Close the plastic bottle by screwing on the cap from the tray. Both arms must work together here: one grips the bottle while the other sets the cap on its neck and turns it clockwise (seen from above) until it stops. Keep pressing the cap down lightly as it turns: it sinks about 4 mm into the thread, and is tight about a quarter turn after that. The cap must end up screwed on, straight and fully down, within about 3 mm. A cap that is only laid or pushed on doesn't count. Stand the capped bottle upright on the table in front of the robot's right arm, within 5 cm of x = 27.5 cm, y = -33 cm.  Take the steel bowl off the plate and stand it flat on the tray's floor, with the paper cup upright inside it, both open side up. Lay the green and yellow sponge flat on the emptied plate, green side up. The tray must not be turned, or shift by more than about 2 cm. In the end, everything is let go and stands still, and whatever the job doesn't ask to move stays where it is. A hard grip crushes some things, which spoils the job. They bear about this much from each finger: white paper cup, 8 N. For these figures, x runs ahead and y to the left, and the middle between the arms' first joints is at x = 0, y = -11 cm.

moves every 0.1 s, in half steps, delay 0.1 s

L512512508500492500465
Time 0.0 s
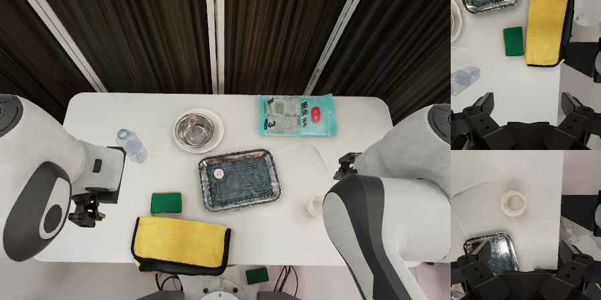C567 R565648285500600498498498400085e560561167 L438644285497600500496500400085e436561167

L526524515500484500465
L546542526500476500466
L563562536497472499481
L567572537497474497495
L571578540495472498500
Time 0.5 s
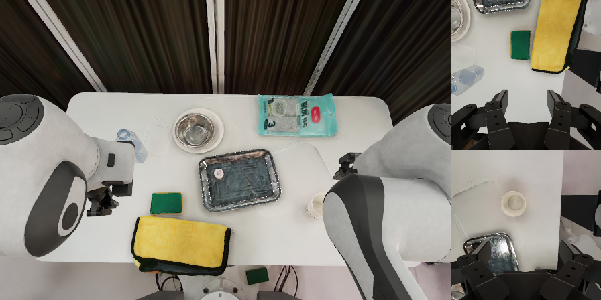C567 R565648285500600498498498400085e560561167 L444648290496600502507502400050e437560172

L572580542495468498500
L571574540495468498500
L573572541496466495500
L574570543496464495500
L571564544496464495500
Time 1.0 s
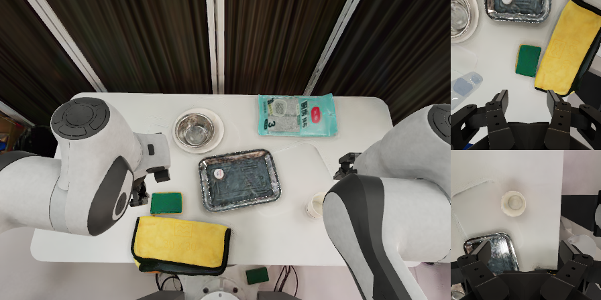C567 R565648285500600498498498400085e560561167 L456660296497600501526502404050e440555185

L573566545496462495500
L574568547496460495500
L571564546496462495500
L569568547496462495500
L570570549496460495500
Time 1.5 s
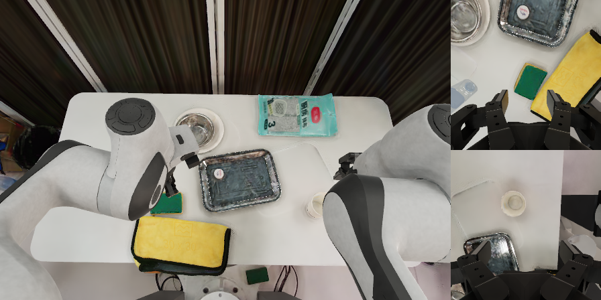C567 R565648285500600498498498400085e560561167 L468670303498600501547502412050e442553200

L561564546495462498500
L561568546495462498500
L561570548496460500500
L554564547497464499500
L558568545497462499500
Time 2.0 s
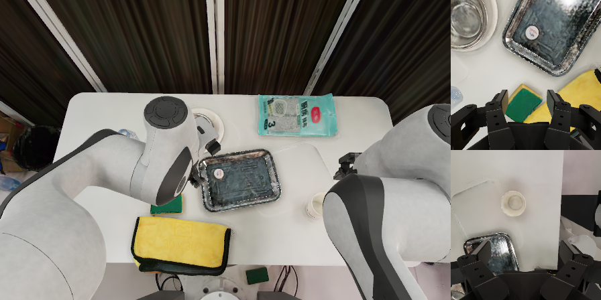C567 R565648285500600498498498400085e560561167 L479680310499600500567501426050e444554216

L561572546497460499500
L555566542497464499500
L556566540497468499500
L552562537497472499500
L548556532497476499500
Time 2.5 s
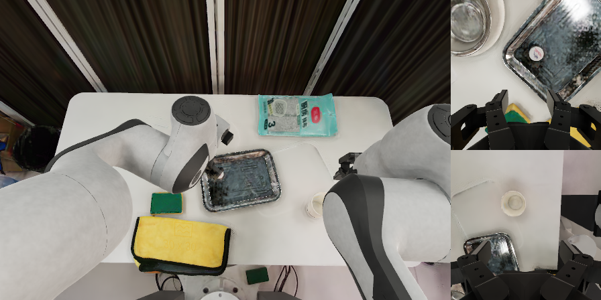C567 R565648285500600498498498400085e560561167 L488690317500600500582500442050e444558230

L544550527497480499500
L535542522498484501500
L526536521498484501500
L521532519500486500500
L518530516500486500500
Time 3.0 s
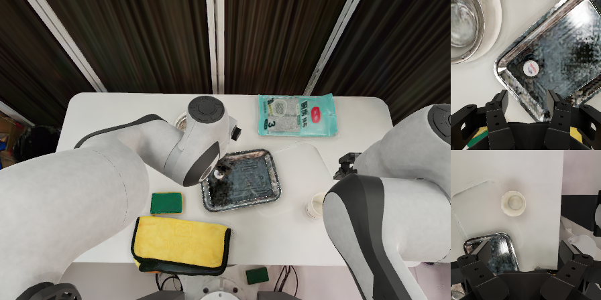C567 R565648285500600498498498400085e560561167 L494695320501600499587499451050e446561239

L517530515501488502500
L517530515501488502500
L519530514501488502500
L516526513500490500500
L511522511498494501500
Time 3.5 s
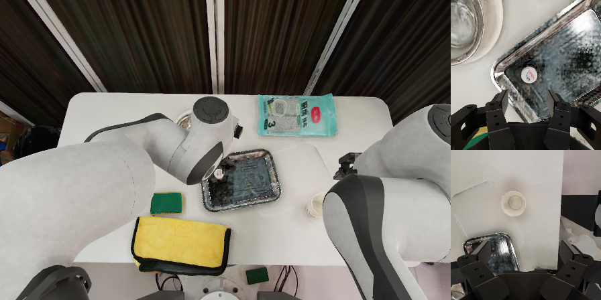C567 R565648285500600498498498400085e560561167 L496698321501600500590499457050e446563242

L506518508
L505516507
L504514505
L504514505
L504514505
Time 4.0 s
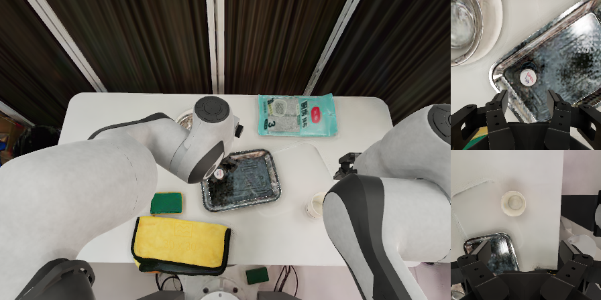C567 R565648285500600498498498400085e560561167 L496699322501600499591499458050e447564243

L503510503
L503506501
L501502502
hold
L497496499
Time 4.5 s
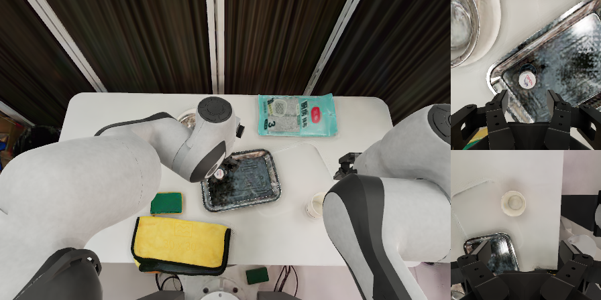C567 R565648285500600498498498400085e560561167 L497700322501600499591499459050e447565245

L497496499
L497496497
L497496497
L497496497
L497496497
L497496497
L499510498
L499522498
L502552499
L504582498
L508576499
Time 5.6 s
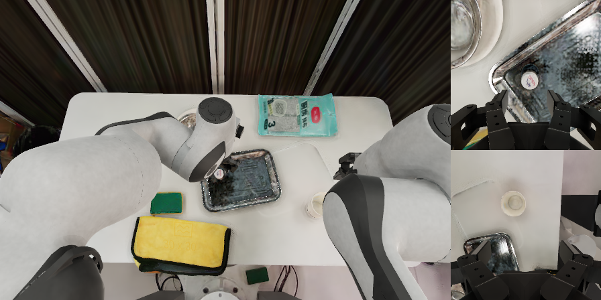C567 R565648285500600498498498400085e560561167 L496703323499600499591501458050e448566247

L511576500
L510568502
L509554507
L510544509
L511530511
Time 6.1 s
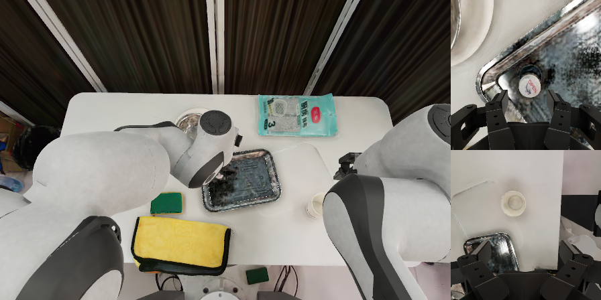C567 R565648285500600498498498400085e560561167 L496714321499600498591500458050e449571253

L511518511
L511512511
L511508511
L510510509
L509510507
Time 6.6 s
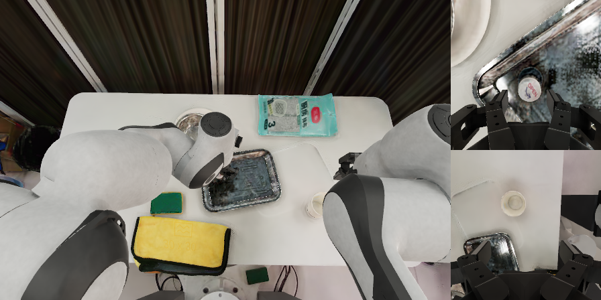C567 R565648285500600498498498400085e560561167 L496716322499600498591500458050e450572254

L507510506
L506510504
R483506507501502508500 L503506503502500499460
R466512512504504514500 L502502504502500499460
R438522524504506520500 L501498502500500500460
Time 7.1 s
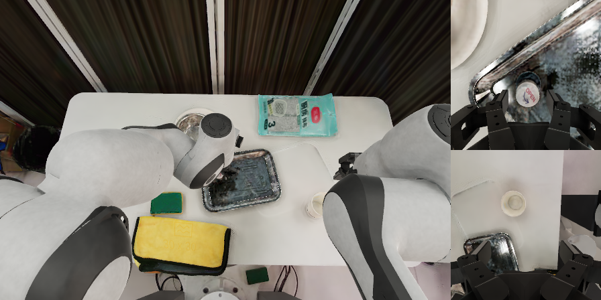C567 R564648285498600498498498400085e561561168 L497717323500600499591499459034e450573255

R420532531505506522500 L500496500500500500466
R415540531502506521500 L499496498500500500471
R410546533500508522500 L498498496500500500471
R408548534500508522500 L498498496500500500471
R412544533500508522500 L498498496
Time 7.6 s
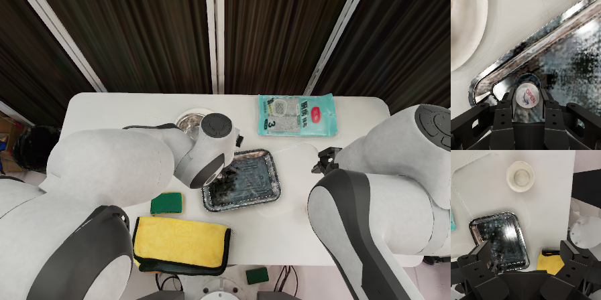C567 R550652291485599502496501400085e563559172 L498717323501600500591499459029e450573255

R410544533500510522500 L497484497500496500490
R410544533501510523500 L497470497500494500490
R414542532503510523500 L495458498500492500490
R412544533503510523500 L480434500498490501490
R412544533503510523500 L465416499498488501490
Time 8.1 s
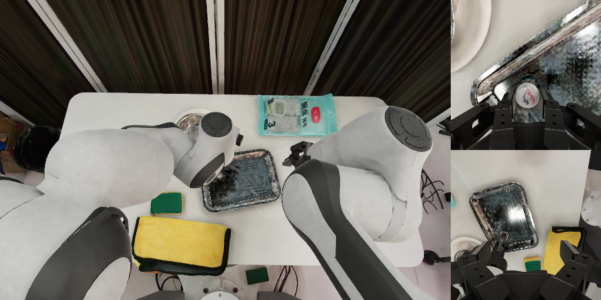C567 R534657297472596505491503400085e565556181 L497715324500600500592500461029e449571253

R415544531502508521500 L456408499498488501490
R415544531502506521500 L441406499497486499490
R414544534503506523500 L432410494497484499490
R417542535503504523500 L427420487497484497490
R418542537503504523500 L422426485495482498490
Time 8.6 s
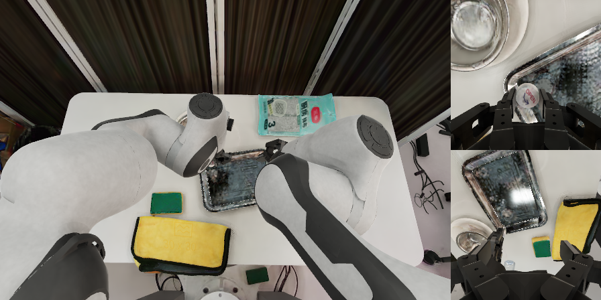C567 R517663302459590510485504401085e564554192 L488700329499600501596501471029e446565246

R417542541503504523500 L421428483495482498490
R419540545505504522500 L424432484497482497490
R418540547505504522500 L423432487497482497490
R416542548505504522500 L418434486497482497490
R420540547504504520500 L420438486497484497490
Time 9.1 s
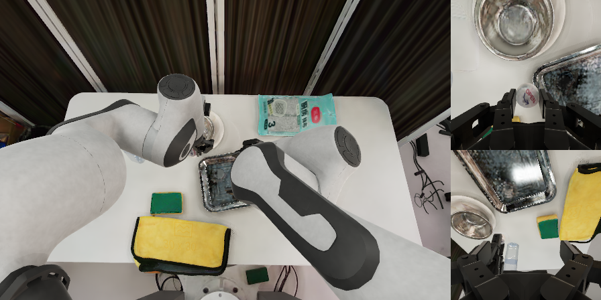C567 R502668307445583513481503402085e561553204 L475688331499600501599501485029e442561238

R419542549504506520500 L418438486497484497490
R418542552506506519500 L418440486497484497490
R421542550505506517500 L423442487498484494490
R419544549505506517500 L424442489498484494490
R415544551506506519500 L423442491498484494490
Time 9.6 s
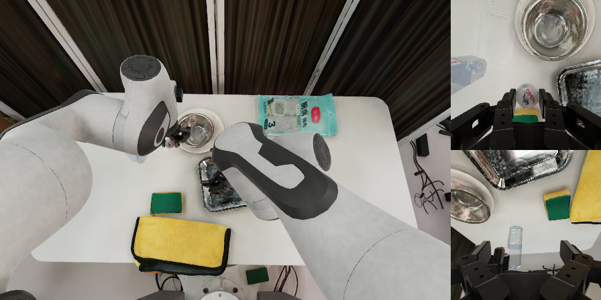C567 R487674313434573517477502403085e553555217 L459679334498600501600502498029e440558231

R416544548506506519500 L425444492496484495490
R413544545506506519500 L427442496498484494490
R408544545506506519500 L426440500498484494490
R409540542506504519500 L432440503498486494490
R407540543505504522500 L430440503497486493490
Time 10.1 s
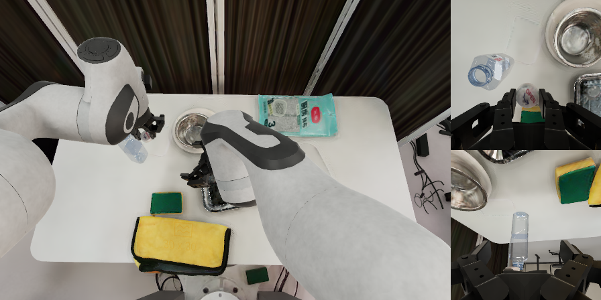C567 R472679319427564523472503404085e545559229 L444669336497600501599502510029e437556227

R406540546506504524500 L431440505497486493490
R411540546505506522500 L435442506497488493490
R416542544506506519500 L449452502497490493490
R421538540504504516500 L467462499497494493490
R430534534505504513500 L482470494497496493490
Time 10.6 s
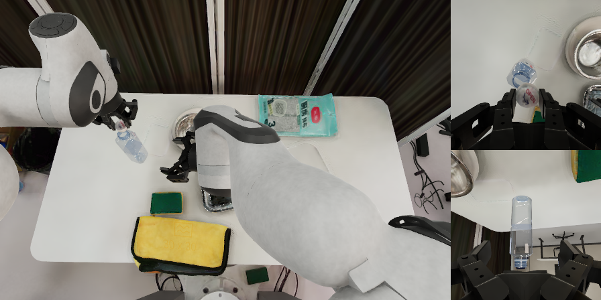C567 R457685325420553527469501405085e537565239 L430661339497600501598503520029e435556225

R441528529505502511500 L492476492497496493490
R451522527504502509500 L494480492499498492490
R465518521503502507500 L499484492499498492490
R471514519505504507500 L502488488497498493490
R472514516505504507500 L504490488497500493490
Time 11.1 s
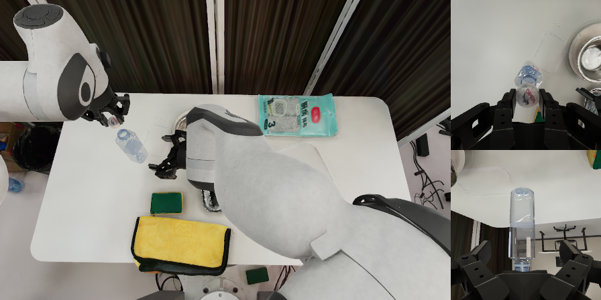C567 R450687329417549528468500405085e533570244 L428659340497600501597502522029e435556225

R472514512504502509500 L506490489497500493490
R470514512504502509500 L506490489497500493490
R473516513504502509500 L506490489497500493490
R473516513504504509500 L504492490
R477516512503502507500 L503494492
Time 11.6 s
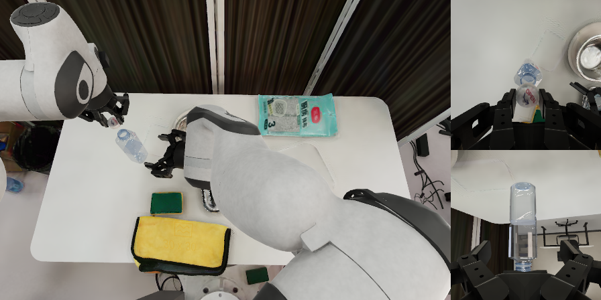C567 R446688330416545530466499406085e532572246 L428658339500600499597501523029e435556225

R482514510 L502496495
R486510508 L505498496
R488508507 L503500497
R490506506 L504502498
R492508506
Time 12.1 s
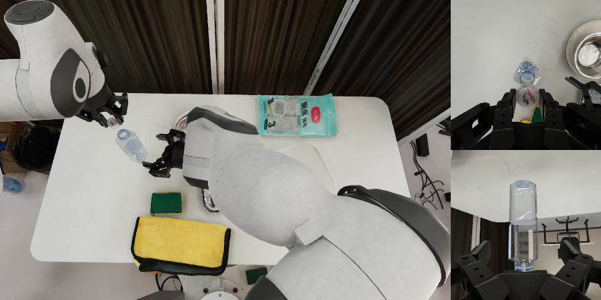C567 R445689331415543530466499406085e531573247 L429657338501600499597500522029e435556225

R495508504
R497506503
hold
hold
R502496499
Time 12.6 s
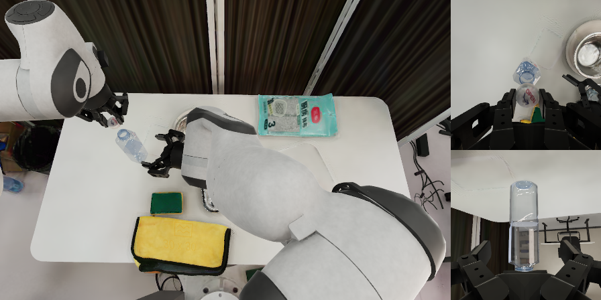C567 R444690332415543531466500406085e530574248 L429657338501600499597500522029e435556225

R502496499
R504496498
R504496498
R504496498
R504496498
R504496498
R487506505
R470514512
R452530520
R442546527
R443556528
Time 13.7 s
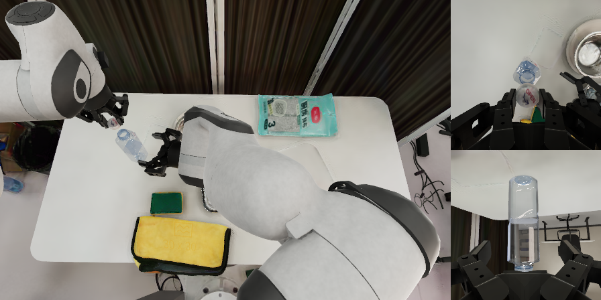C567 R440690333414541531466499406085e528576250 L429658338501600499597500522029e435556225

R448560526
R455550523500502494500
R461538521501502493500
R466526518501502493500
R471518514501502493500
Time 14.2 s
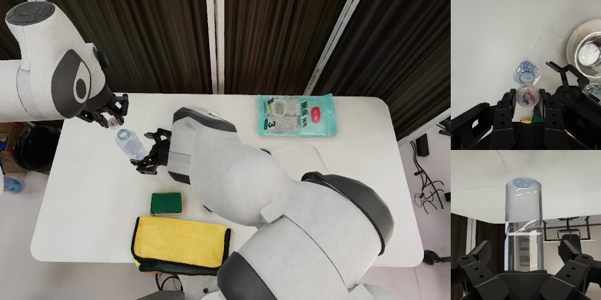C567 R432697336414541531466499406085e524583254 L429658338501600499597500522029e435556225

R475516513
R476514510
R476516510
R476516510
R482516508
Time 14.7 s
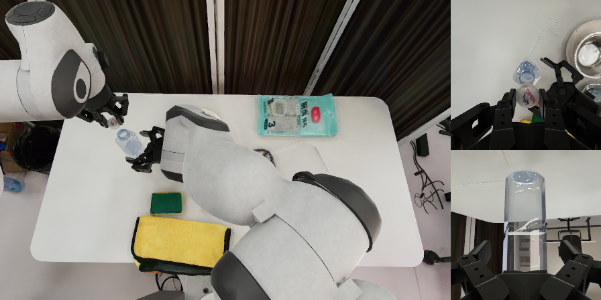C567 R429697338414541531466500406085e522585254 L429658338501600499597500522029e435556225

R485516506
R491516504
R493516503
R493514503497502497460
R493514503497502497460
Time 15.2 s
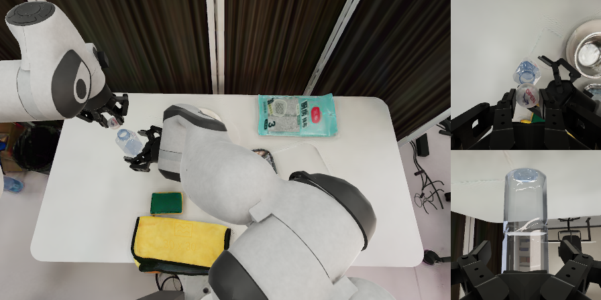C567 R428697338414541531466501406083e521586255 L429658338501600499597500522029e435556225

R493512503497502497460
R494510502497500497460
R496506502497500499460
R500504500497500499460
R502504499500500500460
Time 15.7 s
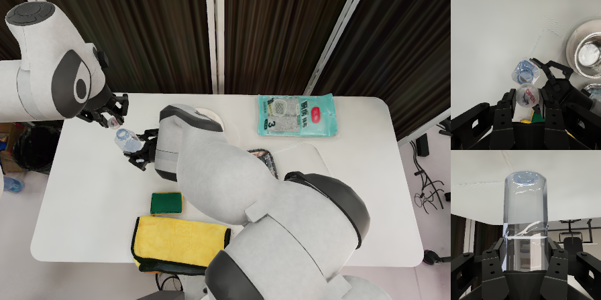C567 R427698339415542531465500406048e520587255 L429658338501600499597500522029e435556225

R504504498500500500460
R504504498
R504504498
R504504498
R504504498
R504504498
R504504498
R504504498
R504504498
R504504498
R504504498
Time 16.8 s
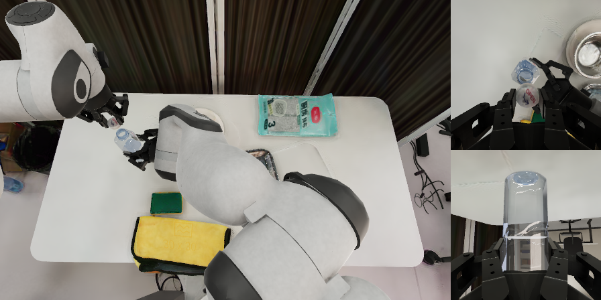C567 R427698339415542531465500406048e520587255 L429658338501600499597500522029e435556225

R504504498
R503504497
R503504497
R503504497
R503504497
R503504497
R503504497
R503504497 L497514503
R503504497 L492530508
R503504497 L492550508
R503504497 L491562510
R503504497 L490566513
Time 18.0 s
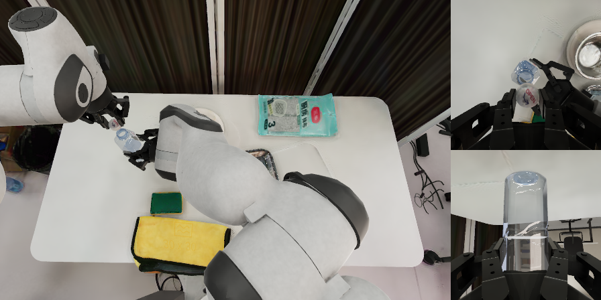C567 R427698339415542532465500406048e520587255 L429661338501600500597499522029e435556225

R503504497 L490562513
R503504497 L488552514
R503504497 L488544514
R503504497 L489536511
R503504497 L489528511
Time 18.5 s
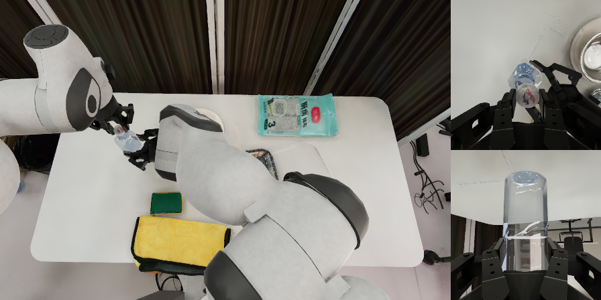C567 R427698339415542532465500406048e520587255 L429669338501600500597499522029e434557229

R503504497 L489526511
R503504497 L489528511
R503504497 L489530511
R503504497 L489528509
R503504497 L489524509
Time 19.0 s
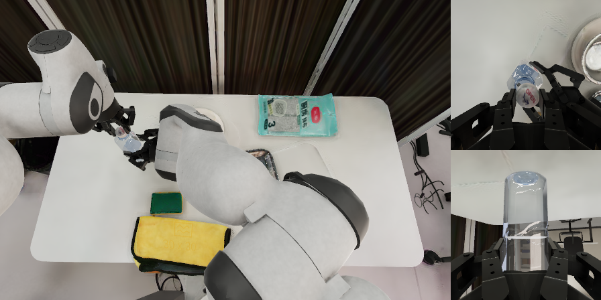C567 R427698339415542532465500406048e520587255 L429672338501600500597499522029e434557230

R503504497 L489518509
R503504497 L489516511
R503504497 L489514509
R503504497 L490514508
R503504497 L492512508
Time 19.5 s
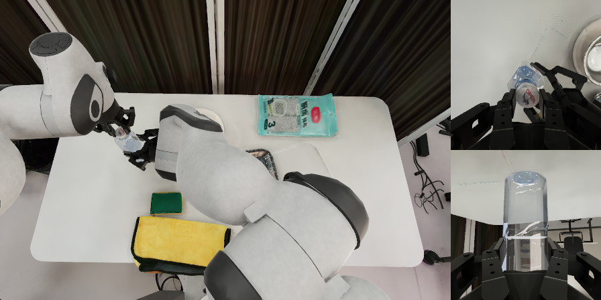C567 R427698339415542532465500406048e520587255 L428673339501600500597499523029e434558231

R503504497 L498510505
R503504497 L499508503
R503504497 L498504501
R503502497
R503502497
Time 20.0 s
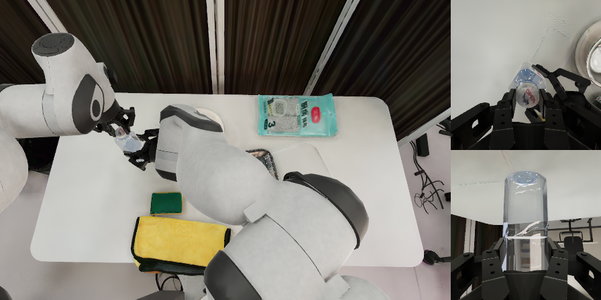C567 R427698339415542532465500406048e520587255 L427674340501600500597499522029e433558233

R503502497
R503502497
R503502497
R503504497
R503502497
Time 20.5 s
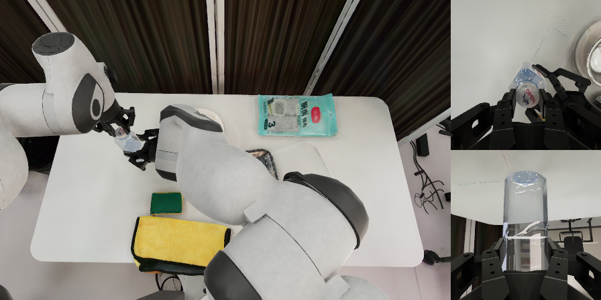C567 R427698339415542532465500406048e520587255 L427674340501600499598500522029e433558233

R503502497 L500504500
R503504497 L500510500
R503504497 L500514500
R503504497 L500520500
R503504497 L500520500502530499490
R503502497 L500518500502560499490
R503502497 L500518500502582499490
R503502497 L500518500502590499490
R503502497 L502518499502594499490
R503502497 L502518499502596499490
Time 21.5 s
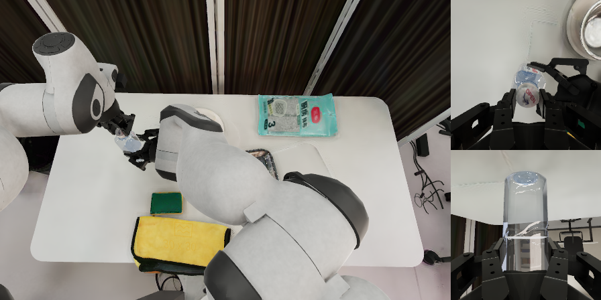C567 R427698339415542532465500406048e520587255 L428674339500600499597499475029e433558233

R503502497 L499518498500598500490
R503502497 L499518498500598500490
R503502497 L501518497502598499490
R503502497 L501518497502598499490
R503502497 L501518497502598499490
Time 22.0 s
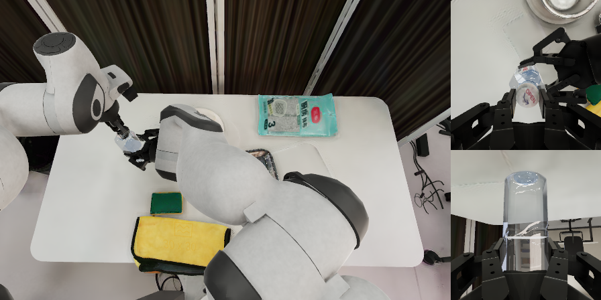C567 R427698339415542532465500406048e520587255 L428675339500600498562499421029e433558233

R503502497 L502514499502596499490
R503502497 L502512499502596499490
R503502497 L502510499502596499490
R503502497 L501510497502602499490
R503502497 L503510497502608499490
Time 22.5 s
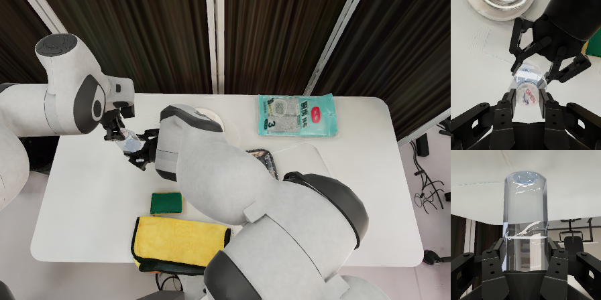C567 R427698339415542532465500406048e520587255 L427676338499600498502498400029e433559234

R503502497 L503510497501612497490
R503502497 L503510497501614497490
R503502497 L503510497502614499490
R503502497 L503510497502614499490
R503502497 L502510495502614499490
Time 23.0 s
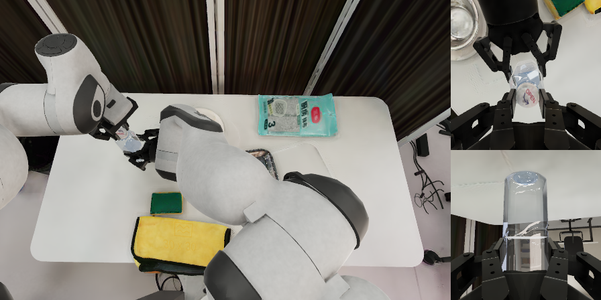C567 R427698339415542532465500406048e520587255 L427676338499600499433498426029e432559234

R503502497 L502510495502616499490
R503502497 L500502496502582499490
R503502497 L500494496502548499490
R503504497 L500494496502524499490
R503504497 L500494496502514499490
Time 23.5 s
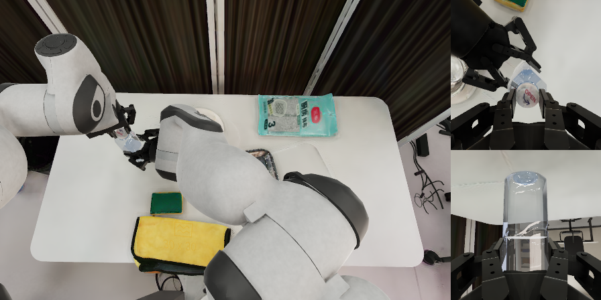C567 R427698339415542532465500406048e520587255 L427676338499600499407499463029e432559234

R503504497 L500494496502510499490
R503504497 L500494496502508499490
R503502497 L500494496502508499490
R503502497 L500494496502506499490
R503504497 L502494495
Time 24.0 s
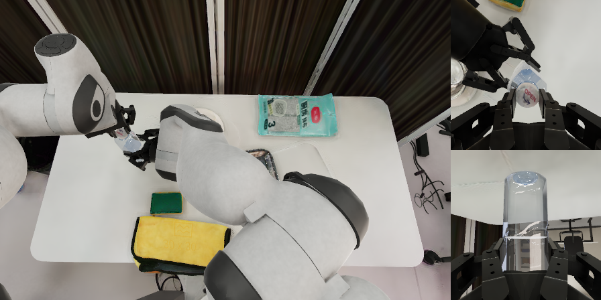C567 R427698339415542532465500406048e520587255 L427676338500600499406499466029e432559234

R503504497 L502494495
R503504497 L502494495
R503504497 L502494495
R503504497 L502494495
R503504497 L502494495
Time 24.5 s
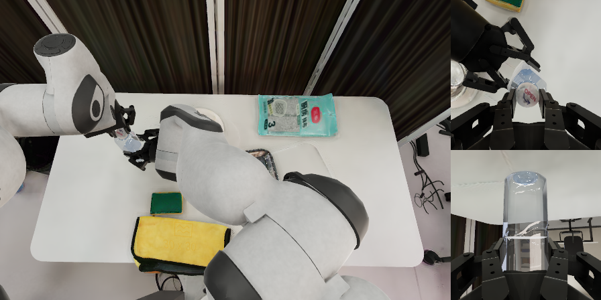C567 R427698339415542532465500406048e520587255 L427676338500600499406499467029e432559233

R503504497 L502494495
R503504497 L502494495503500501531
R503504497 L502494495502500499531
R503504497 L502494495500500500531
R503504497 L502496495500498500524
R503504497 L504500498500496500512
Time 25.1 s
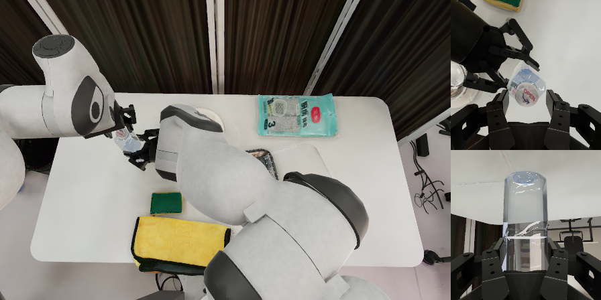C567 R427698339415542532465500406048e520587255 L426674338499600501405499469059e432558232

R503504497 L502504499
R503504497 L503508503
R503504497 L502508504
R503504497 L502506506
R503504497 L502506506
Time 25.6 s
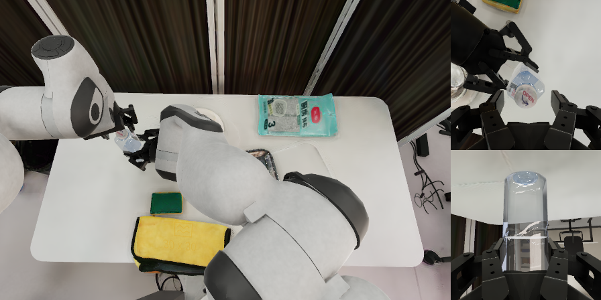C567 R427698339415542532465500406048e520587255 L426674337499600501405499468060e432558231

R503504497 L502506506
R503504497 L502506506
R503504497 L502490506
R503504497 L502472506
R503504497 L503456507
R503504497 L502442506
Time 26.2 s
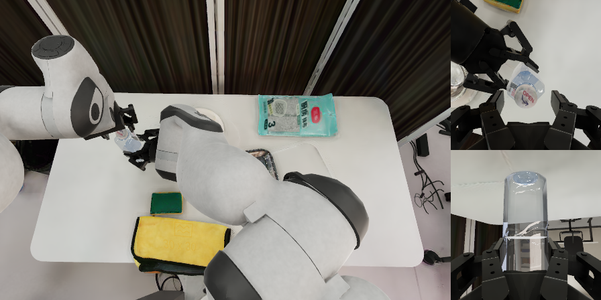C567 R427698339415542532465500406048e520587255 L426674337499600500406499467060e432558231

R503504497 L503446503
R503504497 L502458499
R508484494499496498490 L503472497
R514464492499494498490 L505482496
R538452477499494498490 L505486496
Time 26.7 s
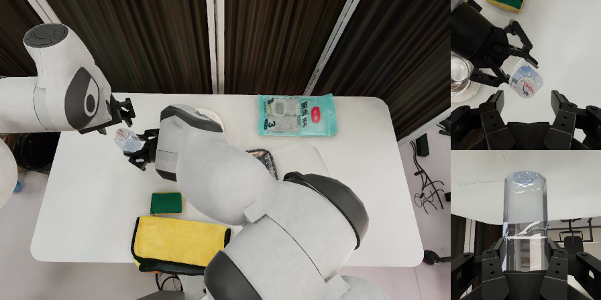C567 R427698339415542532465500406048e521586254 L426669338499600501406499466060e433557229

R561442466499492498490 L505486496
R577432455499492498490 L504486498
R585426449499490503490 L502486499
R585418445500490504490 L500490500
R579412445501488508490 L500496500
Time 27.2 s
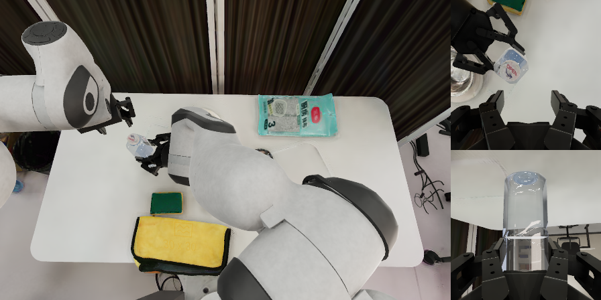C567 R440698332417547529467500406048e526579251 L427667338499600500406499466060e433557229

R575408447502488510490 L507508501501500497478
R573408448505486511490 L514518503500498496478
R572410448505486511490 L521526504502496495478
R573414448505486511490 L535542507505492491493
R573416448506486510490 L548558510507488491500
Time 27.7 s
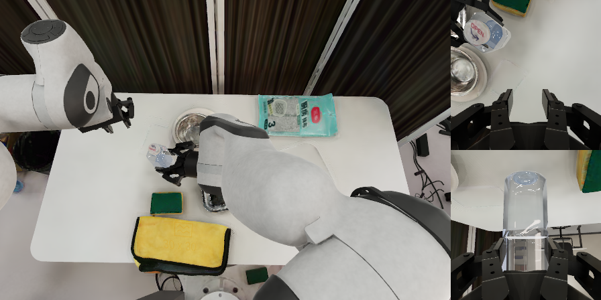C567 R457694323415547524472499404048e535570245 L430667338502600501406502465038e434557229

R572418448506486510490 L556572514508484488500
R572420448506488508490 L562578513510478487500
R573422448506488508490 L563580515511476485500
R572424448506486510490 L562578513511474485500
R573426448506486510490 L559574512510472483500
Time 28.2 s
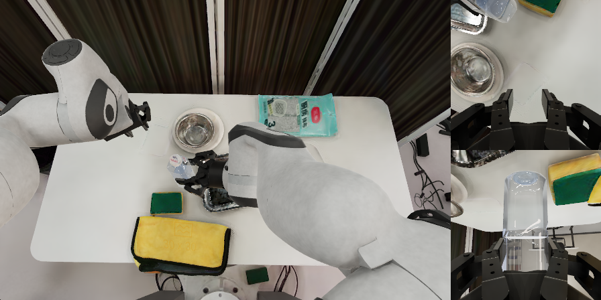C567 R472691313414547520476498403048e543564238 L442677340511599507411513456038e434558232

R574430449508488510490 L557570513512472482500
R574434449508488508490 L555568512512472482500
R574436449508488508490 L553570513511472485500
R574436449508488510490 L555572512511474485500
R573438452508488510490 L555574512511474485500
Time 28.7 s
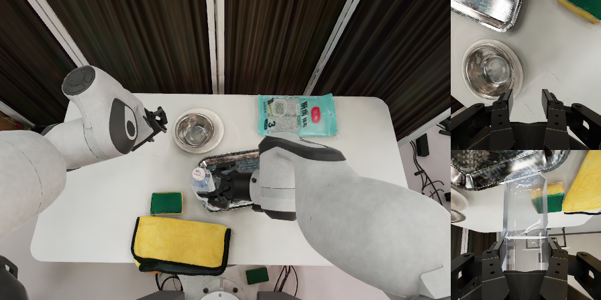C567 R488689303413547516481497402048e551559232 L453687342522596516421527445038e434560237

R576442453508488510490 L546566511508478488500
R576444453508488508490 L534558508508484492500
R577448455508488508490 L524548510506486493500
R575450456508488508490 L512534508505490496500
R575454458508490508490 L504526505504494498500
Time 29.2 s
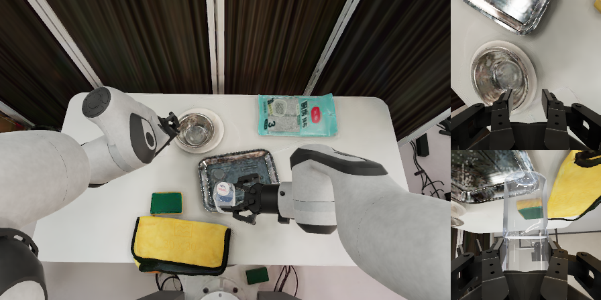C567 R504689293412546511486497401048e557557227 L461695343527594522429535438038e434563243

R575456458508490508490 L497518503
R577460457508490508490 L495516504
R578462459508490508490 L495514504
R579466460509490507490 L495514504
R580470462509490505490 L496514502
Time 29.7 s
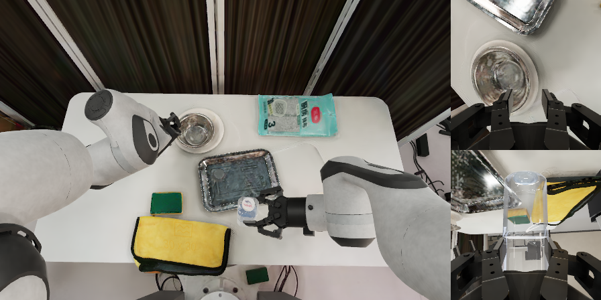C567 R519690283411545507491497400048e563556224 L461695343526594523430535438038e434564244

R580474462509490505490 L497514499
R580476464507490506490 L497510499
R577482468507490506490 L497504499
R571486472506492504490
R562492478506492504490 L500496500
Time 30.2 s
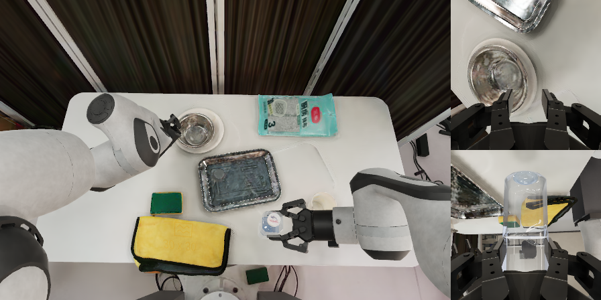C567 R534691275410544504494498400048e568556223 L460698343526594524430535438038e433565246

R553494482503492503490 L500494500
R544496486503492503490 L502496499
R530492494503492503490 L500496500
R528490499503492503490 L500496500
R527488502503492503490 L500496500
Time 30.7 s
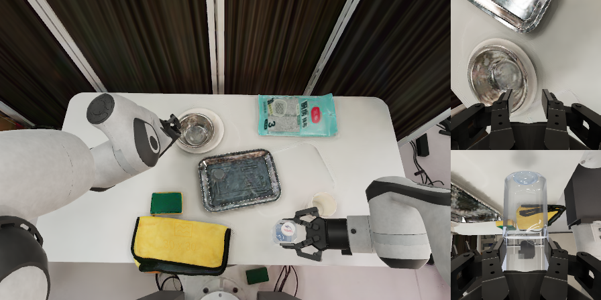C567 R541693271410544504495499400048e570556224 L461698343526594524430535438038e433565246

R529488503503492503490 L500496500
R532488504503492503490 L500496500
R532488504503492503490 L500496500
R535490505503492503490 L500496500
R531488507503492503490 L500496500
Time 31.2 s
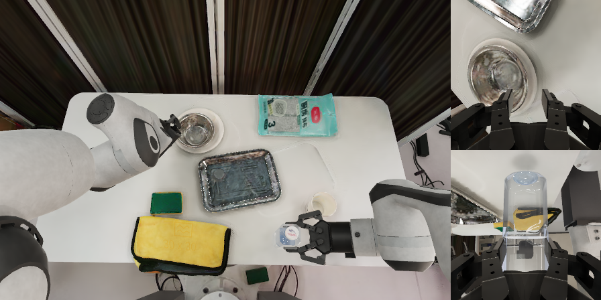C567 R543694269410544503496499400048e571557225 L461698343526594524430535438038e433565246

R525488509502492504490 L500496500
R522486510502492504490
R518484512503492503490
R519484514503492503490
R516482513503492503490
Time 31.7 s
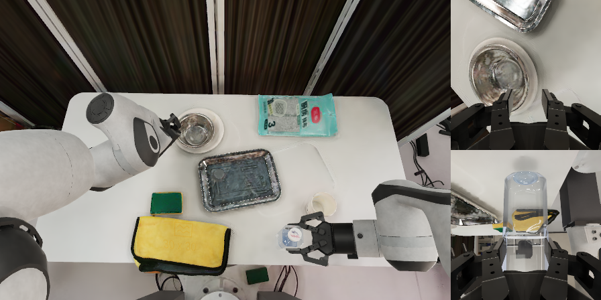C567 R545694268410543502498499400048e571557227 L460697344526593524430536438038e433564245

R516486513
R511492511
R504496505
hold
R494502496
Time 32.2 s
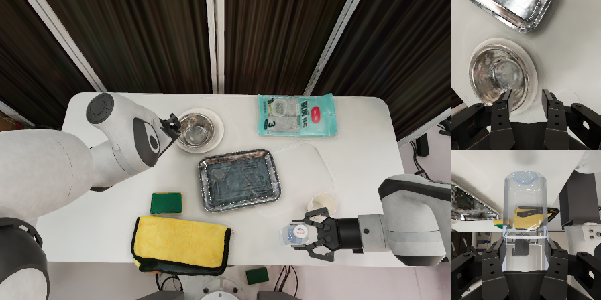C567 R547692270409542500500501400048e572557227 L460697344526593524430536438038e433564245

R495502498
R495500498
hold
hold
hold
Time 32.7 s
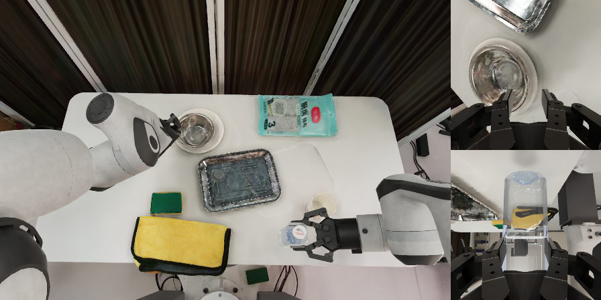C567 R546693270409542499501500400048e572558228 L461697343526594524430535438038e433565246

hold
R500512504 L506518504
R499524507 L513538510
R499532509 L521564519
R500538511 L527590528
R502534514 L522586532
R502526516504504498490 L518576538
R502518516506504500490 L513562540
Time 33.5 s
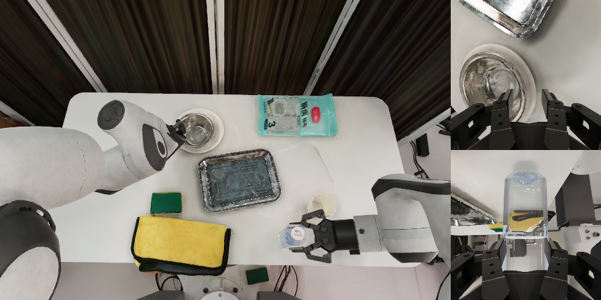C567 R546696268409542497502497400048e572559232 L464707343526594522430535438038e433568251

R501512517506506500490 L507542538
R501508517506506500490 L503526533
R501508517506506500537 L502518530
R501508513506504500537 L500514526
R501508508504502498537 L500514526
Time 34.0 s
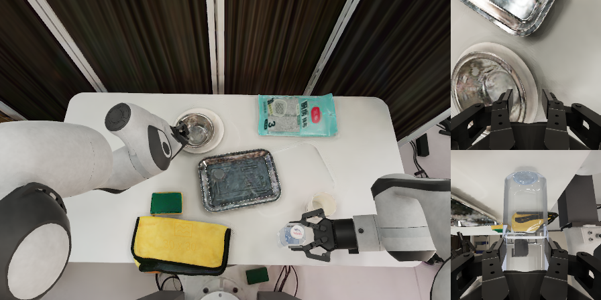C567 R546697270409542500500499400056e572560234 L465710344527594522431535437038e433572256

R502508504502500499529 L499514524
R502508499499500498516 L500514522
R502506499 L502514514
R501504497 L502510510
L502504504
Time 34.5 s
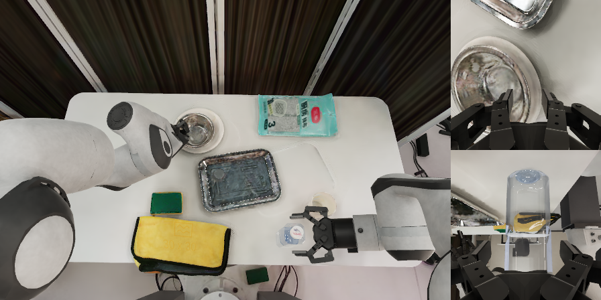C567 R546698271409542500500500400085e572560235 L465712347526594524430535438038e433573258

hold
L499494498
L498492496
L498494496
L498494496
R513494499 L498494496
R526486500 L498494496
R553474497 L498494496500500500463
R576462496 L498494496500500500463
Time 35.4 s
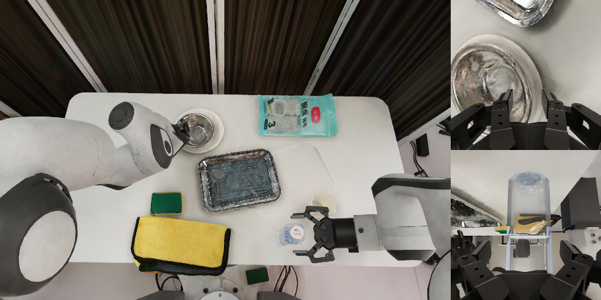C567 R548698271410543501499500400085e573560235 L465712348526593524430536438037e433574259

R570460492 L498494496500500500463
R562456493 L500496494500500500478
R548456491 L500498494498500501489
R546458500495496498500 L499500492498500501489
R546458511495496493500 L499500492498500501489
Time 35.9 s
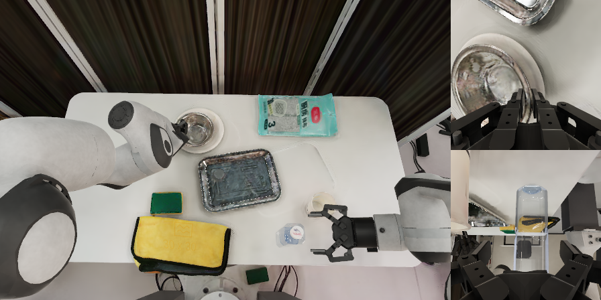C567 R560695272410544503498502400085e575560233 L465712349526593524430536438011e433574258

R557456528495496489500 L499490492
R568456539495496487500 L499478492
R573458541495496487500 L500472489
R580468540494496485500 L509460479498502501491
R582480540494496485500 L516444472498502501491
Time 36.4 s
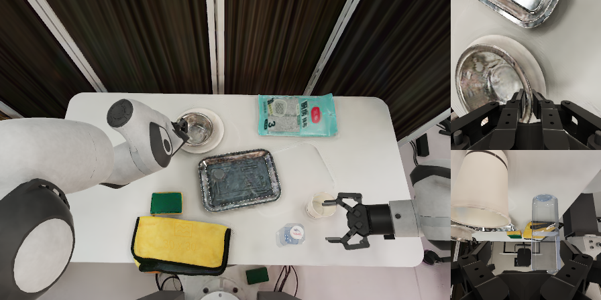C567 R571692281414552502499503400085e576560232 L466708348526593524430536438009e434571255

R579490534492496486500 L525436468500500500491
R579514532492496486500 L539440453
R578536530489494485500 L551448442
R573548528489494485500 L555462436
R559554521489494485500 L562474431
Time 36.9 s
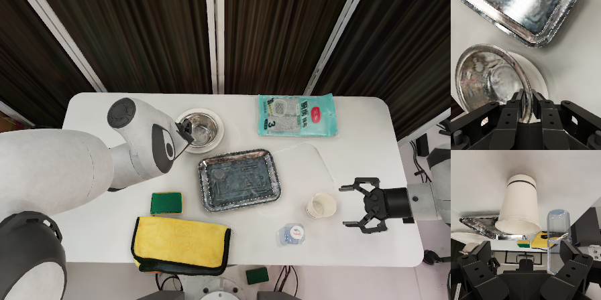C567 R584693291419559503499504400085e577562237 L472699340526594524430535438009e437565247

R545554514490494487500 L564480430
R532544508493494488500 L558484437
R519528505495496493500 L558490437
R513512501497496497500 L560494436
R511500500 L556496442
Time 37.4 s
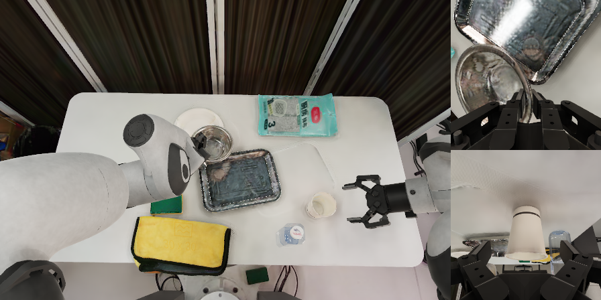C567 R589701293423564499501500400085e578567244 L483697327526594522429534438009e442561239

R508496499 L560500440
R508494499 L561504438
R507496497 L555506445
R507496495 L552510448
R507496495 L544510455
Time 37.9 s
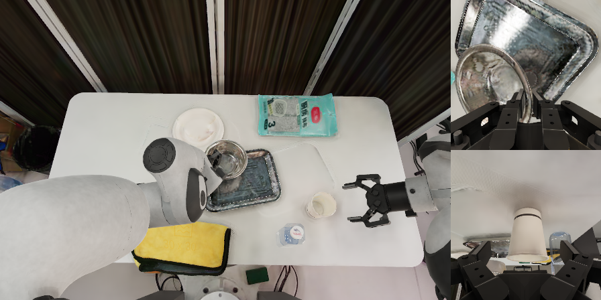C567 R589701294423564500501500400085e579567245 L494700315526594522429534438009e445560236

R504496494 L539510464
R503498492 L533510471
R501498493 L529508477
R500498494 L524506485
R498498496 L522508491
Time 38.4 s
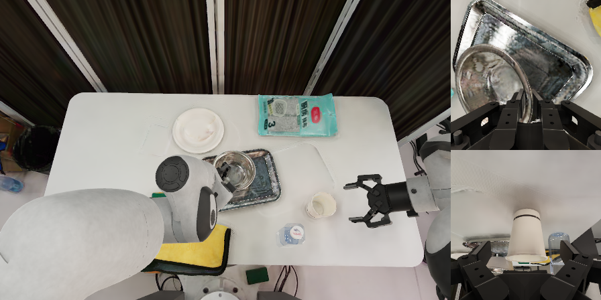C567 R590701293423564499502500400085e579567245 L498702308525594523429534438009e448560235

L521508493
L521510493
L523512493
L525514492
L525514492
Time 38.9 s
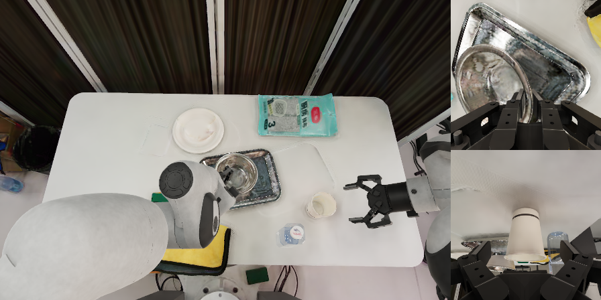C567 R590700293423564498502500400085e579567245 L500702306525594523429534438009e448560235

L522512495
L518512501
L515510505
L516510506
L516510506
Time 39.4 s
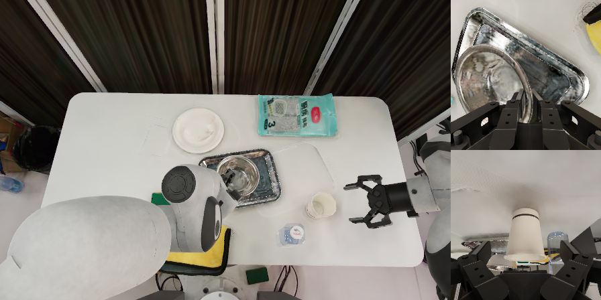C567 R590700293423564498502500400085e579567245 L501702305525594524430534438009e449560235

L515510505
L513508505
L510504509
L506500510
L502496510
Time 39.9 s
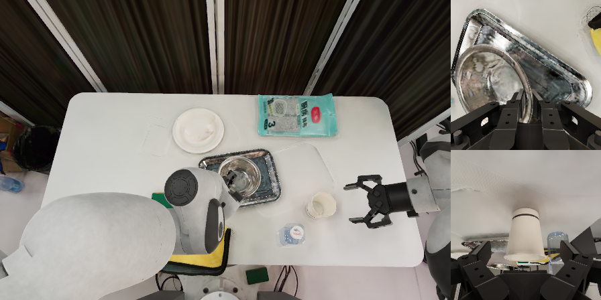C567 R590700293423564498502500400085e579567245 L503704305526594524431535437009e449561237

L499496507
L496498502
L496500500
L495500498
L495500498
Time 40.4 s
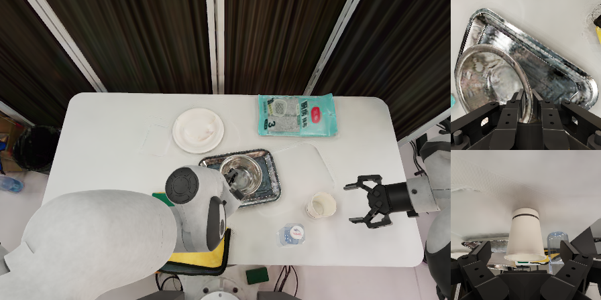C567 R590700293423564498502500400085e579567245 L503704306526593525431536438009e449562238

L495500498
L495500498
L497500497
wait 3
L500510500
L502520504
L503530507
L505540513
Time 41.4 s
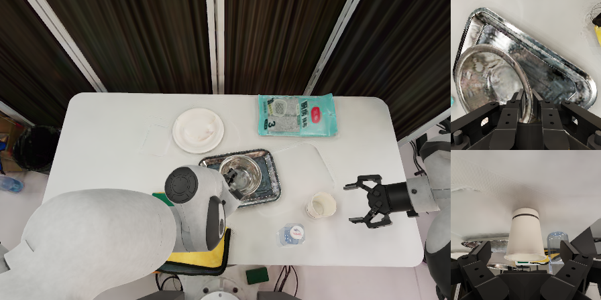C567 R590700293423564498502500400085e579567245 L503705305526594523431535437009e449562240

L509540516
L511538517
L515528515
L514518514
L512508514
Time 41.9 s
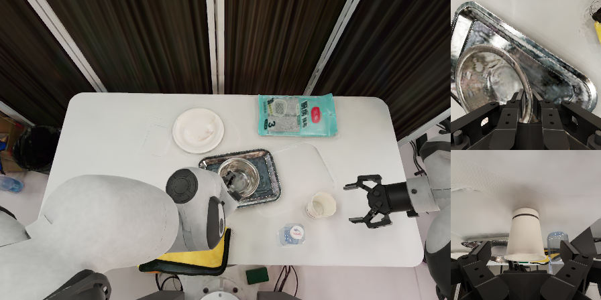C567 R590700293423564498502500400085e579567245 L502710306526594523431534436009e450565244

L512504512
L511504511503504501523
L511504511503504501523
L510504509503502501523
L509504507502500499513
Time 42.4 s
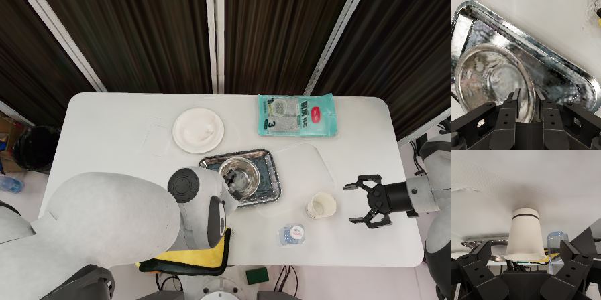C567 R590700293423564498502499400085e579567245 L503711307526594523430535438031e450566246

L506502504
L501502502
hold
hold
hold
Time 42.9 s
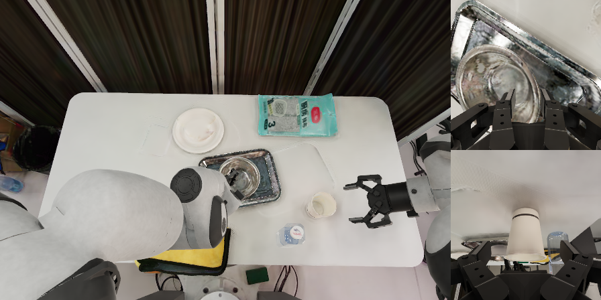C567 R590700293423564498502499400085e579567245 L504711307526594524430535438032e451567247

hold
hold
hold
L492478492
L488458488
L483440481
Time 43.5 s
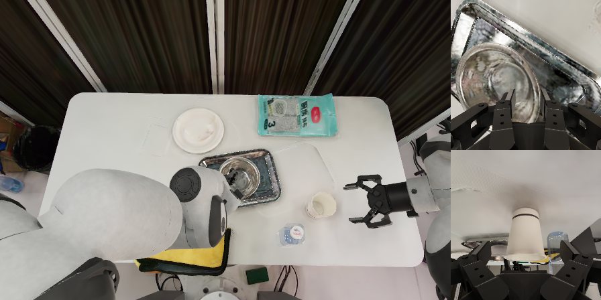C567 R590700293423564498502499400085e579567245 L504711308526593524431536438032e450566245

L478424473
L456432467493490505540
L436446462490478508540
L413458458485466511540
L402464457483460511540
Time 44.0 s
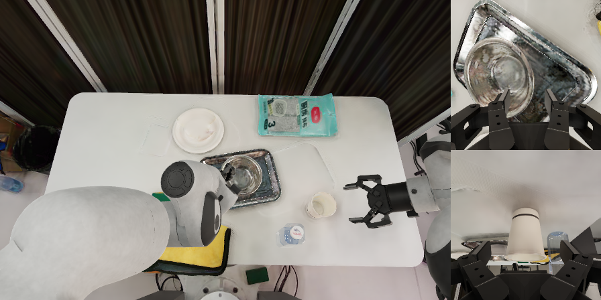C567 R590700293423564498502499400085e579567245 L498702307524594523436533430057e448561236

L425472462487470510528
L427474461486468508517
L425476462484464509505
L418480460480458510500
L411480464480454510500
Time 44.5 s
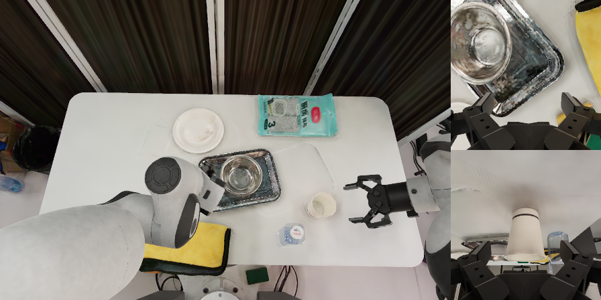C567 R590700293423564498502499400085e579567245 L484700304514597517454522414085e446557226

L410482466480452510500
L415484468482454510500
L435486473486466508500
L445490473488470507500
L454494474488472507500
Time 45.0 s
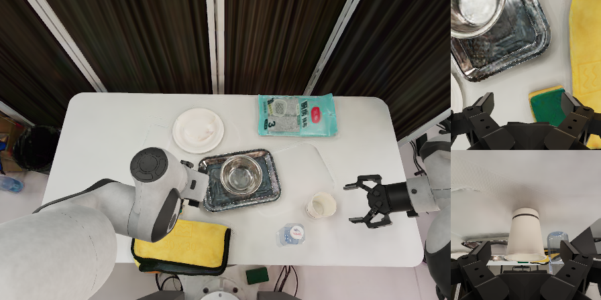C567 R590700293423564498502499400085e579567245 L472700302506599509478511403085e443555222

L458494477488474507500
L463492479490478506500
L469492483491480504500
L473492487491480504500
L476492489492480506500
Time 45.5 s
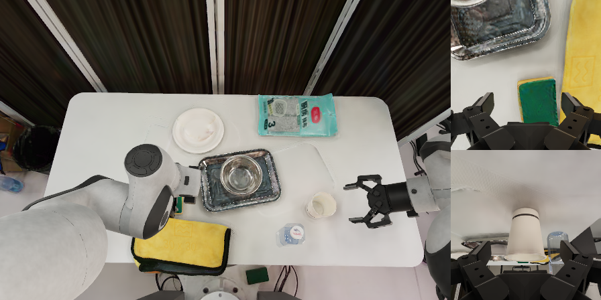C567 R590700293423564498502499400085e579567245 L466701299503600504492504400085e442555222

L476492490492480506500
L478492494492482506500
L482492494493488503500
L488492496494494502500
L494492496
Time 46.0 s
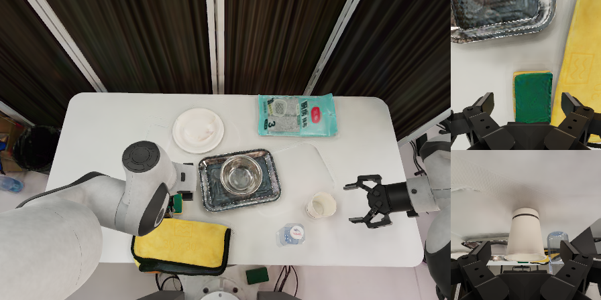C567 R590700293423564498502499400085e579567245 L463702299500600501502501400085e441555223

L496492495
L498492496
L498492496
L499492498
L499492498
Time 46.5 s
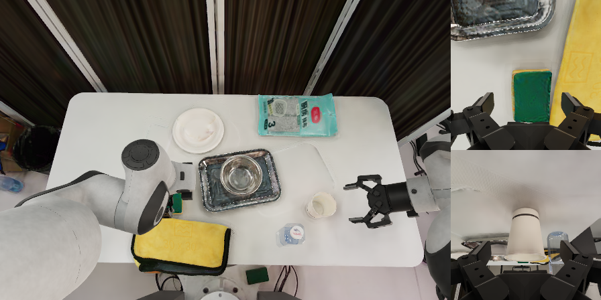C567 R590700293423564498502499400085e579567245 L462701298500600499502499400085e441555223

L499494498
L498494496
L500496496
L501496497
L501498497
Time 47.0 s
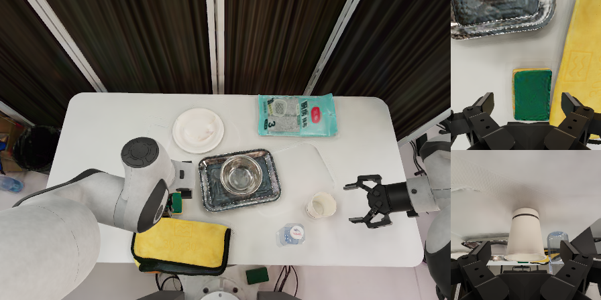C567 R590700293423564498502499400085e579567245 L462701299500600499503499400085e441555222

L502500495
L502500495
L500502496
L498502496
L498502496
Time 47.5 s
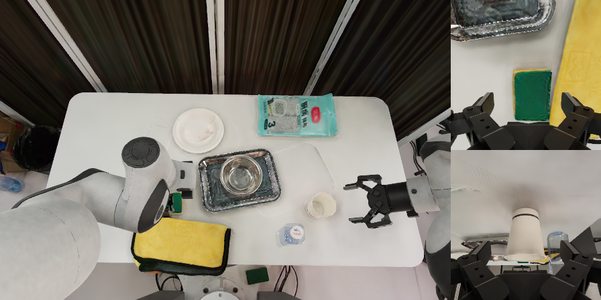C567 R590700293423564498502499400085e579567245 L462700298500600499502499400085e441555222

L498502496
hold
hold
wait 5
R489510500 L499522498
R477520501 L498542496
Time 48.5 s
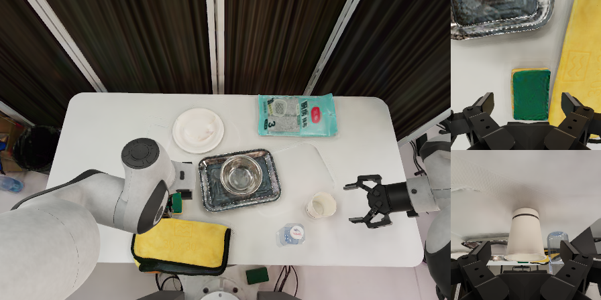C567 R590700293423564498502499400085e578567245 L462701298499600499503499400085e441555223

R455540501 L497570497
R438558502 L497592499
R439558504 L501594502
R440558501 L504586505
R445556503506502500500 L508574508
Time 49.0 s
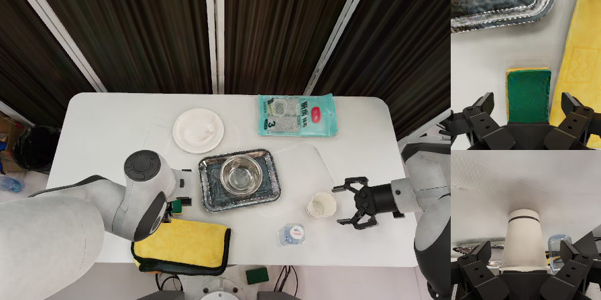C567 R581708292423564496503496400085e577569248 L461710296499600501503501400085e441557229

R457546505508502499500 L507552512
R465536504508502499500 L508534518
R480522504508502499500 L508522520
R490512506509502501500 L507516521
R497508508509502501500 L507516521
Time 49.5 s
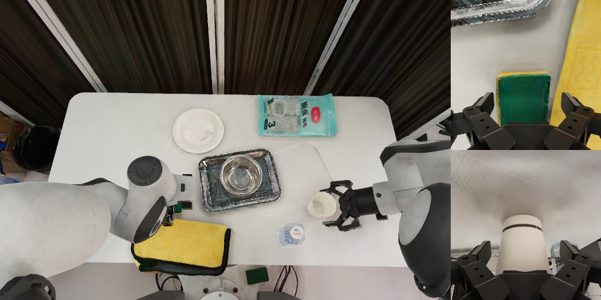C567 R575713292424565495503496400085e575570251 L461715295499600500503500400085e441560236

R497506508509502501500 L506516519
R497506508509502501480 L506516515
R497506508509502501480 L505516511
R498506505506502500482 L502512506
R498506501 L501506502
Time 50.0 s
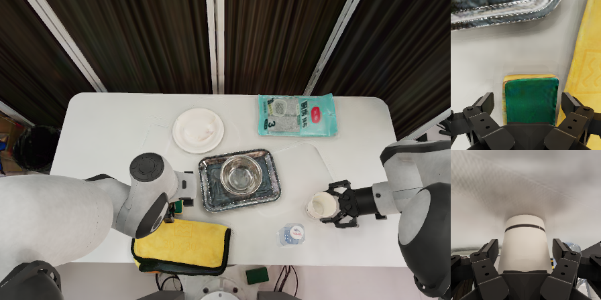C567 R575713293424565498502499400065e575570251 L462717297500600499503499400085e441561239

hold
L499494498
L497492499
L497492499
L497494499
L497494497
L497494497
R501484502 L497494497500500500460
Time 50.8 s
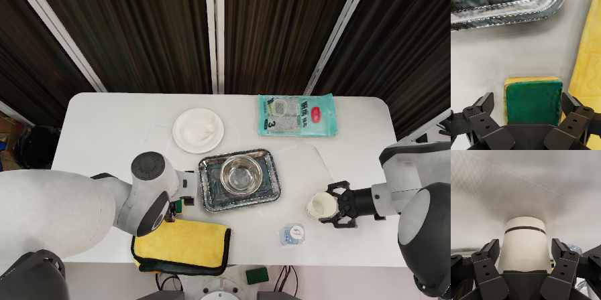C567 R574714292424565498502500400065e575570251 L462718298500600499503499400085e441562240

R501472502 L497494497500500500460
R501454502 L498494496500500500460
R501436502 L498494496500500500460
R487412505 L498496494500500500460
R474394505 L497498493500500500460
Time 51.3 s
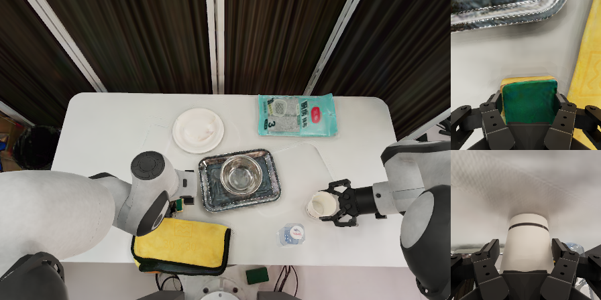C567 R575711295424565500501502400065e575568248 L462717298500600500503500400059e441561239

R471402497 L497500493500500500460
R448412500494498500500 L498486496
R430426503494498500500 L500470500
R420438505492496501500 L501460502
R413446510491496499500 L510448524
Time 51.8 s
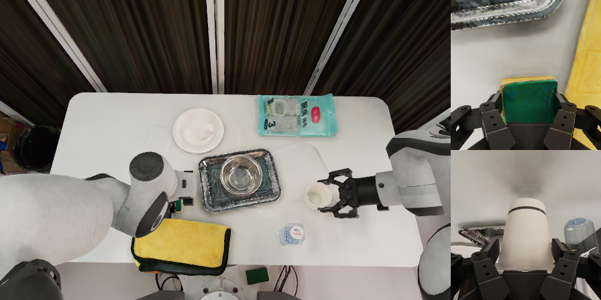C567 R567698299423564501501503400065e572562239 L462715298500600500503500400059e441560237

R410452518493498499500 L517444547
R416458522495500498500 L522444562
R415460525 L530454583
R415464525 L537468593
R415464525 L541480598
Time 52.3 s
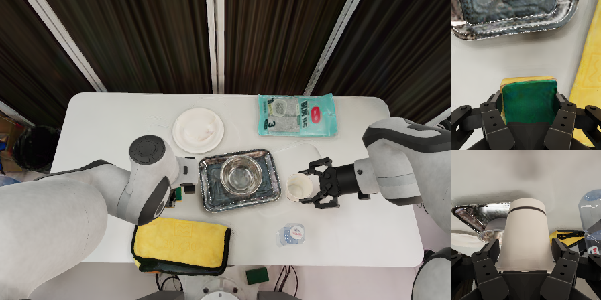C567 R552693304423564498503501400065e568560235 L463704307498600502503502400059e441558232

R412468524 L545494603494502496490
R411470524 L549508605494502496490
R411470526 L553518606492502497490
R411474526 L555526609492502497490
R410476529 L555530611493502499490
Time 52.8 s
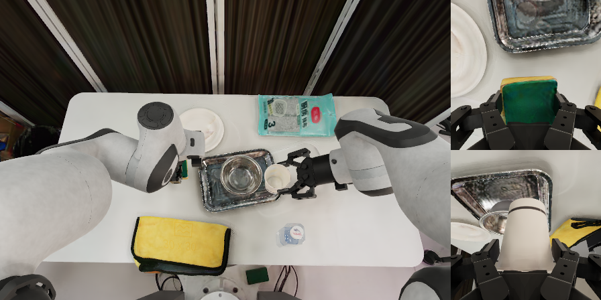C567 R536691310423564499503501400065e563559234 L469699323499600502503502400059e441561238

R414478532 L551532611
R413484534 L547534613
R413490536 L545536613
R415498536 L543538614
R428506530 L542544610
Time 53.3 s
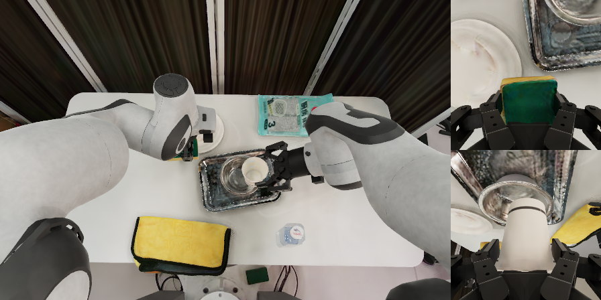C567 R521689314423564500502502400065e559560235 L476699340500600501502501400059e443568250

R445512525495502498500 L538546601
R462514523493502499500 L534548587
R472512521493502499500 L530546576
R475508519 L525542565
R481502517 L518536549
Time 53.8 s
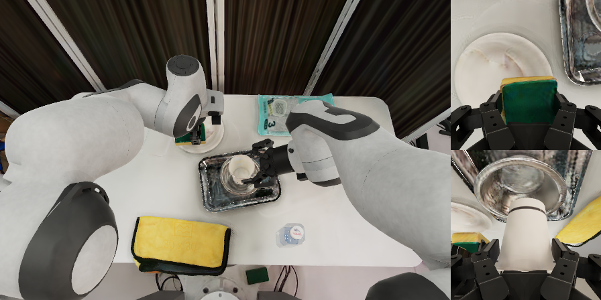C567 R514691316423564499502501400065e557561237 L480703353501600500502500400059e444576260

R483500516 L517534541
R486498512 L515534535
R486496512 L515534535
R488498512 L515534535
R488498512 L515536535
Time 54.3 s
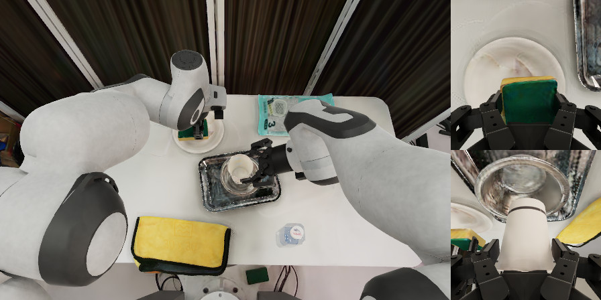C567 R514691317423564499502501400065e557561238 L482704357501600500502500400059e445579263

R489498511 L515536535
R492500508 L513536531
R499502503 L511532526
R504502500 L509530522
R506500500 L508528518
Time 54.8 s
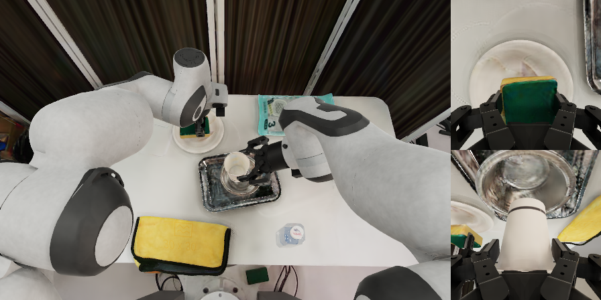C567 R511691318424565498502499400065e556562239 L482706360501600500502500400059e446582265

R506498498 L507526517
L508526514
R498498496 L508522514
R498498496 L508516514
R498498496 L504508509
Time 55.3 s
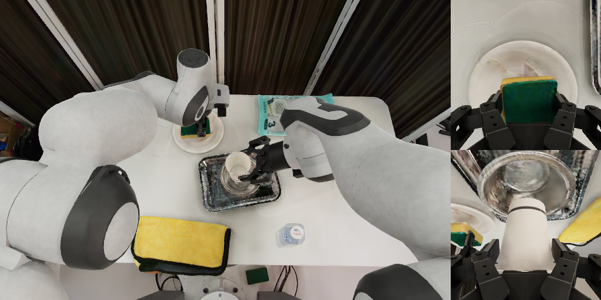C567 R512691318424565499501499400065e556562239 L483709361499600499502499400059e447584267

R498498496 L500500506
R499498498 L496494502
L497492497
L498492494
L498494494
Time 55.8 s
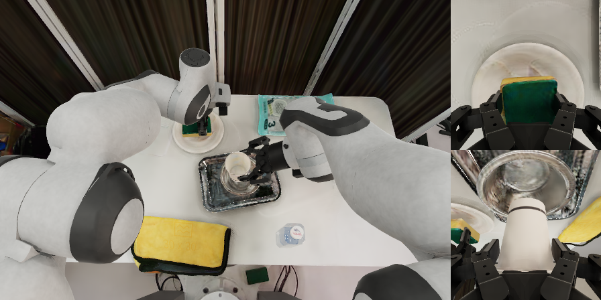C567 R512691318424565498501499400065e556562239 L484710362499600499503499400059e447586268

L498494494
L498494494
L498494494
L500494494
L500496494
L500498494
L499500492
L499502492
L500502494
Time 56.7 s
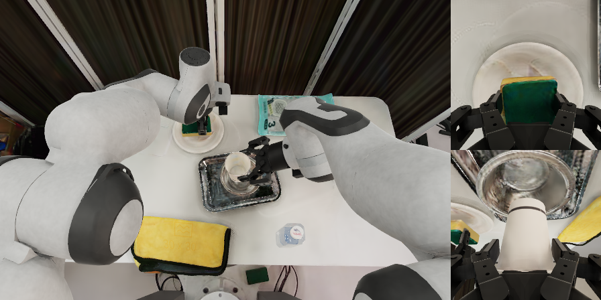C567 R512691318424565498501499400065e556562239 L483709362499600499503499400059e447585268

hold
hold
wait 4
R502510499
R504524500
R507552501
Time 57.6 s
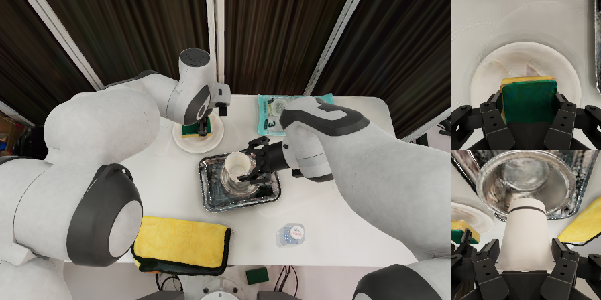C567 R512691318424565498502500400065e556562240 L483709362499600499503499400059e447585268

R508582503
R509594507
R507594512
R503578518 L503510503
R499560522503506501500 L509520505
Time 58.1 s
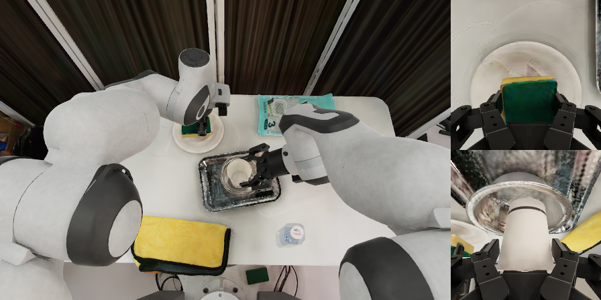C567 R514703316424565496504499400065e555566246 L483709362499600499503499400059e447585268

R496540521503506501500 L509532507
R495524519503506501500 L513542510
R494516518502506499500 L512546512
R496512517502506499500 L512546512
R495514515502506499500 L510534513
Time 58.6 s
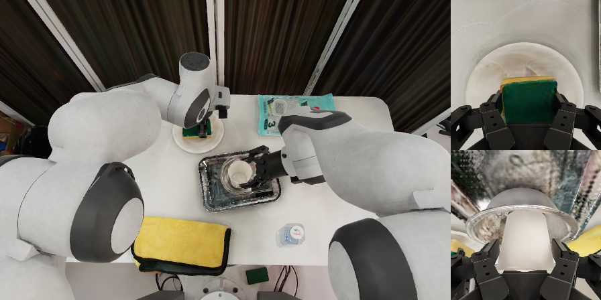C567 R514706317424565496505499400065e554569250 L484713361500600499503499400059e447586269

R496514512500506500500 L509524516
R498516510500506500520 L507514517500500500527
R499514507500504500520 L508510518503500501527
R500510506500502500518 L508508518503500501527
R502506504500502500505 L507510517501500502521
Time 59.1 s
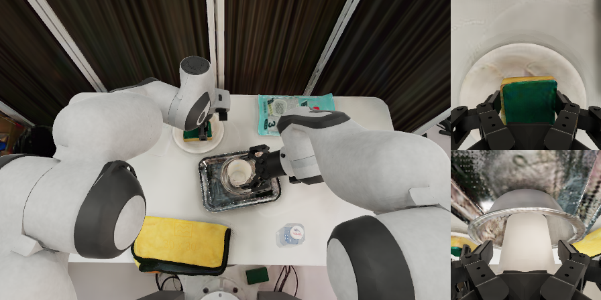C567 R513708318424564498502499400085e554569251 L484715361500600499503499400076e448588270

L506510515501500502509
L505510513
R499496498 L503508507
R499496498 L500504504
R499496498
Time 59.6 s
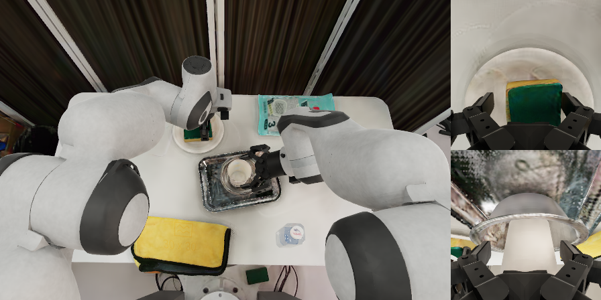C567 R513708319424564498501499400085e554570252 L486717363500600500502500400085e448590271

R499496498 L495496498
R499496498 L495496498
R499496498 L496496495
R513486499 L497480497
R523476499 L498466496
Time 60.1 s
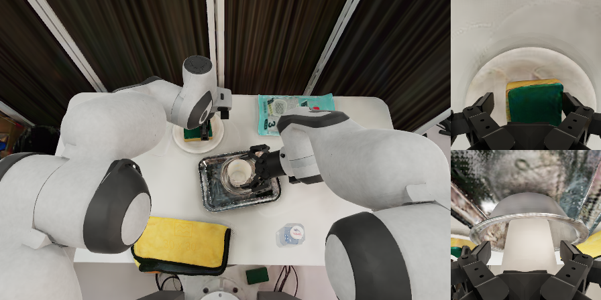C567 R513708319424564498501499400085e555569251 L485717363499600500503500400085e448589271

R551452498 L498432496
R576430496 L500402494
R576420490 L501404491
R561418481 L504420488
R540428472494496500500 L506448482
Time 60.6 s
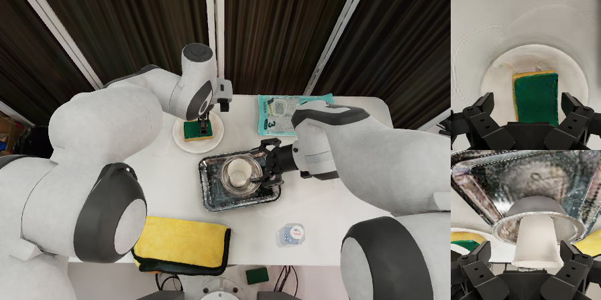C567 R524700323424564502500503400085e558567248 L484704365497600501503501400085e448586268

R522442465491496499500 L507472480498500494500
R514454462491496499500 L506486478496500495500
R511468463489496500500 L506492478495500493500
R507474465489496500500 L507492480495500493500
R505474465488496498500 L508492482497500493500
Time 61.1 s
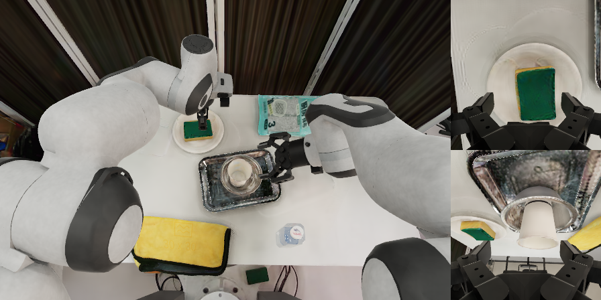C567 R526693323423564503500504400085e560563242 L484701365497600500503500400085e448583266

R503472466488496498500 L508492482497500493500
R503468466489496500500 L509492481497500493500
R501466467491496499500 L509492481497500493500
R503472466491496499500 L506492482498500494500
R503478466490496498500 L502494484
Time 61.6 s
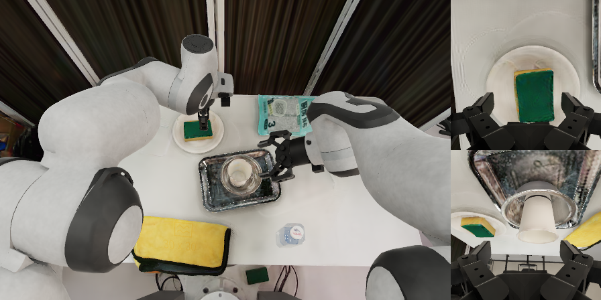C567 R526690323423564503500504400085e560562241 L485701364498600500504500400085e448583266

R503484466488496498500 L497496488
R503488466488496498500 L494498492
R503490466488496498500 L497500497
R504490468488496498500
R504488472493498499500 L503502503
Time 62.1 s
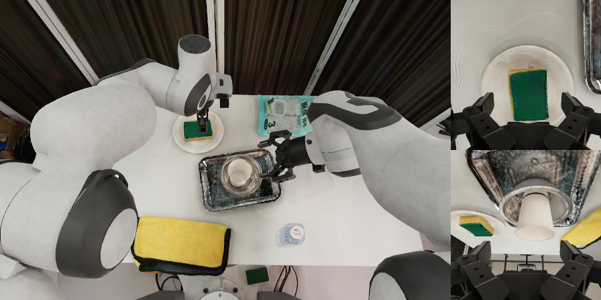C567 R526689321424564500501501400085e560562239 L484700362499600499503499400085e447582265

R503490481 L504502505
R502494488 L504502505
R500498496 L502502506
L502502506
R497504503 L502502504
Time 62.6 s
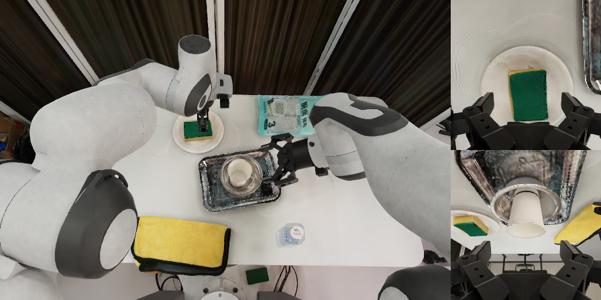C567 R527687318424565499501500400085e560560237 L485700362499600499503499400085e447581265

R498504505 L502504504
R500504504 L501504502
R502504506 L501504502
R502504506 L501504502
R502504506 L501504502
R500504504 L501504502
R500504504 L501504502
R500504504 L501504502
R500504504
R500504504
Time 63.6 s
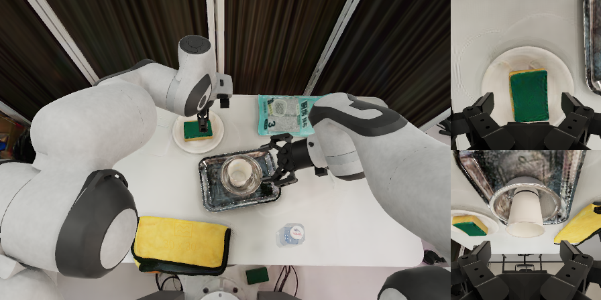C567 R526687318424565499502500400085e560560237 L485700363500600499503499400085e447582265

R500504504
R500504504
R500504504
R500504504
R500504504
R500502504
L499498503
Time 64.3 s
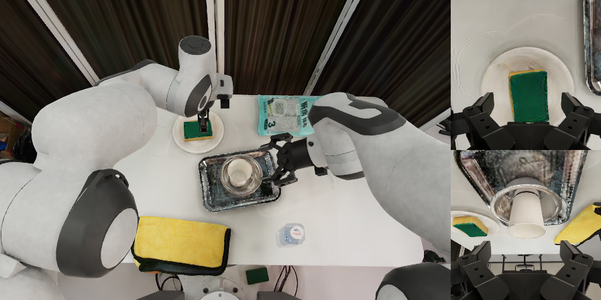C567 R526688319424565498502500400085e560561237 L485700363500600499503499400085e447582265

done
